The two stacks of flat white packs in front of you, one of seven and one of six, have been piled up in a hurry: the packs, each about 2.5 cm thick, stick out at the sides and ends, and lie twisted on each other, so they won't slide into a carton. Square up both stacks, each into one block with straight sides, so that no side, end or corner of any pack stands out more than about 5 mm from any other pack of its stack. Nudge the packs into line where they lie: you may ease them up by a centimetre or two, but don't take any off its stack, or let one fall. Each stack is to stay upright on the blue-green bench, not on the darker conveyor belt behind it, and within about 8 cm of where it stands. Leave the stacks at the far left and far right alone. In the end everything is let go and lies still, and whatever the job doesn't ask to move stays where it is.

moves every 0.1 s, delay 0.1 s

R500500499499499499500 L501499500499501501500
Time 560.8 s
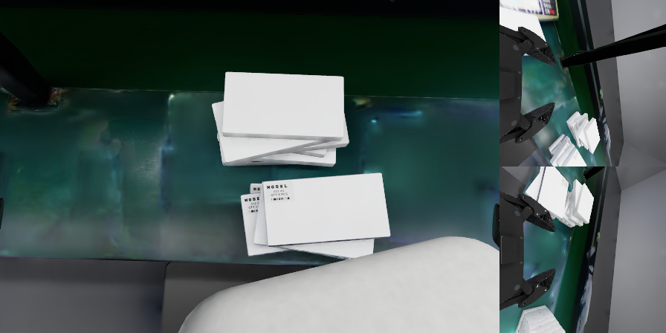C577 R594661281480556580597498526093e584622149 L402664285534558574591499459093e431644174

R500499499499498498500 L501499500497503502500
R500497497497493495500e528481499 L505497501492508504500
R500497495495490493500e540475501 L508495501488512507500e449477501
R502499493493487490500 L511492502486516509500e437468508
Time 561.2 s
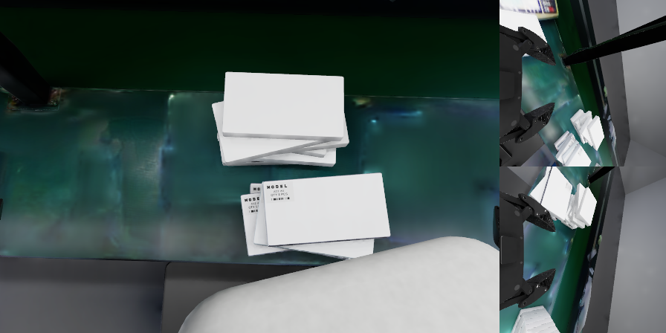C577 R593660281477560577595495532093e590619149 L403663285537565567588499453093e423641176

R501499493492485489500 L512493501483518510500
R500498495492484489500 L513494502483520511500
R500498495493484489500 L514496502484520511500
R500500496493483490500e539474520 L515499501483520510500
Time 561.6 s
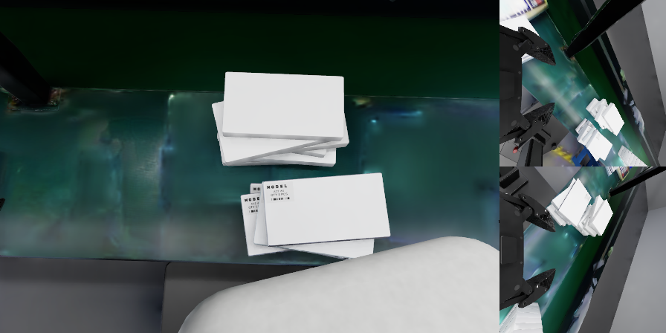C577 R592660278471572563584487553093e607610154 L408660285540583540573497432093e398626184

R499502496492483491500e538472524 L516500501483521509500
R498504497492483491500 L519503500484522508500
R497505498492483491500 L521507499485522508500e472453550
R496507498492483492500 L527512498487521507500e480456550
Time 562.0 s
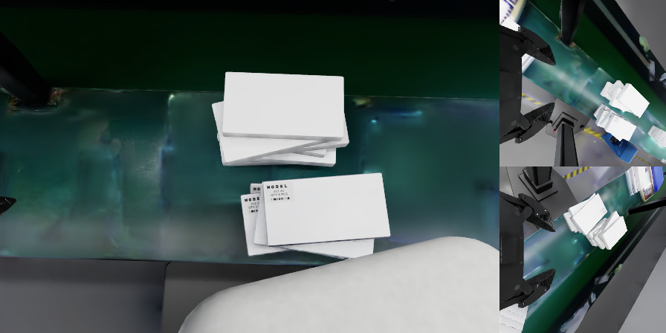C577 R591661276466582546566485574093e622601164 L415661286536593508551488415093e382609203

R496507499493482493500 L531516497488521506500
R494509500493482494500 L533519495492518503500
R494511501492482495500 L531520495496514502500
R491513502492482496500 L530519493498509500495
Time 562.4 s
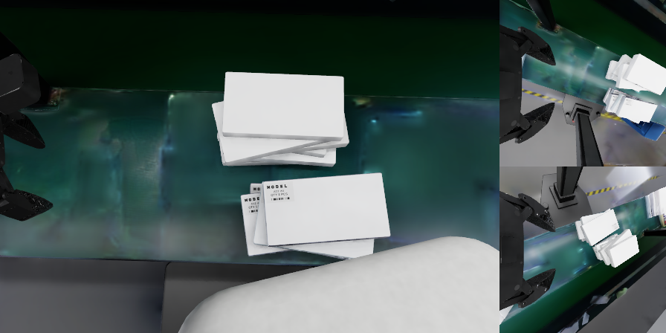C577 R588664276465589528543489590093e633594178 L429667284529595487527478406093e377594221

R491515503493482496500 L526516493499507500495
R488518502493482497495 L526517492500505499500
R487520502493482498495 L525517492502503499500
R485521503493482499500 L532521487503501497500
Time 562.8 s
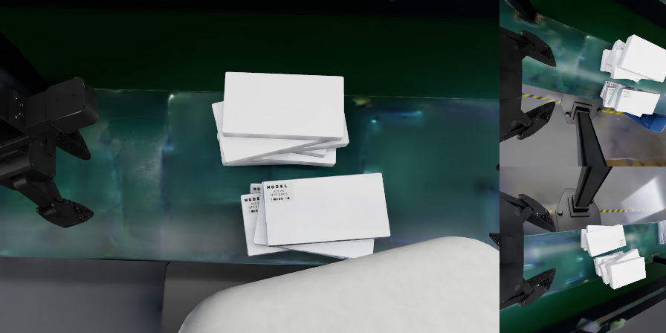C577 R583670277464593509516497599091e639589196 L441674282530594485519479404088e378584231

R485522504493483500500 L539524485504500495500
R483524504494483502500 L541524484505498495500
R483525504495484503500 L542524483506497495500
R482526504496486503500 L542522481506496494500
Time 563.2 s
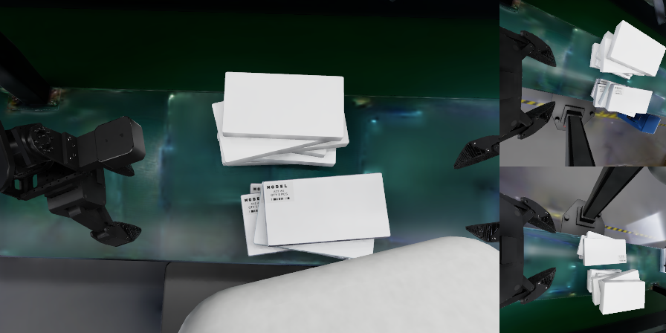C577 R576679280462592492490505599088e641587216 L457684277537593494521486403088e379581237

R481526505496487504500 L541522480506494493500
R480527504497487506500 L540521479506493493500
R481527505498488506500 L540520477505493494500
R480527504498490507500 L540519477505492494500
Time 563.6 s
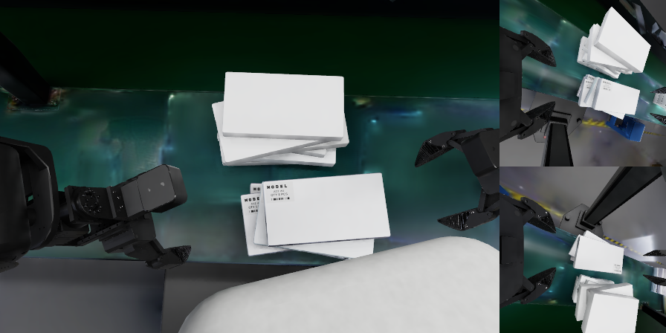C577 R567689282457588481470506595088e637587234 L474692272546588510530495405088e382584244

R479527505499491508500 L540518476505491493500
R482525503499492507500 L535516476503492494500
R484521502500494507500 L530514478503493495500
R490514502500497505500 L520509487502496497500
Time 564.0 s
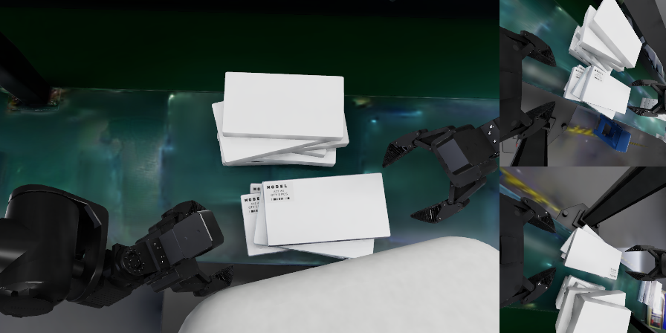C577 R558698285450583474456501590088e632592246 L489699265551582525543500410088e388592255

R496508502500498502500 L511506489500499498500
R498503502 L505502499
L501502499
hold
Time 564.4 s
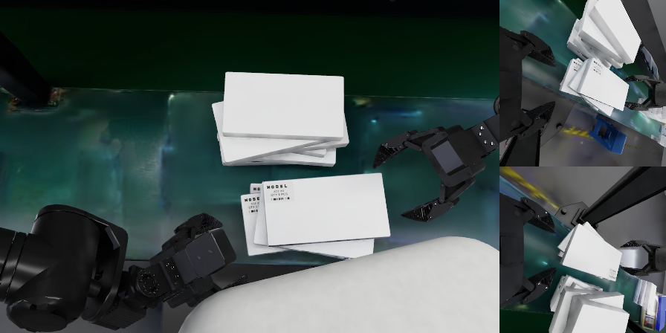C577 R556701285448581473454500589088e630595250 L493701262553581527545500411088e391598258

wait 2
R497507500 L503507502
R495515498 L505514503
R491532494 L509532504
R487546491 L514546506
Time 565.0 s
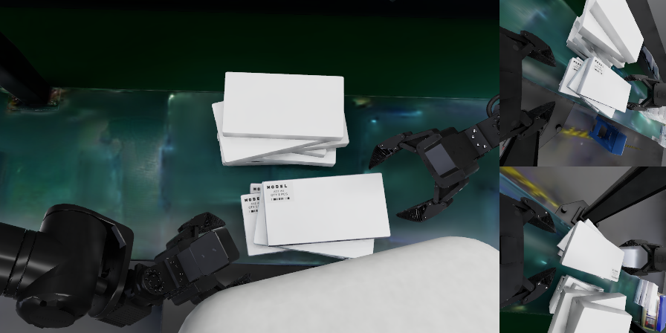C577 R554705285447581474454499589088e628597251 L495705263553580527546500411088e394601261

R489544488 L512544504
R492536489 L510535504
R489521488499501499494 L514520509499500500494
R484510483499501499494 L518508513499501500494
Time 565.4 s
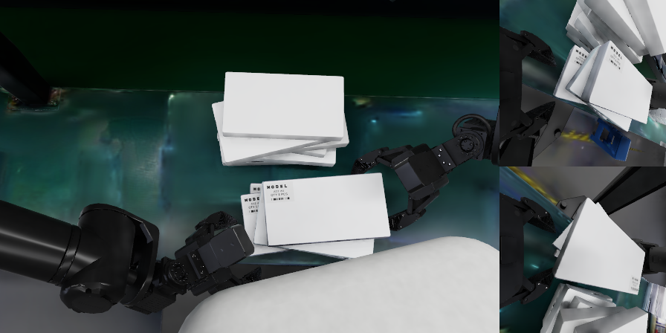C577 R549721283448581474455499589088e622605256 L499721265552581527546500411087e403611266

R485502484499500500493 L516500514501501500493
R489499487499500501495 L510499510
R494496495500500501485 L504498503500500500486
R499495500500500501486 L501496498500500500487
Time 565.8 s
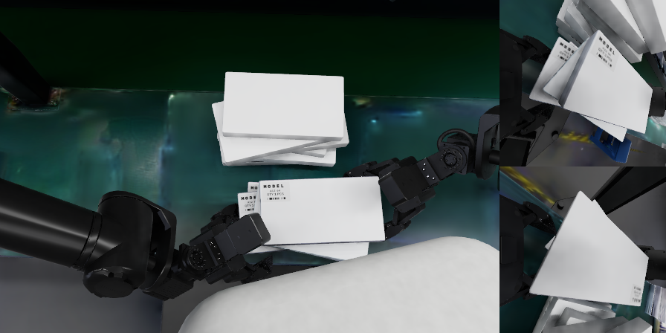C577 R545722278448582474455500590081e622606257 L504722269552581527545500411080e407613269

R502494504499499501473 L498494494500500500475
R504494505499499501478 L496494492500500499480
R504495507500500500473 L496495492499501499475
R502495506500500500481 L497495492499501499483
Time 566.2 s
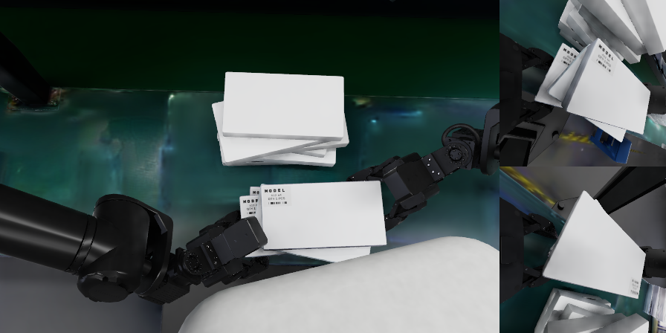C577 R546721279448581473455500589057e622605256 L502720268552581527545501411055e406612268

R502496505500500501478 L499495494500500499480
R500496505500500501485 L499496494500500500484
R500496504500501501483 L501497496499500499483
R499496503501501501486 L501497497499501499487
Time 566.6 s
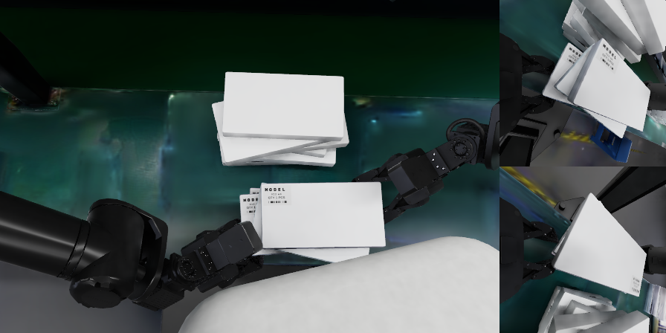C577 R548720281448581473455501589039e622605256 L501720266552581527546501411038e404612267

R499496503501500501484 L501497497500501499485
R499497502500500501487 L501497497500500499487
R499497502500500501487 L501497497500500499487
R499497502500500500489 L500497497500500499489
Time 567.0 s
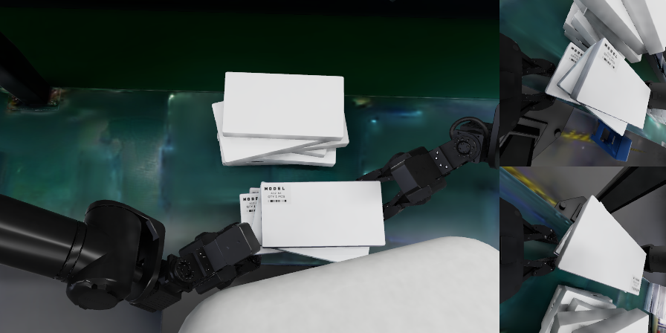C577 R549720282448581474455500589031e622604256 L500719265552581527545500411030e403611266

R501498502500500500495 L499498497
R502498503 L497499497
R503497503500499501513 L497498498500500500515
R504497503500499501514 L496498499499500500517
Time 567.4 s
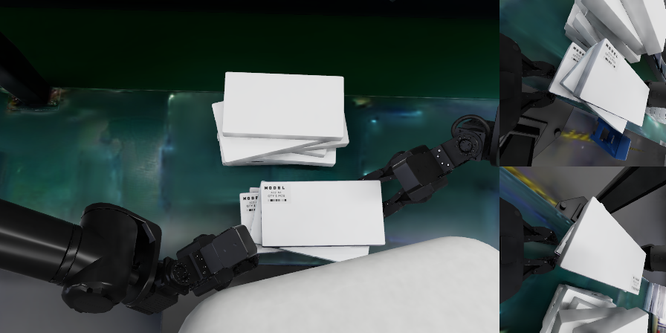C577 R550719282448581473455500589027e622604256 L499719265552581527545500411024e402611266

R504496505500500500529 L496496500499500500532
R504493507500500499522 L496494501500499500523
R500492507500500500533 L501493502500500500533
R496492506500501500524 L504494504500500500523
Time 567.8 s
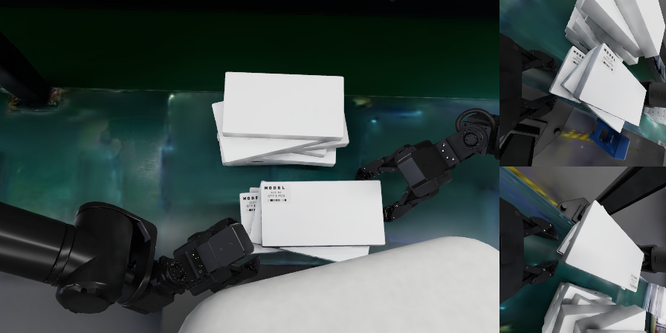C577 R551717284448581473454500589056e622604256 L499717265552581527546500411056e401609265

R497496502500500500515 L504496504500500500515
R498497501500500500506 L502498502500500500505
hold
hold
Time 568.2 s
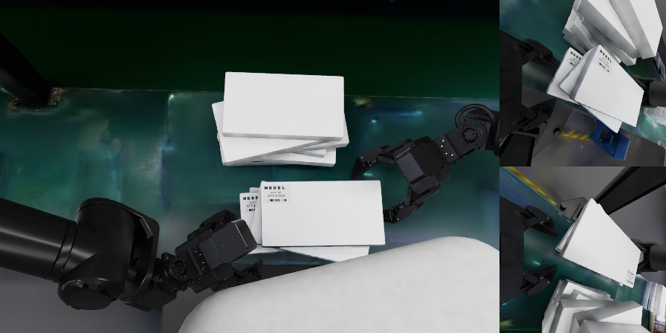C577 R550716285448581473454500589075e622603257 L499716266552581527546500411075e401609266

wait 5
R493500494500500500506 L508500503500500500506
R485500487500500500506 L515499507500500500506
R485499483 L515499510
R489499484 L512499510
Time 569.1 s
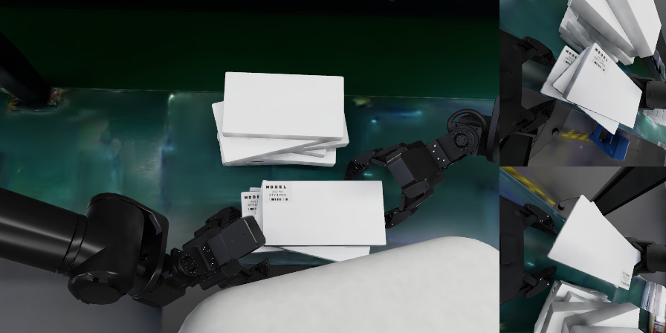C577 R546716282448581473454500589080e623603256 L503716268552581527546500411080e404609268

R497498492500500500482 L506496503500500500482
R502495497500500500482 L500494496500500500481
R504494502500500501469 L497493492500500499469
R503494504501499501477 L495495491500500499477
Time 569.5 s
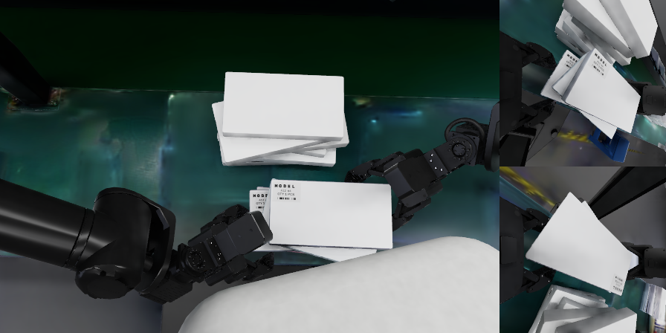C577 R546715279449581473454501589068e624602255 L504714269551581527546501411065e405609269

R503496506501500501470 L496496490499501499474
R501496506501500501478 L497496492499501499481
R500496505500500501478 L498497494500501499478
R499496504500500501484 L499497495500500499483
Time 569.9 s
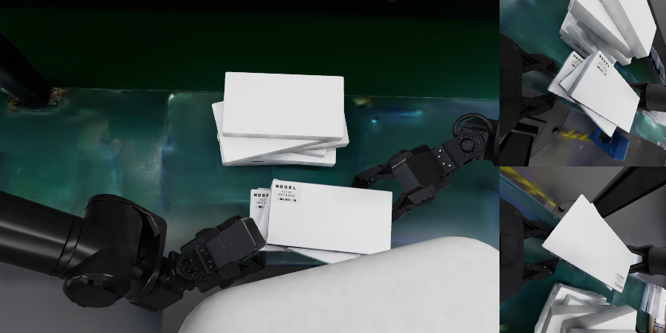C577 R548714281449582473454501589041e625601255 L501713266552581527546500411042e402608267

R499497503500500501483 L499498496500500499483
R498497502500500501486 L499498497500500499486
R498497502500500501487 L499499497500500500487
R498497502500499502490 L500499498500500500490
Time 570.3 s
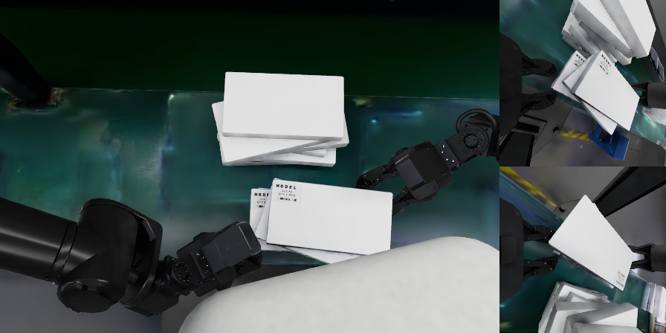C577 R549713282449582473455501589029e625601255 L500713265552581527546500411029e401608266

R499498502 L499499497
R501499502 L497499497
R502499500500500500515 L495499498499500499515
R503498499500500500517 L495500500499501499517
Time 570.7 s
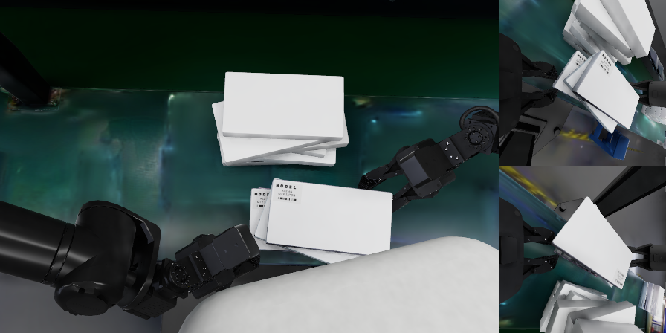C577 R550713283448581473454500589024e625601255 L500712264552581527546500411024e400607265

R503496499500500500532 L495497502500500500532
R502494498500500500524 L496495502500500501523
R498494496501500500533 L500495503500500500533
R495495495501500500523 L504495505500500500524
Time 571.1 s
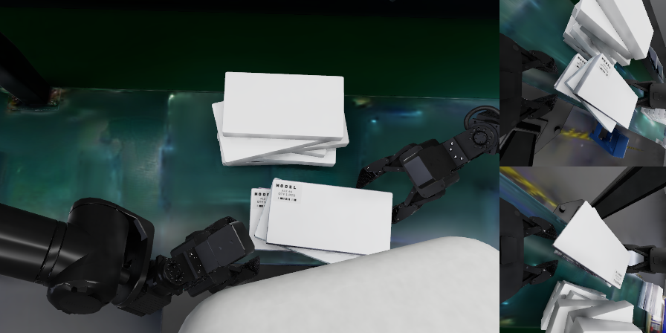C577 R550711282448581473454500589056e626600253 L499711265552581527545500411056e398606264

R496497496500500500515 L504497503500500500515
R500500499500500500506 L503498502501500500506
hold
hold
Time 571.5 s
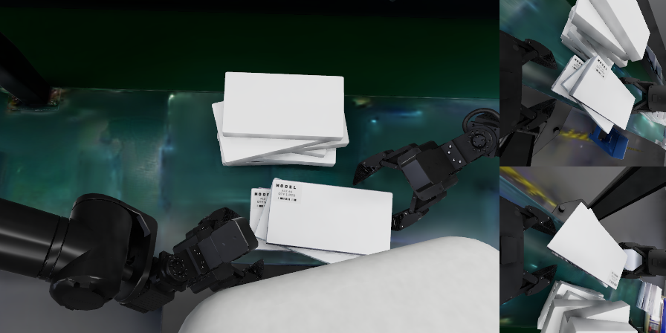C577 R549710281448581473454500589075e627599253 L500709266552581527546501411075e399605265

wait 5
R492500495500500500506 L507500504500500500506
R484500491500500500506 L515500508500500500506
R484499488 L515499511
R487498489 L512498511
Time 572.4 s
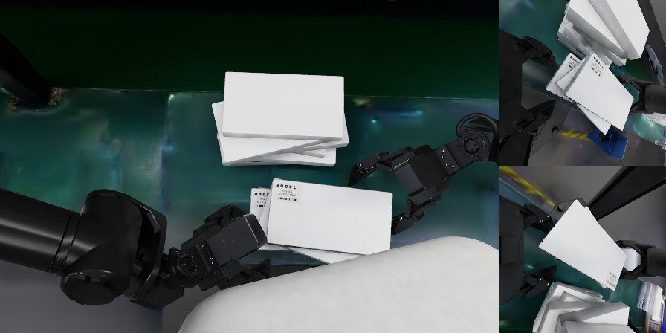C577 R546710279448581474455500589080e626599253 L503710268552581527546500411080e402606267

R495496497499499500482 L505496504500500499482
R500493504500499501482 L500493498501500499481
R503493510501500501469 L496493493500500499469
R503493511501501500476 L495494490499501499477
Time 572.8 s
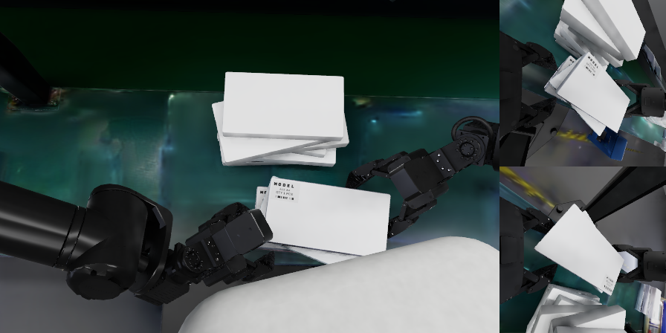C577 R545709278448581472454501589068e626599253 L504708269552581527546501411066e403606268

R503494511501501500470 L495496492500501500473
R501494509501500501477 L497496493500500500480
R500495508500500501476 L498497494500500499478
R499495506500500501481 L498497496500500499483
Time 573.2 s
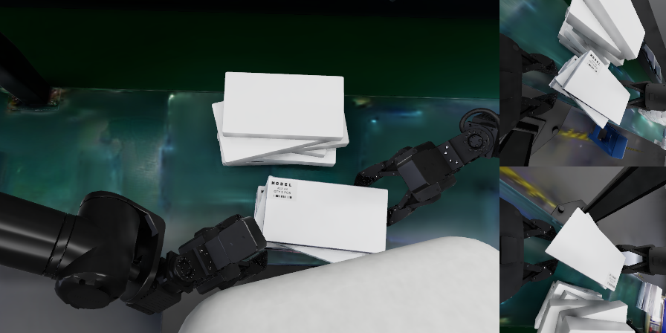C577 R548708281449581473454501589044e627598253 L502707266552581527546501411043e400605266

R498496505501500501481 L498498497499500500482
R498496504501499501485 L498499498500500500485
R499496503500499501485 L499499498500501499486
R499496503500500501487 L498499499500500499488
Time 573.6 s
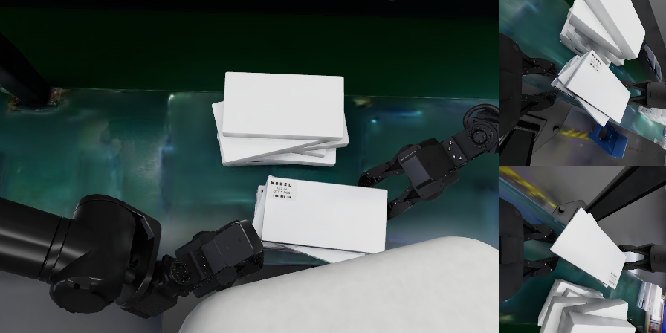C577 R549707282449581473454501589031e627598253 L501706265552581527546500411031e399605265

R500497503500500501495 L496499499500500500494
R502497503 L495499498
R503498502500500501516 L495500500500500500516
R503499501501500500517 L495502500500500500517
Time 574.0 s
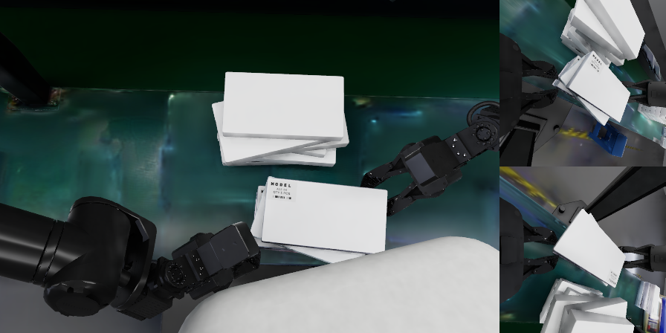C577 R550707282448581473454500589027e627598252 L500706264552581527546500411026e398604264

R505497501500500500531 L493499500500500500531
R506494503500500500523 L491497499500500500523
R506489504500500500533 L492490500500500500533
R503484503501500500523 L494486499500500500524
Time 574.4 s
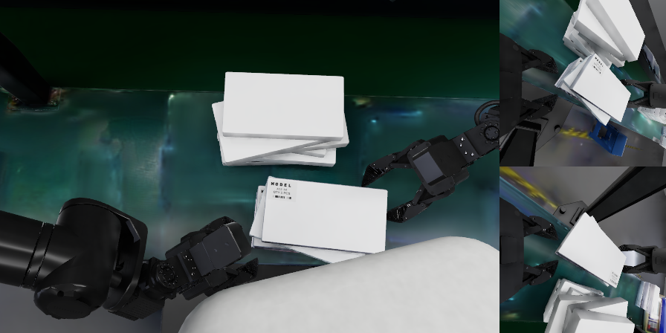C577 R553706282448581472454501589058e628597251 L497705264552581526545500411058e395603262

R494481499501500501521 L503483504500499500521
R488481495501500501512 L510484507500499500512
R481486492 L519486513
R478491491 L522491514
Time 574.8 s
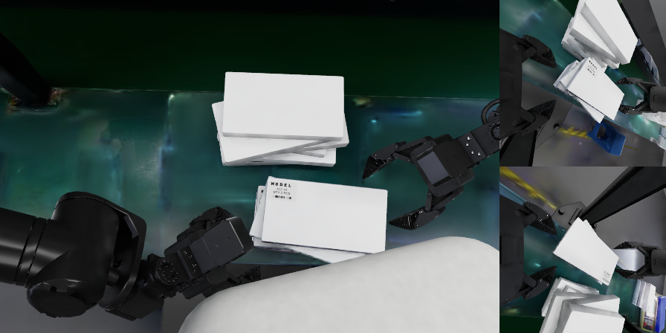C577 R550700281448581473455500589082e630594249 L499699265552581526546499411083e395600263

R481494491 L517495514
R486495491 L512497512
R494494499500499500479 L503497504500500500479
R500492506500499500479 L498494498501500500479
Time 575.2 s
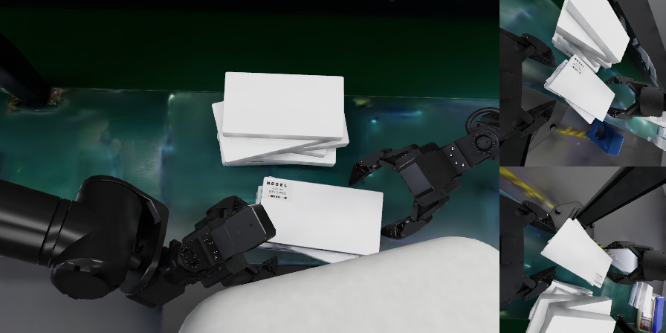C577 R545698277448581473454500589082e630594249 L505697269552581526546500411082e400600268

R503492511500500500466 L494494494500500500466
R503492513501501501475 L495495490499500500476
R502492514502500501468 L496495488499501499469
R500492513502500501477 L497495488499501499477
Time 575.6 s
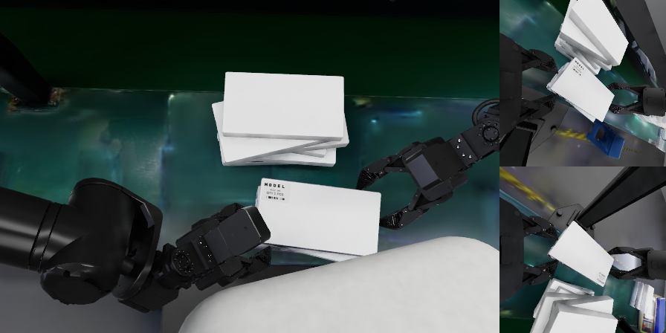C577 R548697279449581472454502589050e630593249 L502695268551581528547501412051e398599266

R499493509501500502477 L498496493499500499475
R498494505501500502485 L499497495500500499482
R499495504501500501488 L499498496500501499482
R499495503500499501491 L499498497500501499485
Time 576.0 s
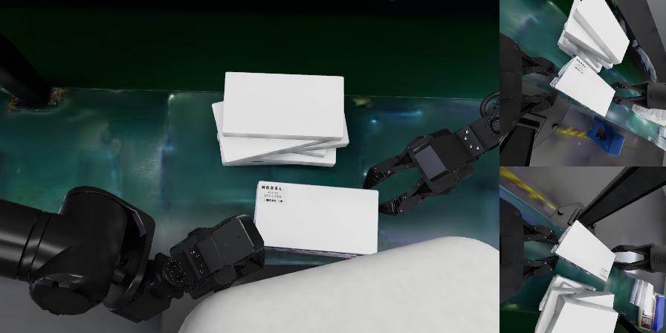C577 R549696282449581473454501589028e631593248 L501695265551581527546500411033e396598264

R500496503 L497498498500500499493
R502497504 L495499498500500500495
R503497502501500500518 L494499500500500500515
R504497501501501500520 L494499501500500500517
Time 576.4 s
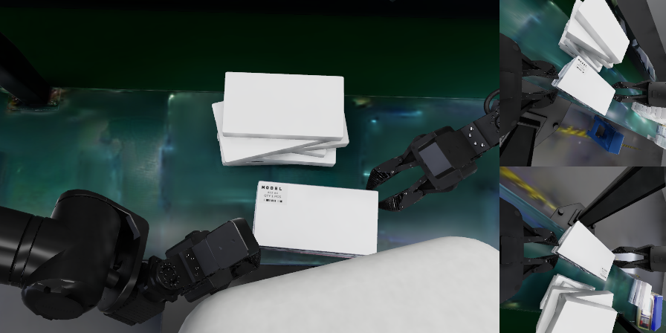C577 R550695282448581472454500589024e631592248 L499694264552581527546500411027e394598262

R507496503500500500539 L491498499500500500537
R510495506500500500530 L489497496500500500529
R510497508501501500540 L489499495500500500540
R508498507501500500529 L491500495500500500529
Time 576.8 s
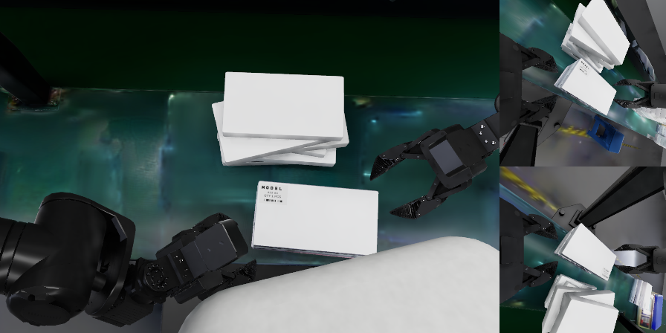C577 R553694283448581473454500589063e632592247 L496693263552581527545500411064e390596258

R504499505500500500519 L494501497500499500519
R501499503500500500508 L498501499500500500507
R499498501
R498498501
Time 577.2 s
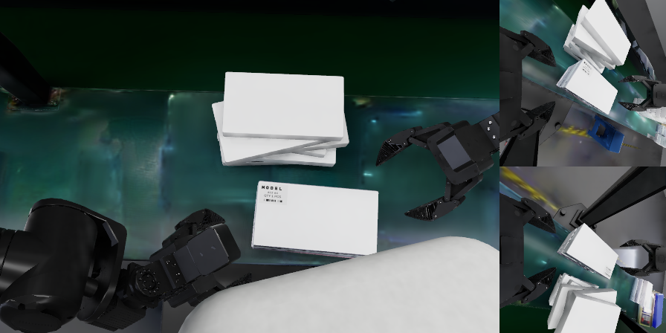C577 R555694284448581473455500589087e632592246 L494693262553581527545500411088e389596255

R498499501
R498499501
hold
hold
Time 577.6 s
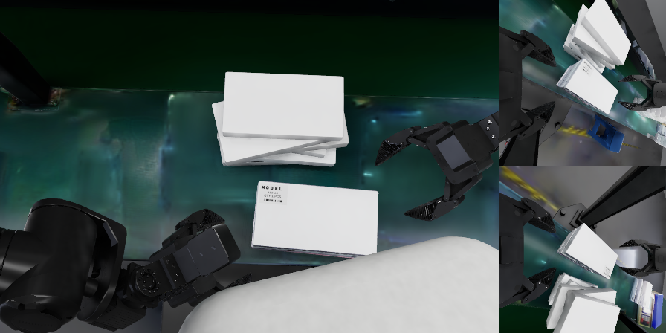C577 R555693285448581473454500589087e631592247 L494693262553581527545500411088e388596255

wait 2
R499501504 L497501503
R498501508500500499500 L496501507
R495504522499502497500 L488504522500498500500
R493507536499503496500 L482507534501497499500
R493508549500505496500 L475508548501496500500
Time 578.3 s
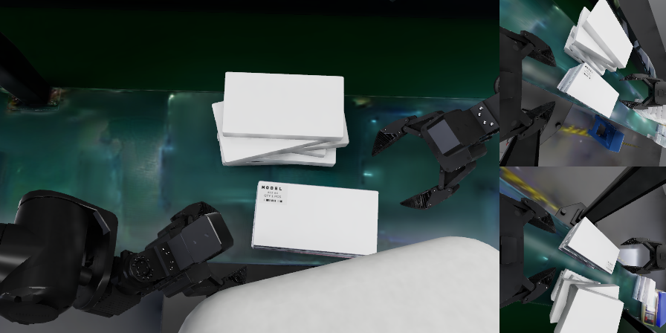C577 R554695291450582473456502590087e628593252 L492695267553581526545499411088e387594253

R494510554500507496500 L473509552
R492510556501508499500 L475508560501499501500
R490510555501509501500 L477508560501501501500
R486510545501507503500 L484505555502503501500
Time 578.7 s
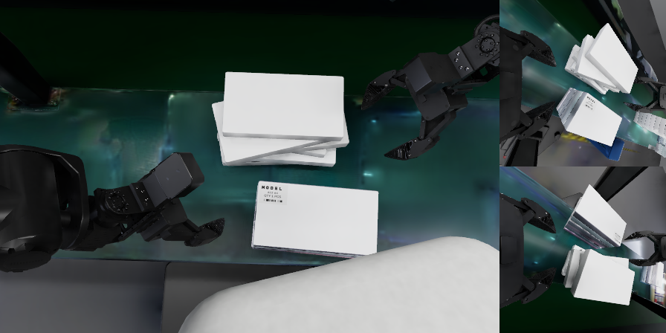C577 R550698314450584478465503594087e617597264 L482699287553581525546498411088e386591252

R481509536502505505500 L489504549502504501500
R485507520501502503500 L496502532502503500500
R491504509500501501500 L498500520
R495501503 L501500506
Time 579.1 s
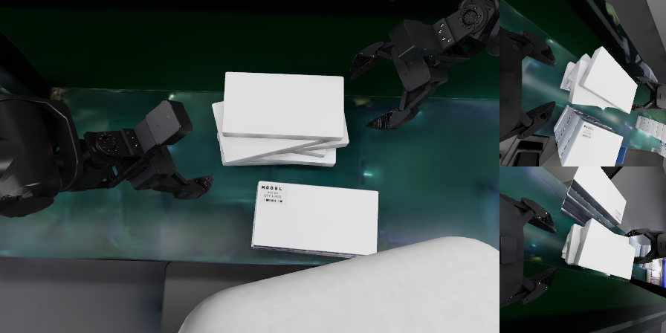C577 R544701326445581483471500596087e608603270 L478701304553581525542500409088e389590257

L501500502
hold
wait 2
R498508500 L503507502
R496515500 L505514503
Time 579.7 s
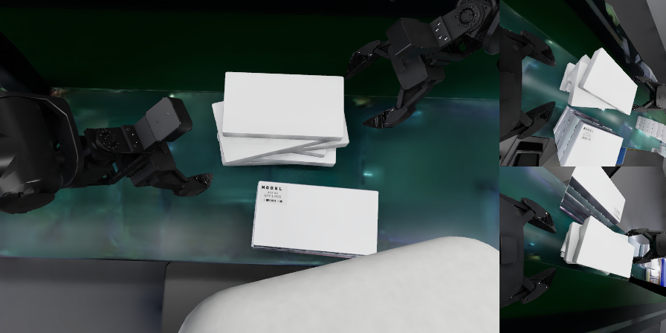C577 R543701327444581483471500596087e606604271 L479701305553581525542500409088e390591258

R491532498 L510532504
R487545499 L514545506
R488545496 L513544502
R491537497 L510536502
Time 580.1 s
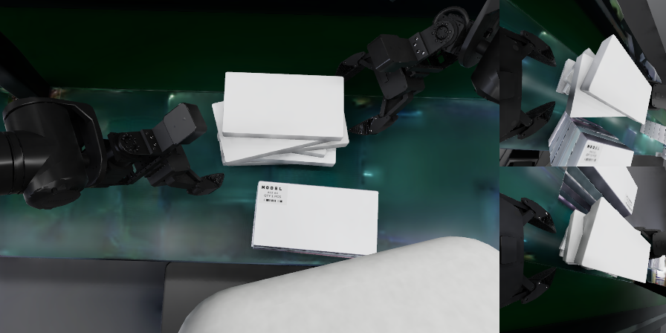C577 R539714327444581483471500596087e599612272 L483714307553581525542500409088e396597265

R488521499500501500494 L513520508500501500494
R484510497500501500494 L517509513500501500494
R486502497500500500495 L516501512500501500495
R490500495 L511500506
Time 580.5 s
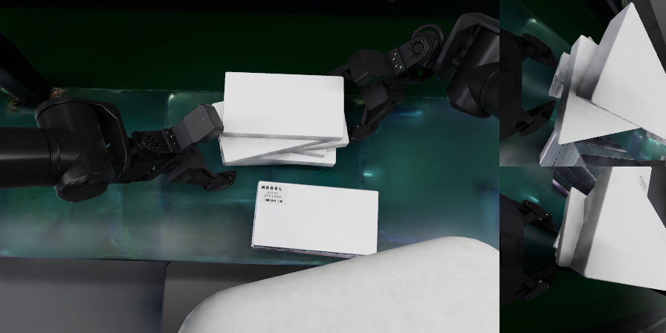C577 R534722326444581484472500596083e592619272 L488722310553581524542500409083e403603270

R494499490 L508498504
R497498482 L507496505
R498496482500499501486 L505494501500500499485
R498494486500499501486 L502493498501500499485
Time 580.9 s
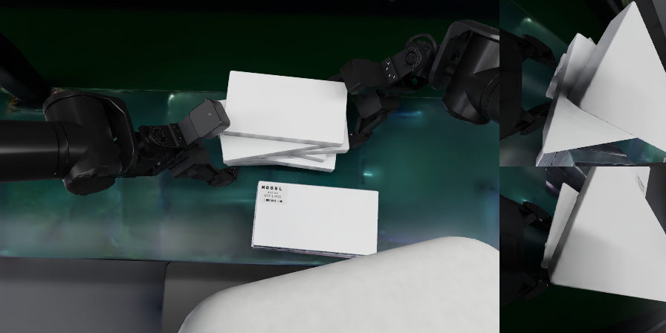C577 R532722322444581484472500596081e596616272 L489722311552582524541500409081e405603271

R500494495500499500473 L499493495501500499473
R501494498500499501478 L497493493500500499480
R503495503500499501473 L497494494500500499474
R502496503500499500480 L498495495500501499482
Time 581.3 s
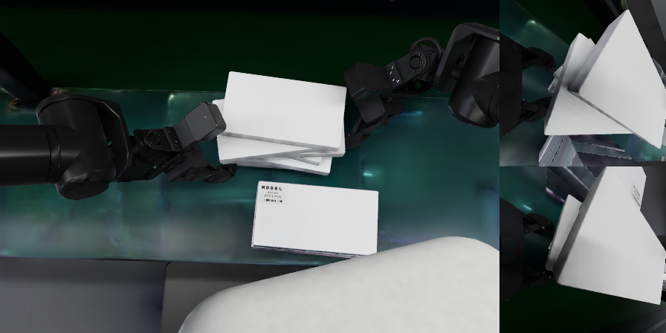C577 R533720320444581484472500596057e599614271 L488720309553581524542500409056e403602270

R501497503500500500478 L498496496500501499479
R500497502500500500485 L499496497500500500484
R500497502500500501482 L500496498500500500482
R500497501500499501486 L502496499500500499486
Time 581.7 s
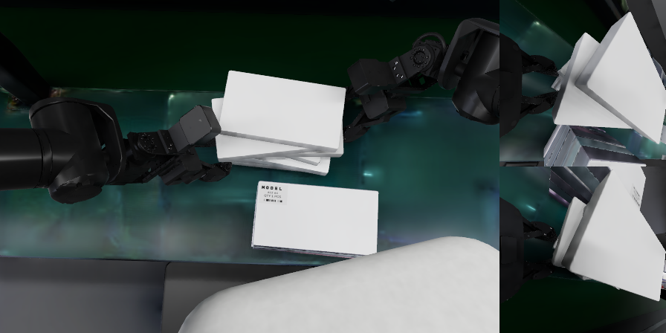C577 R534720321444581484472500596038e599614271 L486720308553582524542500409038e401601268

R499498501500499501486 L502496499501500499485
R499499500500500501490 L502497498501500499488
R498499500499500500490 L501497498500501499488
R499499500499500500492 L501497499500501499490
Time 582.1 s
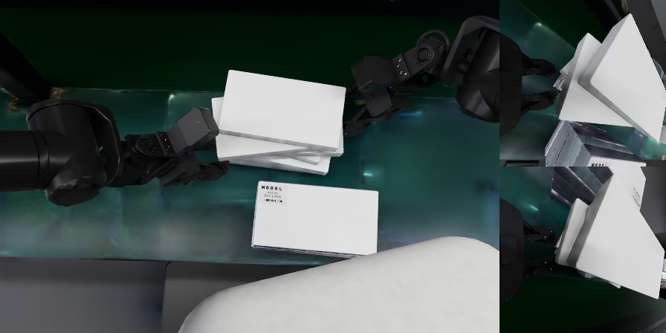C577 R535719322444581484472500596028e599614271 L485719307553582524542500409029e400601268

R500499501 L500498499
R502499501 L498498498
R504499500500499501516 L498497499500499499515
R506498499500498500518 L497497500500499500517
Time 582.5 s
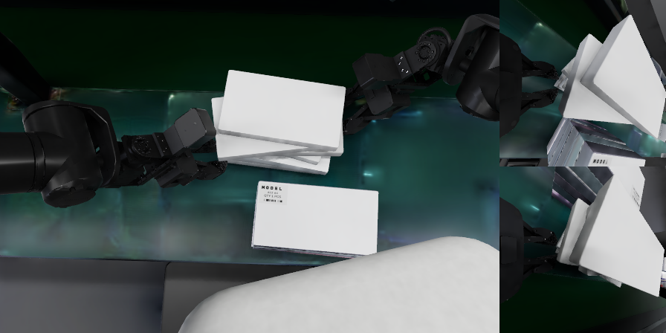C577 R536719323444581483472500596024e599614271 L485719307553581524541500409024e399601267

R506495498500499500532 L498495501500499500532
R505492499500500500523 L498492502500500500523
R501492497500500500533 L501491504500500500533
R496492495501500500524 L505492505500500500523
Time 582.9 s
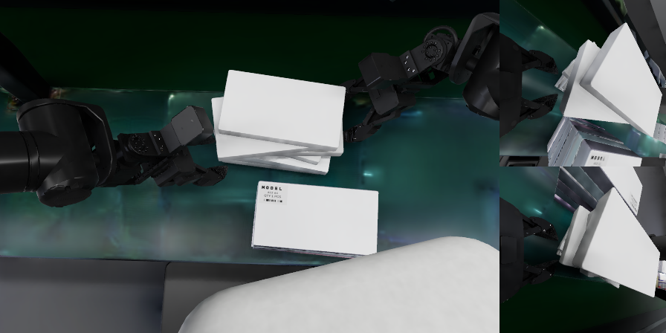C577 R537717322444581483471500596056e601613271 L484717307553581524542500409056e398599266

R498495496500500500516 L505495503500500500515
R501498499500499500506 L504497502501500499506
R502500501
hold
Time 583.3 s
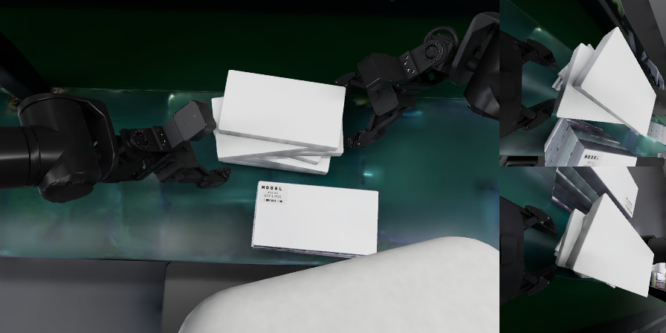C577 R536715321443581483471500596076e602611271 L485715308553581525542500409075e399599267

hold
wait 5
R494501496500501500506 L509500505500501500506
R488501492500502500506 L518501510500502500506
R488499490 L518499511
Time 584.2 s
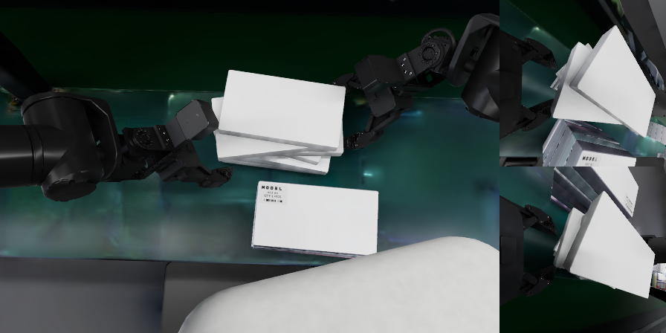C577 R535716320444581483472500596078e603611271 L487715310554581525541500409078e400599268

R490498491 L512499509
R497496499500500500482 L503498502499500501482
R501493505500500500481 L499495495499500500481
R503493510501501500469 L497494491500500499469
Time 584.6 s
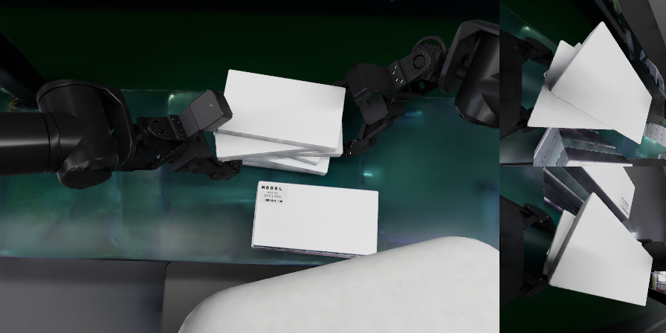C577 R533715317444581483472501596074e604610270 L490715312553581524541501409075e403599271

R503493511501501501477 L497495490500501499476
R503493509500500501474 L497496491499501500471
R501495507500500501482 L497497492499501500478
R499496505500500501480 L498498494499500499477
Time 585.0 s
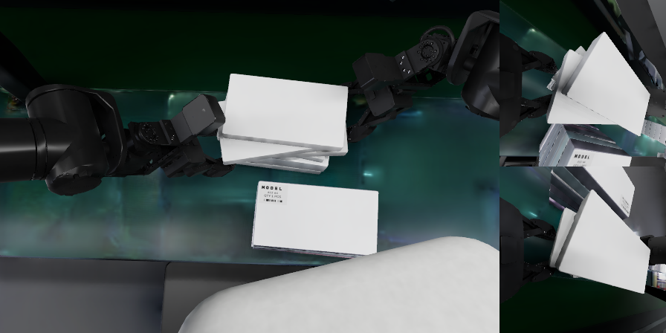C577 R535714320445582483472501596044e604609271 L488713310553581525541501409047e400598268

R499496504500500501486 L499498494499500499483
R498496503500500501485 L500498495500501500482
R497497502500500501489 L500499496500501500486
R497497502500500501489 L500499497500501499487
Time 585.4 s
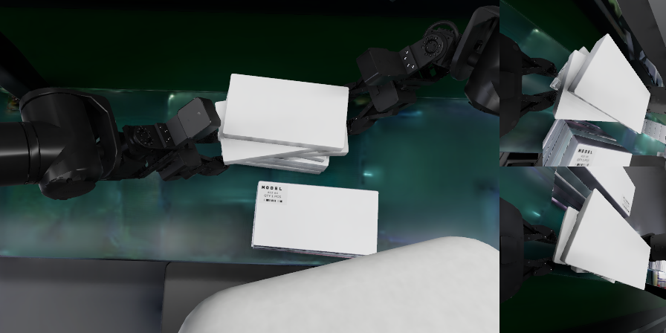C577 R537713322445582483472501596029e603609271 L487712309553581524541500409031e398597267

R497497502500500501492 L500499497500500499490
R499497502 L498499496
R500498502 L497500496
R500497501501499502516 L495500496499500500516
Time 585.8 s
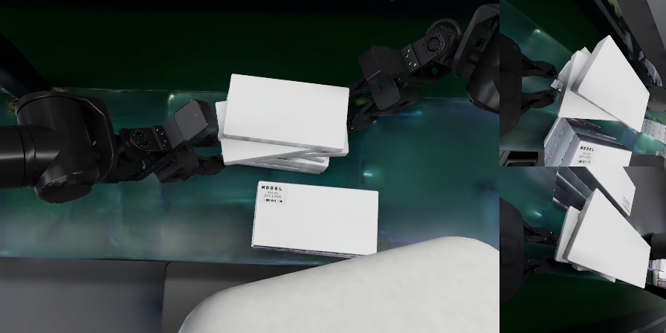C577 R537713323445582483472501596023e603609271 L486712308554581525541501409023e397597266

R500497500500499501518 L493500497499499500518
R502495499500500500532 L494496499500499501532
R502492499500500500524 L496493500500500501523
R500491498500500500533 L502492504500500500533
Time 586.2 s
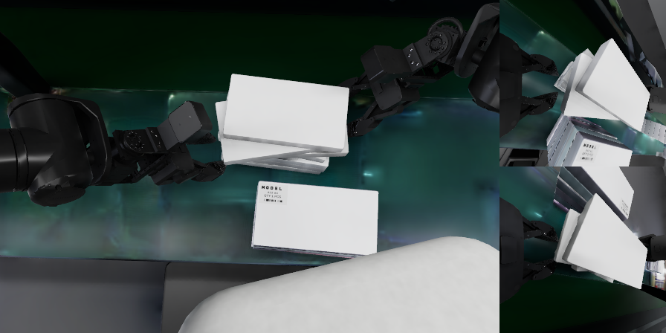C577 R537711322444581482471500596047e604609271 L484711307553581525542500409047e396596265

R497493496500500500524 L505494505499500500524
R497496497500500501515 L505496503500500500515
R500498499500501500506 L502498502500500500506
hold
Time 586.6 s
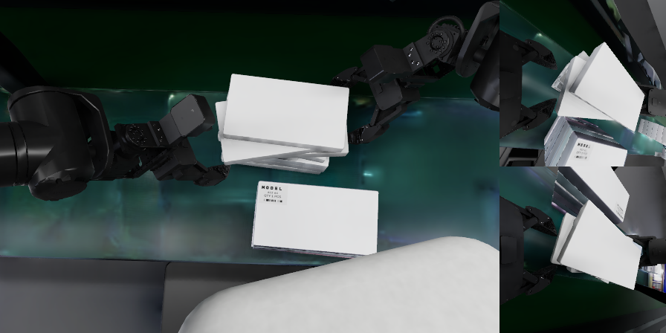C577 R536709321444581482470500595075e605607271 L485709308553581525542500409075e396595265

hold
hold
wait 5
R492500496500500500506 L508499505500500500506
R485500492501500500506 L516499509500501500506
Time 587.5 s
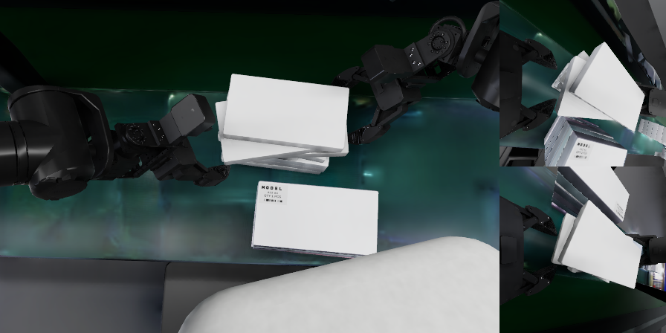C577 R536709321444581483471501596076e606607270 L486709309553581524542500409076e397595266

R484499490 L516498510
R489499490 L511500508
R495496497500500501482 L504497502501500500482
R500493504500500501482 L498494496501500499481
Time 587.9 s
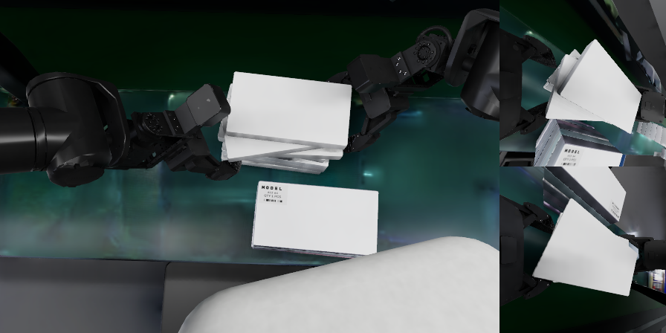C577 R532709318444581484472500596080e607606270 L490708312553581524541500409080e400596269

R502493508500500501469 L496494492500500499469
R502493510500500501476 L495496490499500500477
R501494509500500501472 L496497491500500500474
R498494507501499501481 L497497492500500499482
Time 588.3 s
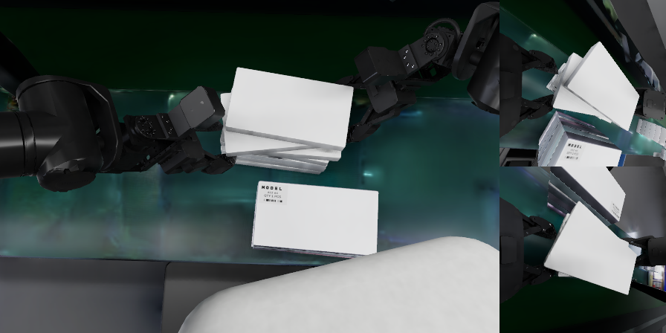C577 R534707320444581483472501596050e607605270 L488706310553581525542501409049e398594267

R497494505501499501480 L498498492499501499481
R496495504501499501486 L499498494499501499487
R496495504500499501484 L500498494500501500487
R496495503500499501488 L500499494500501500490
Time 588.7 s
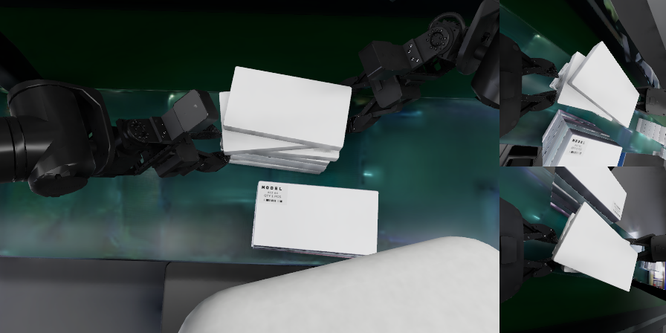C577 R536707322445582483472501596033e607605271 L486706309553581525542500409031e396594265

R496496503500500502489 L500499495500500499490
R495496502500500502492 L500500495499500499492
R497497501 L498500495
R499498502 L497500495
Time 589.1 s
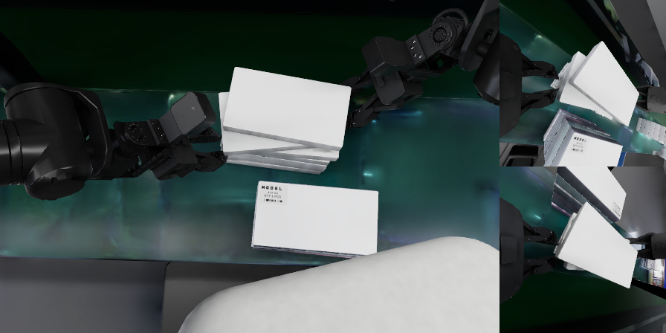C577 R537706323445582483472501596025e606605271 L486705308553581525542500409023e395594264

R501498501500499501518 L496501496500500500519
R503499499500499500519 L495501499500500500521
R505498499500499500533 L493499498500500500534
R508495501500499500524 L491496496500500500524
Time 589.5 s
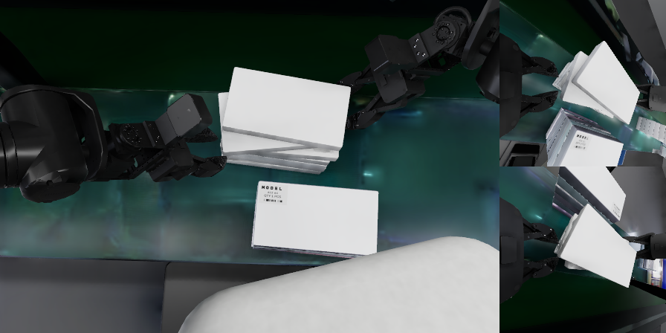C577 R537705323444581483471500596040e607605271 L484705307553581524542500409040e394593263

R508489503501500500533 L493490494500500500533
R506484504501500500524 L495485495500500500524
R497481501500500500522 L503482498500500500521
R489480499500500501512 L510482500500499500512
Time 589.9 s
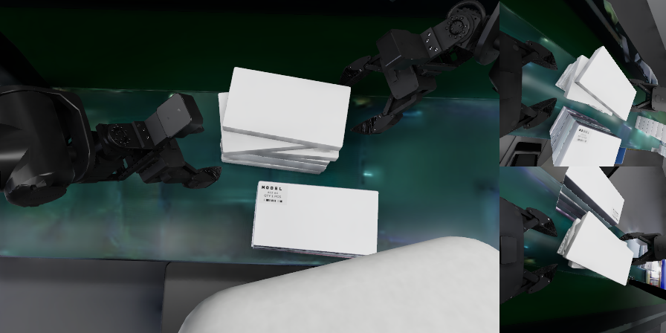C577 R540701323444581483471501596075e609603270 L482701305553581524542499409075e391591260

R490487499501499501506 L509488501501500500506
R496495500 L504495500
hold
hold
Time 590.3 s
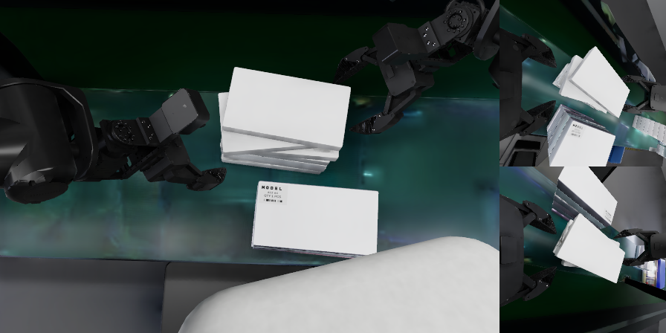C577 R537697323444581483471500596083e610600270 L484697305553581524542500409084e391590261

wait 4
R493498501500501500500 L509498506500501500500
R485496500500502500500 L519496512
R483496498 L518496512
R487497496 L511499506
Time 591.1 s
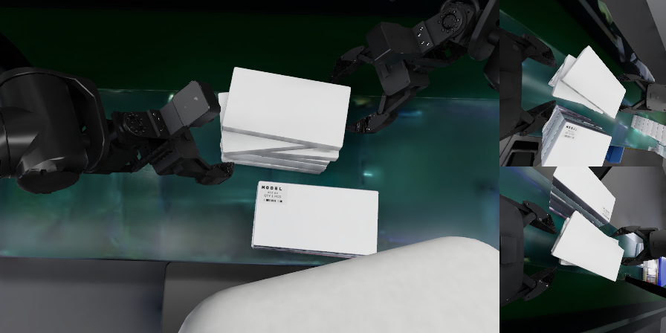C577 R535697323444581484473500596083e610600270 L489696308553581524541500409084e394589264

R492498492 L506501506
R493498487 L505499510
R497496490499500501479 L502496506500501499479
R500495495499500500479 L498494501500501499479
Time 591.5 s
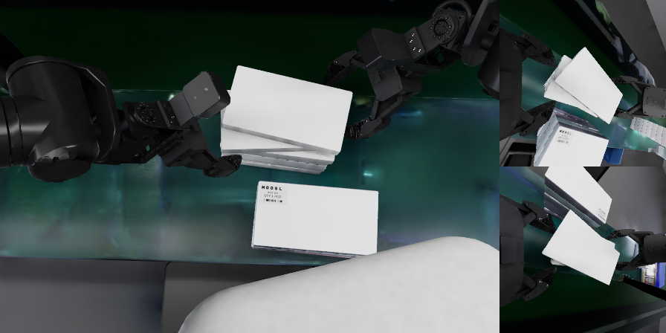C577 R532696320444581484473500596082e611599269 L491696311553581524541500409082e396589266

R502495501500500500467 L496494497500500500467
R502494503500499501476 L496495494500500500476
R502495505500500501472 L497496493500501499472
R501495506500500501481 L498497493500501499479
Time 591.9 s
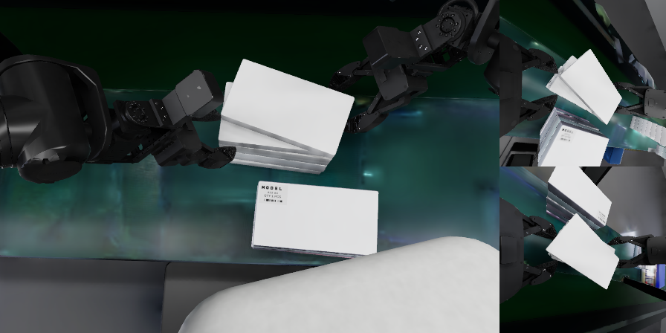C577 R534694320444581484473501596050e612598269 L488694310553581524541501409053e394588264

R500495506500500501480 L499497494499500499477
R498496504500500501486 L500497494499500499484
R497497502500499501486 L500498495500501499484
R497497501500499501489 L500498496500501499488
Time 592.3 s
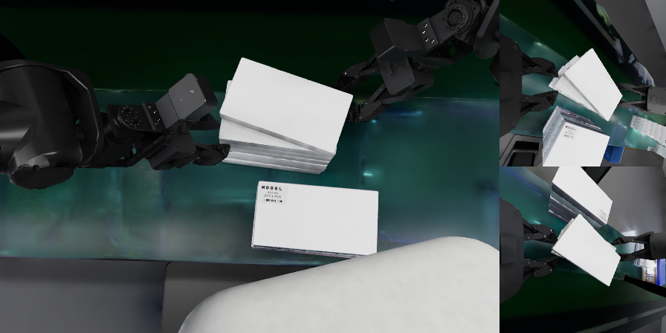C577 R536694322444582484474501596031e612598269 L486693309553581524541501409032e392588262

R497497500500499501490 L500499497499500499489
R498497500500499501492 L500499498499500499492
R500498500 L499499498
R502498501 L496499498
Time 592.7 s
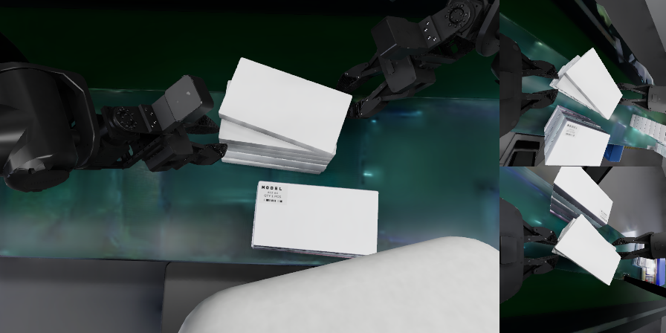C577 R537693323444582484473500596024e612598269 L486693308553581524541500409025e392588261

R502498500500499501516 L496499497500500500516
R501498498500498501518 L495499496500498500518
R502496497500498500532 L497496498500499500532
R503493497500499500524 L497494499500499500523
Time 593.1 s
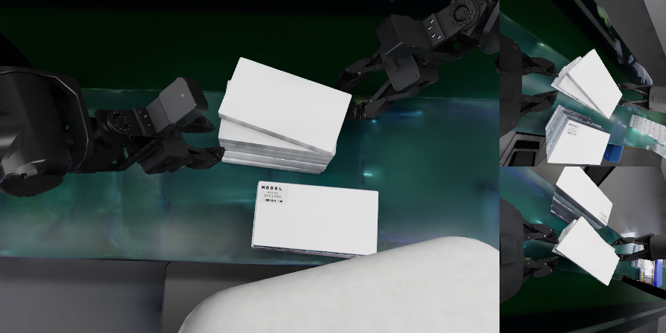C577 R537692323444581483471500596038e612597269 L484692307553581525542500409038e390587259

R499492496500500500533 L502492503500500500533
R495493494500500500524 L506493505500500500524
R488496491500500500521 L514495510500501500521
R485500491499502500512 L519499513500502500511
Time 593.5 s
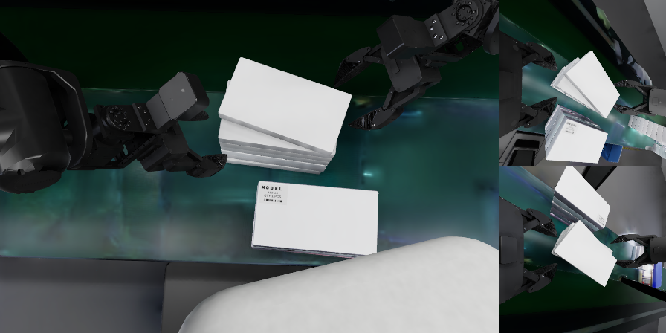C577 R536690321444581484471500596073e614596268 L485690308553581525542500409073e391586260

R486500489 L517500512
R488499489 L513499509
R495497497500499500482 L504497502500500500482
R502495504500499500481 L498495496500500500482
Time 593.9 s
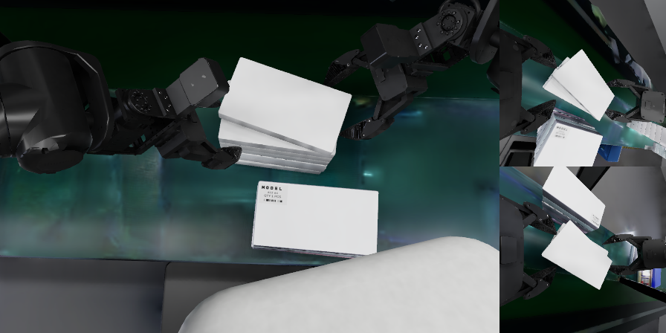C577 R531689318444581484473500596080e614595268 L491689312553581524540500409079e395586265

R505494508500500500468 L494494493500500500468
R503494508500500501475 L495495490499500499477
R502494508500500501467 L497496490499500499470
R500494507500500501476 L498496490499501499479
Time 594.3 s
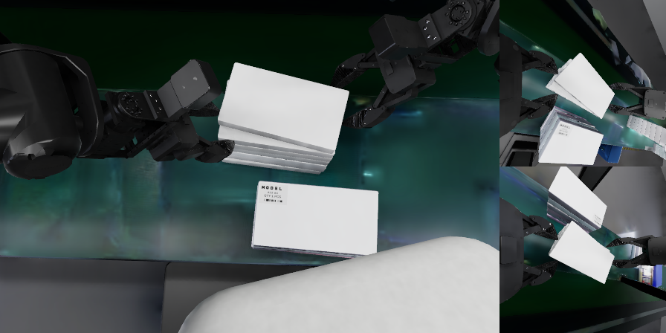C577 R535688320445582484473501596051e614594268 L488687311553581525542501409048e393585262

R498495505501499501475 L499497492499501499478
R497495503501499502483 L499498493499501499485
R497495502500499502485 L500498495500501499488
R498496501500499501488 L500498496500501499493
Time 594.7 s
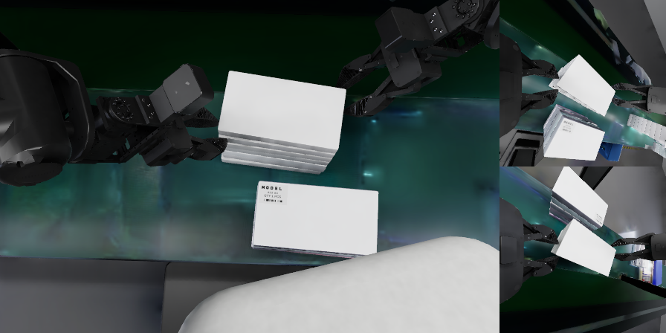C577 R536687323444582484473500596031e614594268 L486686309553581524541500409026e391585260

R500498500500500501495 L499498496
R502499500 L497499497
R503499499499499501516 L495500497500499500520
R503499498499498500517 L494500496500498500521
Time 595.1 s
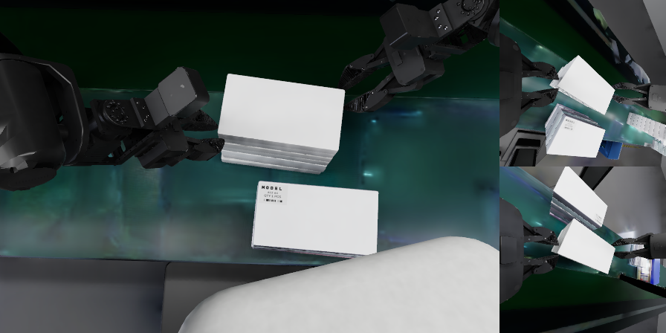C577 R537686323444581484472500596026e614594268 L485686308554581524541501409023e389585258

R506499500500499500537 L492499494499499500540
R510498503500499500529 L489499494499499500530
R513499504500500500540 L490500495500499500540
R511501505500500500529 L491502494500500500529
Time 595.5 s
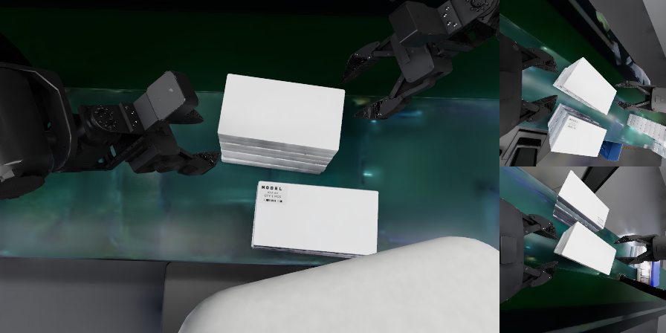C577 R540686323444581483471500596063e614594268 L481685306553581525542501409063e387585254

R506501502500500500519 L495501496499501500519
R501501500500500500508 L498501498499500500508
R499501499
hold
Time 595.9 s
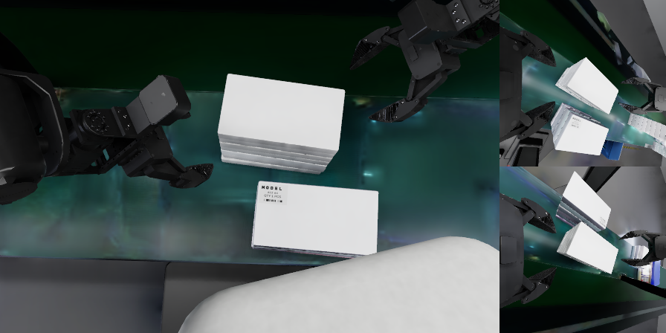C577 R543686324444581483471500596087e615595267 L480686305553581525542500409088e386585252

hold
R499500499
hold
R498506499 L501507500
R497513498 L502513500
R494533497499500500485 L504533500500500500484
R491550496499500500485 L506549501500500500484
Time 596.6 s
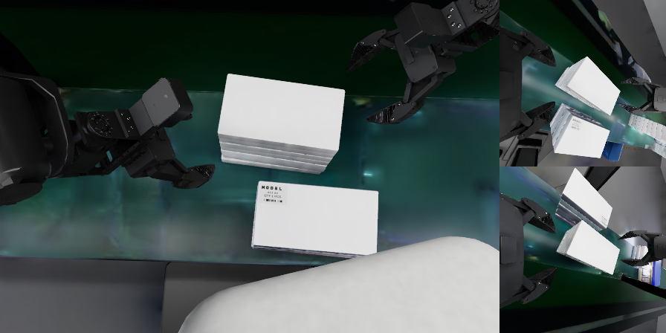C577 R541690325444581483471499596086e613597268 L481689306553581526542501409087e387587255

R491560493499500499474 L505561497498500501474
R492562493499500499481 L506562498499500501481
R493551494499500499481 L505552498499500501482
R495541495499501499489 L504541497499501501489
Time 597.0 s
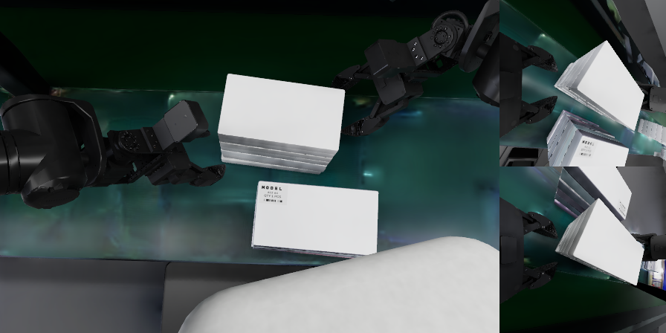C577 R537712323444581483470499595061e603609271 L483712307553581526543500410060e395597263

R494522497500501500487 L505522502500501500488
R493510495500500500491 L507508505500500500491
R492501497500500500490 L509499506500500500490
R492499496500500500494 L509497505500500500494
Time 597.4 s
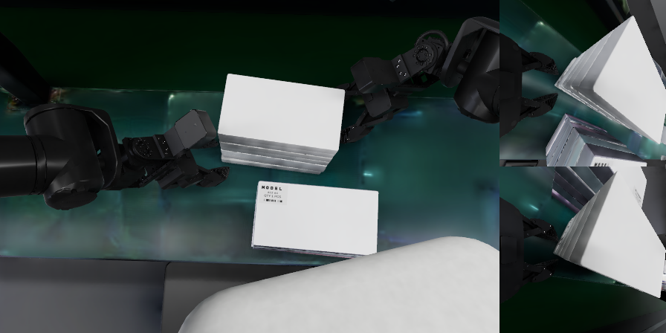C577 R535720322444581483471500596047e598615271 L485720307553581525543500410047e399602267

R493497499500499501487 L505497503500500500487
R497496502500499501489 L502496501501500499490
R498496503500500501484 L501496499501500499484
R498496503500500501487 L501496497500501499489
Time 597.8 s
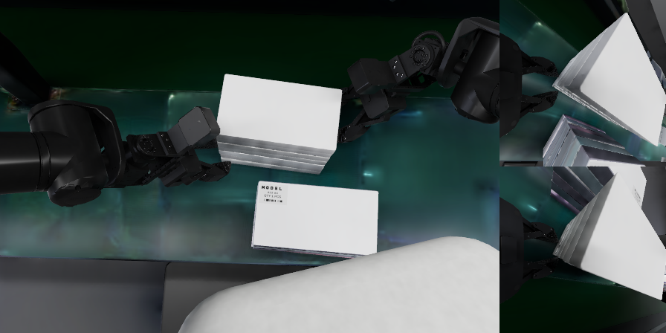C577 R534720321445581482470500595037e598615271 L486720308552581525543500410034e400602267

R498496503500500501486 L502497497500501499488
R497497502500500501489 L502497498500501499491
R497497502500500501491 L502497498500501499492
R497497501500500501493 L502497498500501499493
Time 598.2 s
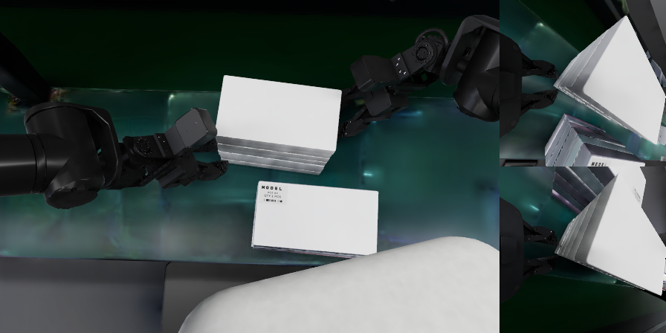C577 R535719322445581483471500596026e598615271 L485719307553581525543500410026e399602266

R499498502 L500498498
R500498502 L499498497500501500504
R503497501500500500519 L497497498500500500520
R505495499500500500520 L495496501500500500519
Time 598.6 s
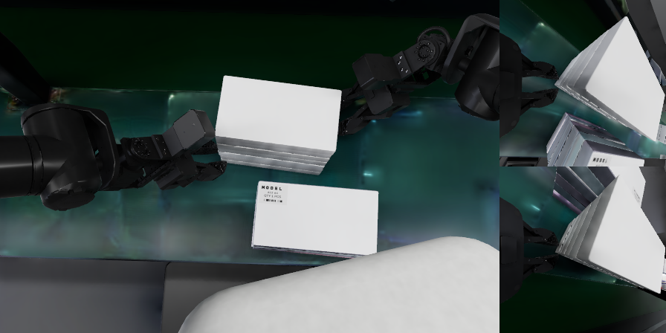C577 R536719323444581482470500596023e598615271 L484719306553581525543500409025e398601266

R510492502500500500540 L491493499500500500537
R514491504500500500530 L489490496500500500529
R513492506501500500540 L490492495500500500540
R512493507501501500530 L492494496500501500529
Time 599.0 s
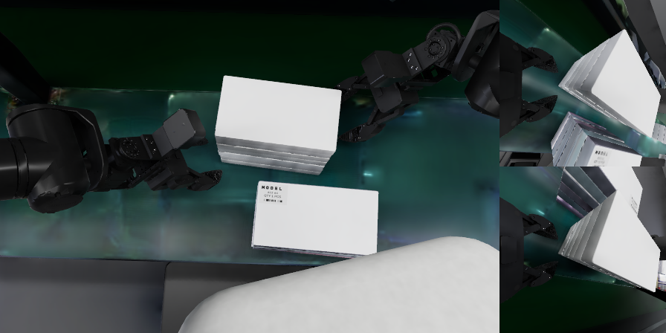C577 R539716323444581482470500595063e600614271 L481716306553581525543500410064e395599263

R507496504500501500519 L496496497500501500518
R503498503500500500508 L498498499500500500507
R500498502
R499499501
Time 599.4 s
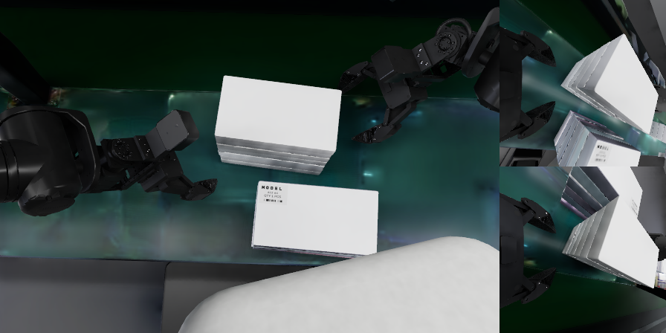C577 R542715324444581482470500595087e601613270 L479715305553581525543500410087e393598261

hold
hold
R500495500 L500496500
R500491500 L500491500
R502475501 L500475500
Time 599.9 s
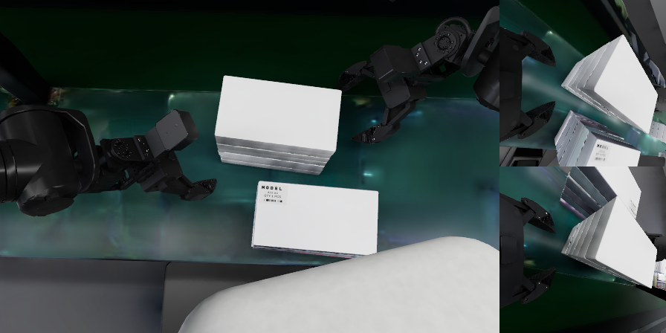C577 R541714324444581482470500595087e602612270 L479714305553581525542500409088e393597261

R502461501 L500460500
R502446503 L501445503
R502439502 L502437504
R501436502 L503434505
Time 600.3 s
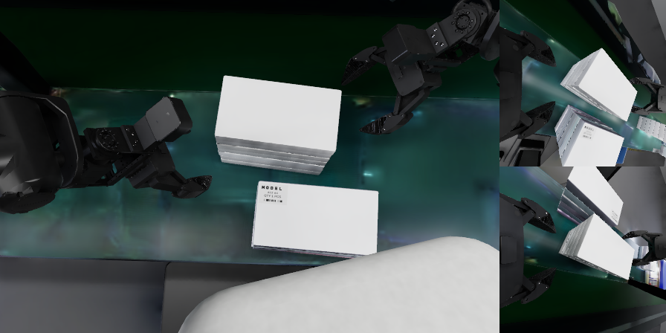C577 R542697324444581482470501595087e610602269 L478698303552582523543499410088e388590255

R500436503 L502434505
R501443503 L501441505502500499504
R501450503 L501447505
R501468501501501500505 L501465503
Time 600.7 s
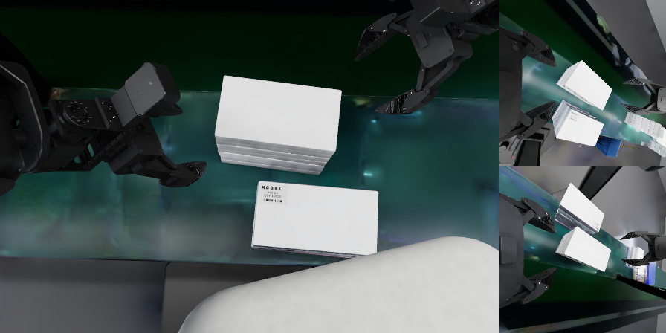C577 R542674324444581482470501595087e617590266 L478674303553582523543498410089e383583247

R501481502501500500505 L502479504
R501493500 L501492501
R501497501 L501496502
hold
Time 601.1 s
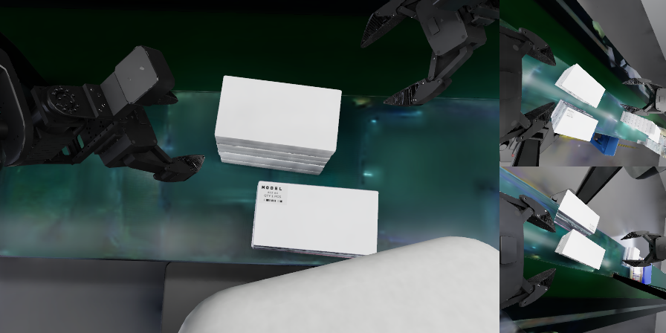C577 R543667324444581482470500595091e619586265 L478667304553581525543500410091e382581245

hold
hold
hold
hold
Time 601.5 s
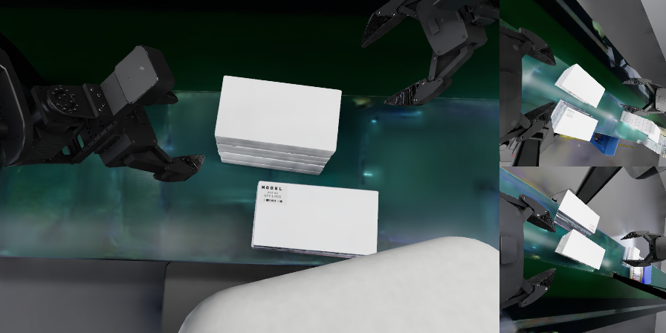C577 R543667324444581482470500595092e619586265 L478667304553581525543500410091e382581245

hold
hold
hold
hold
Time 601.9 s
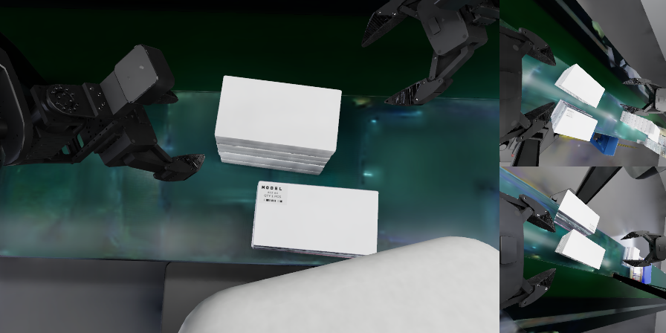C577 R543667324444581482470500595092e619586264 L478667304553581525543500410091e382581245

hold
hold
hold
hold
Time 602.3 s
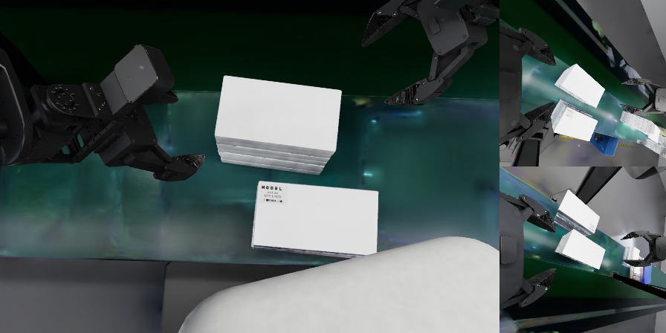C577 R543667324444581482470500595092e619586264 L478667304553581525543500410091e382581245

done
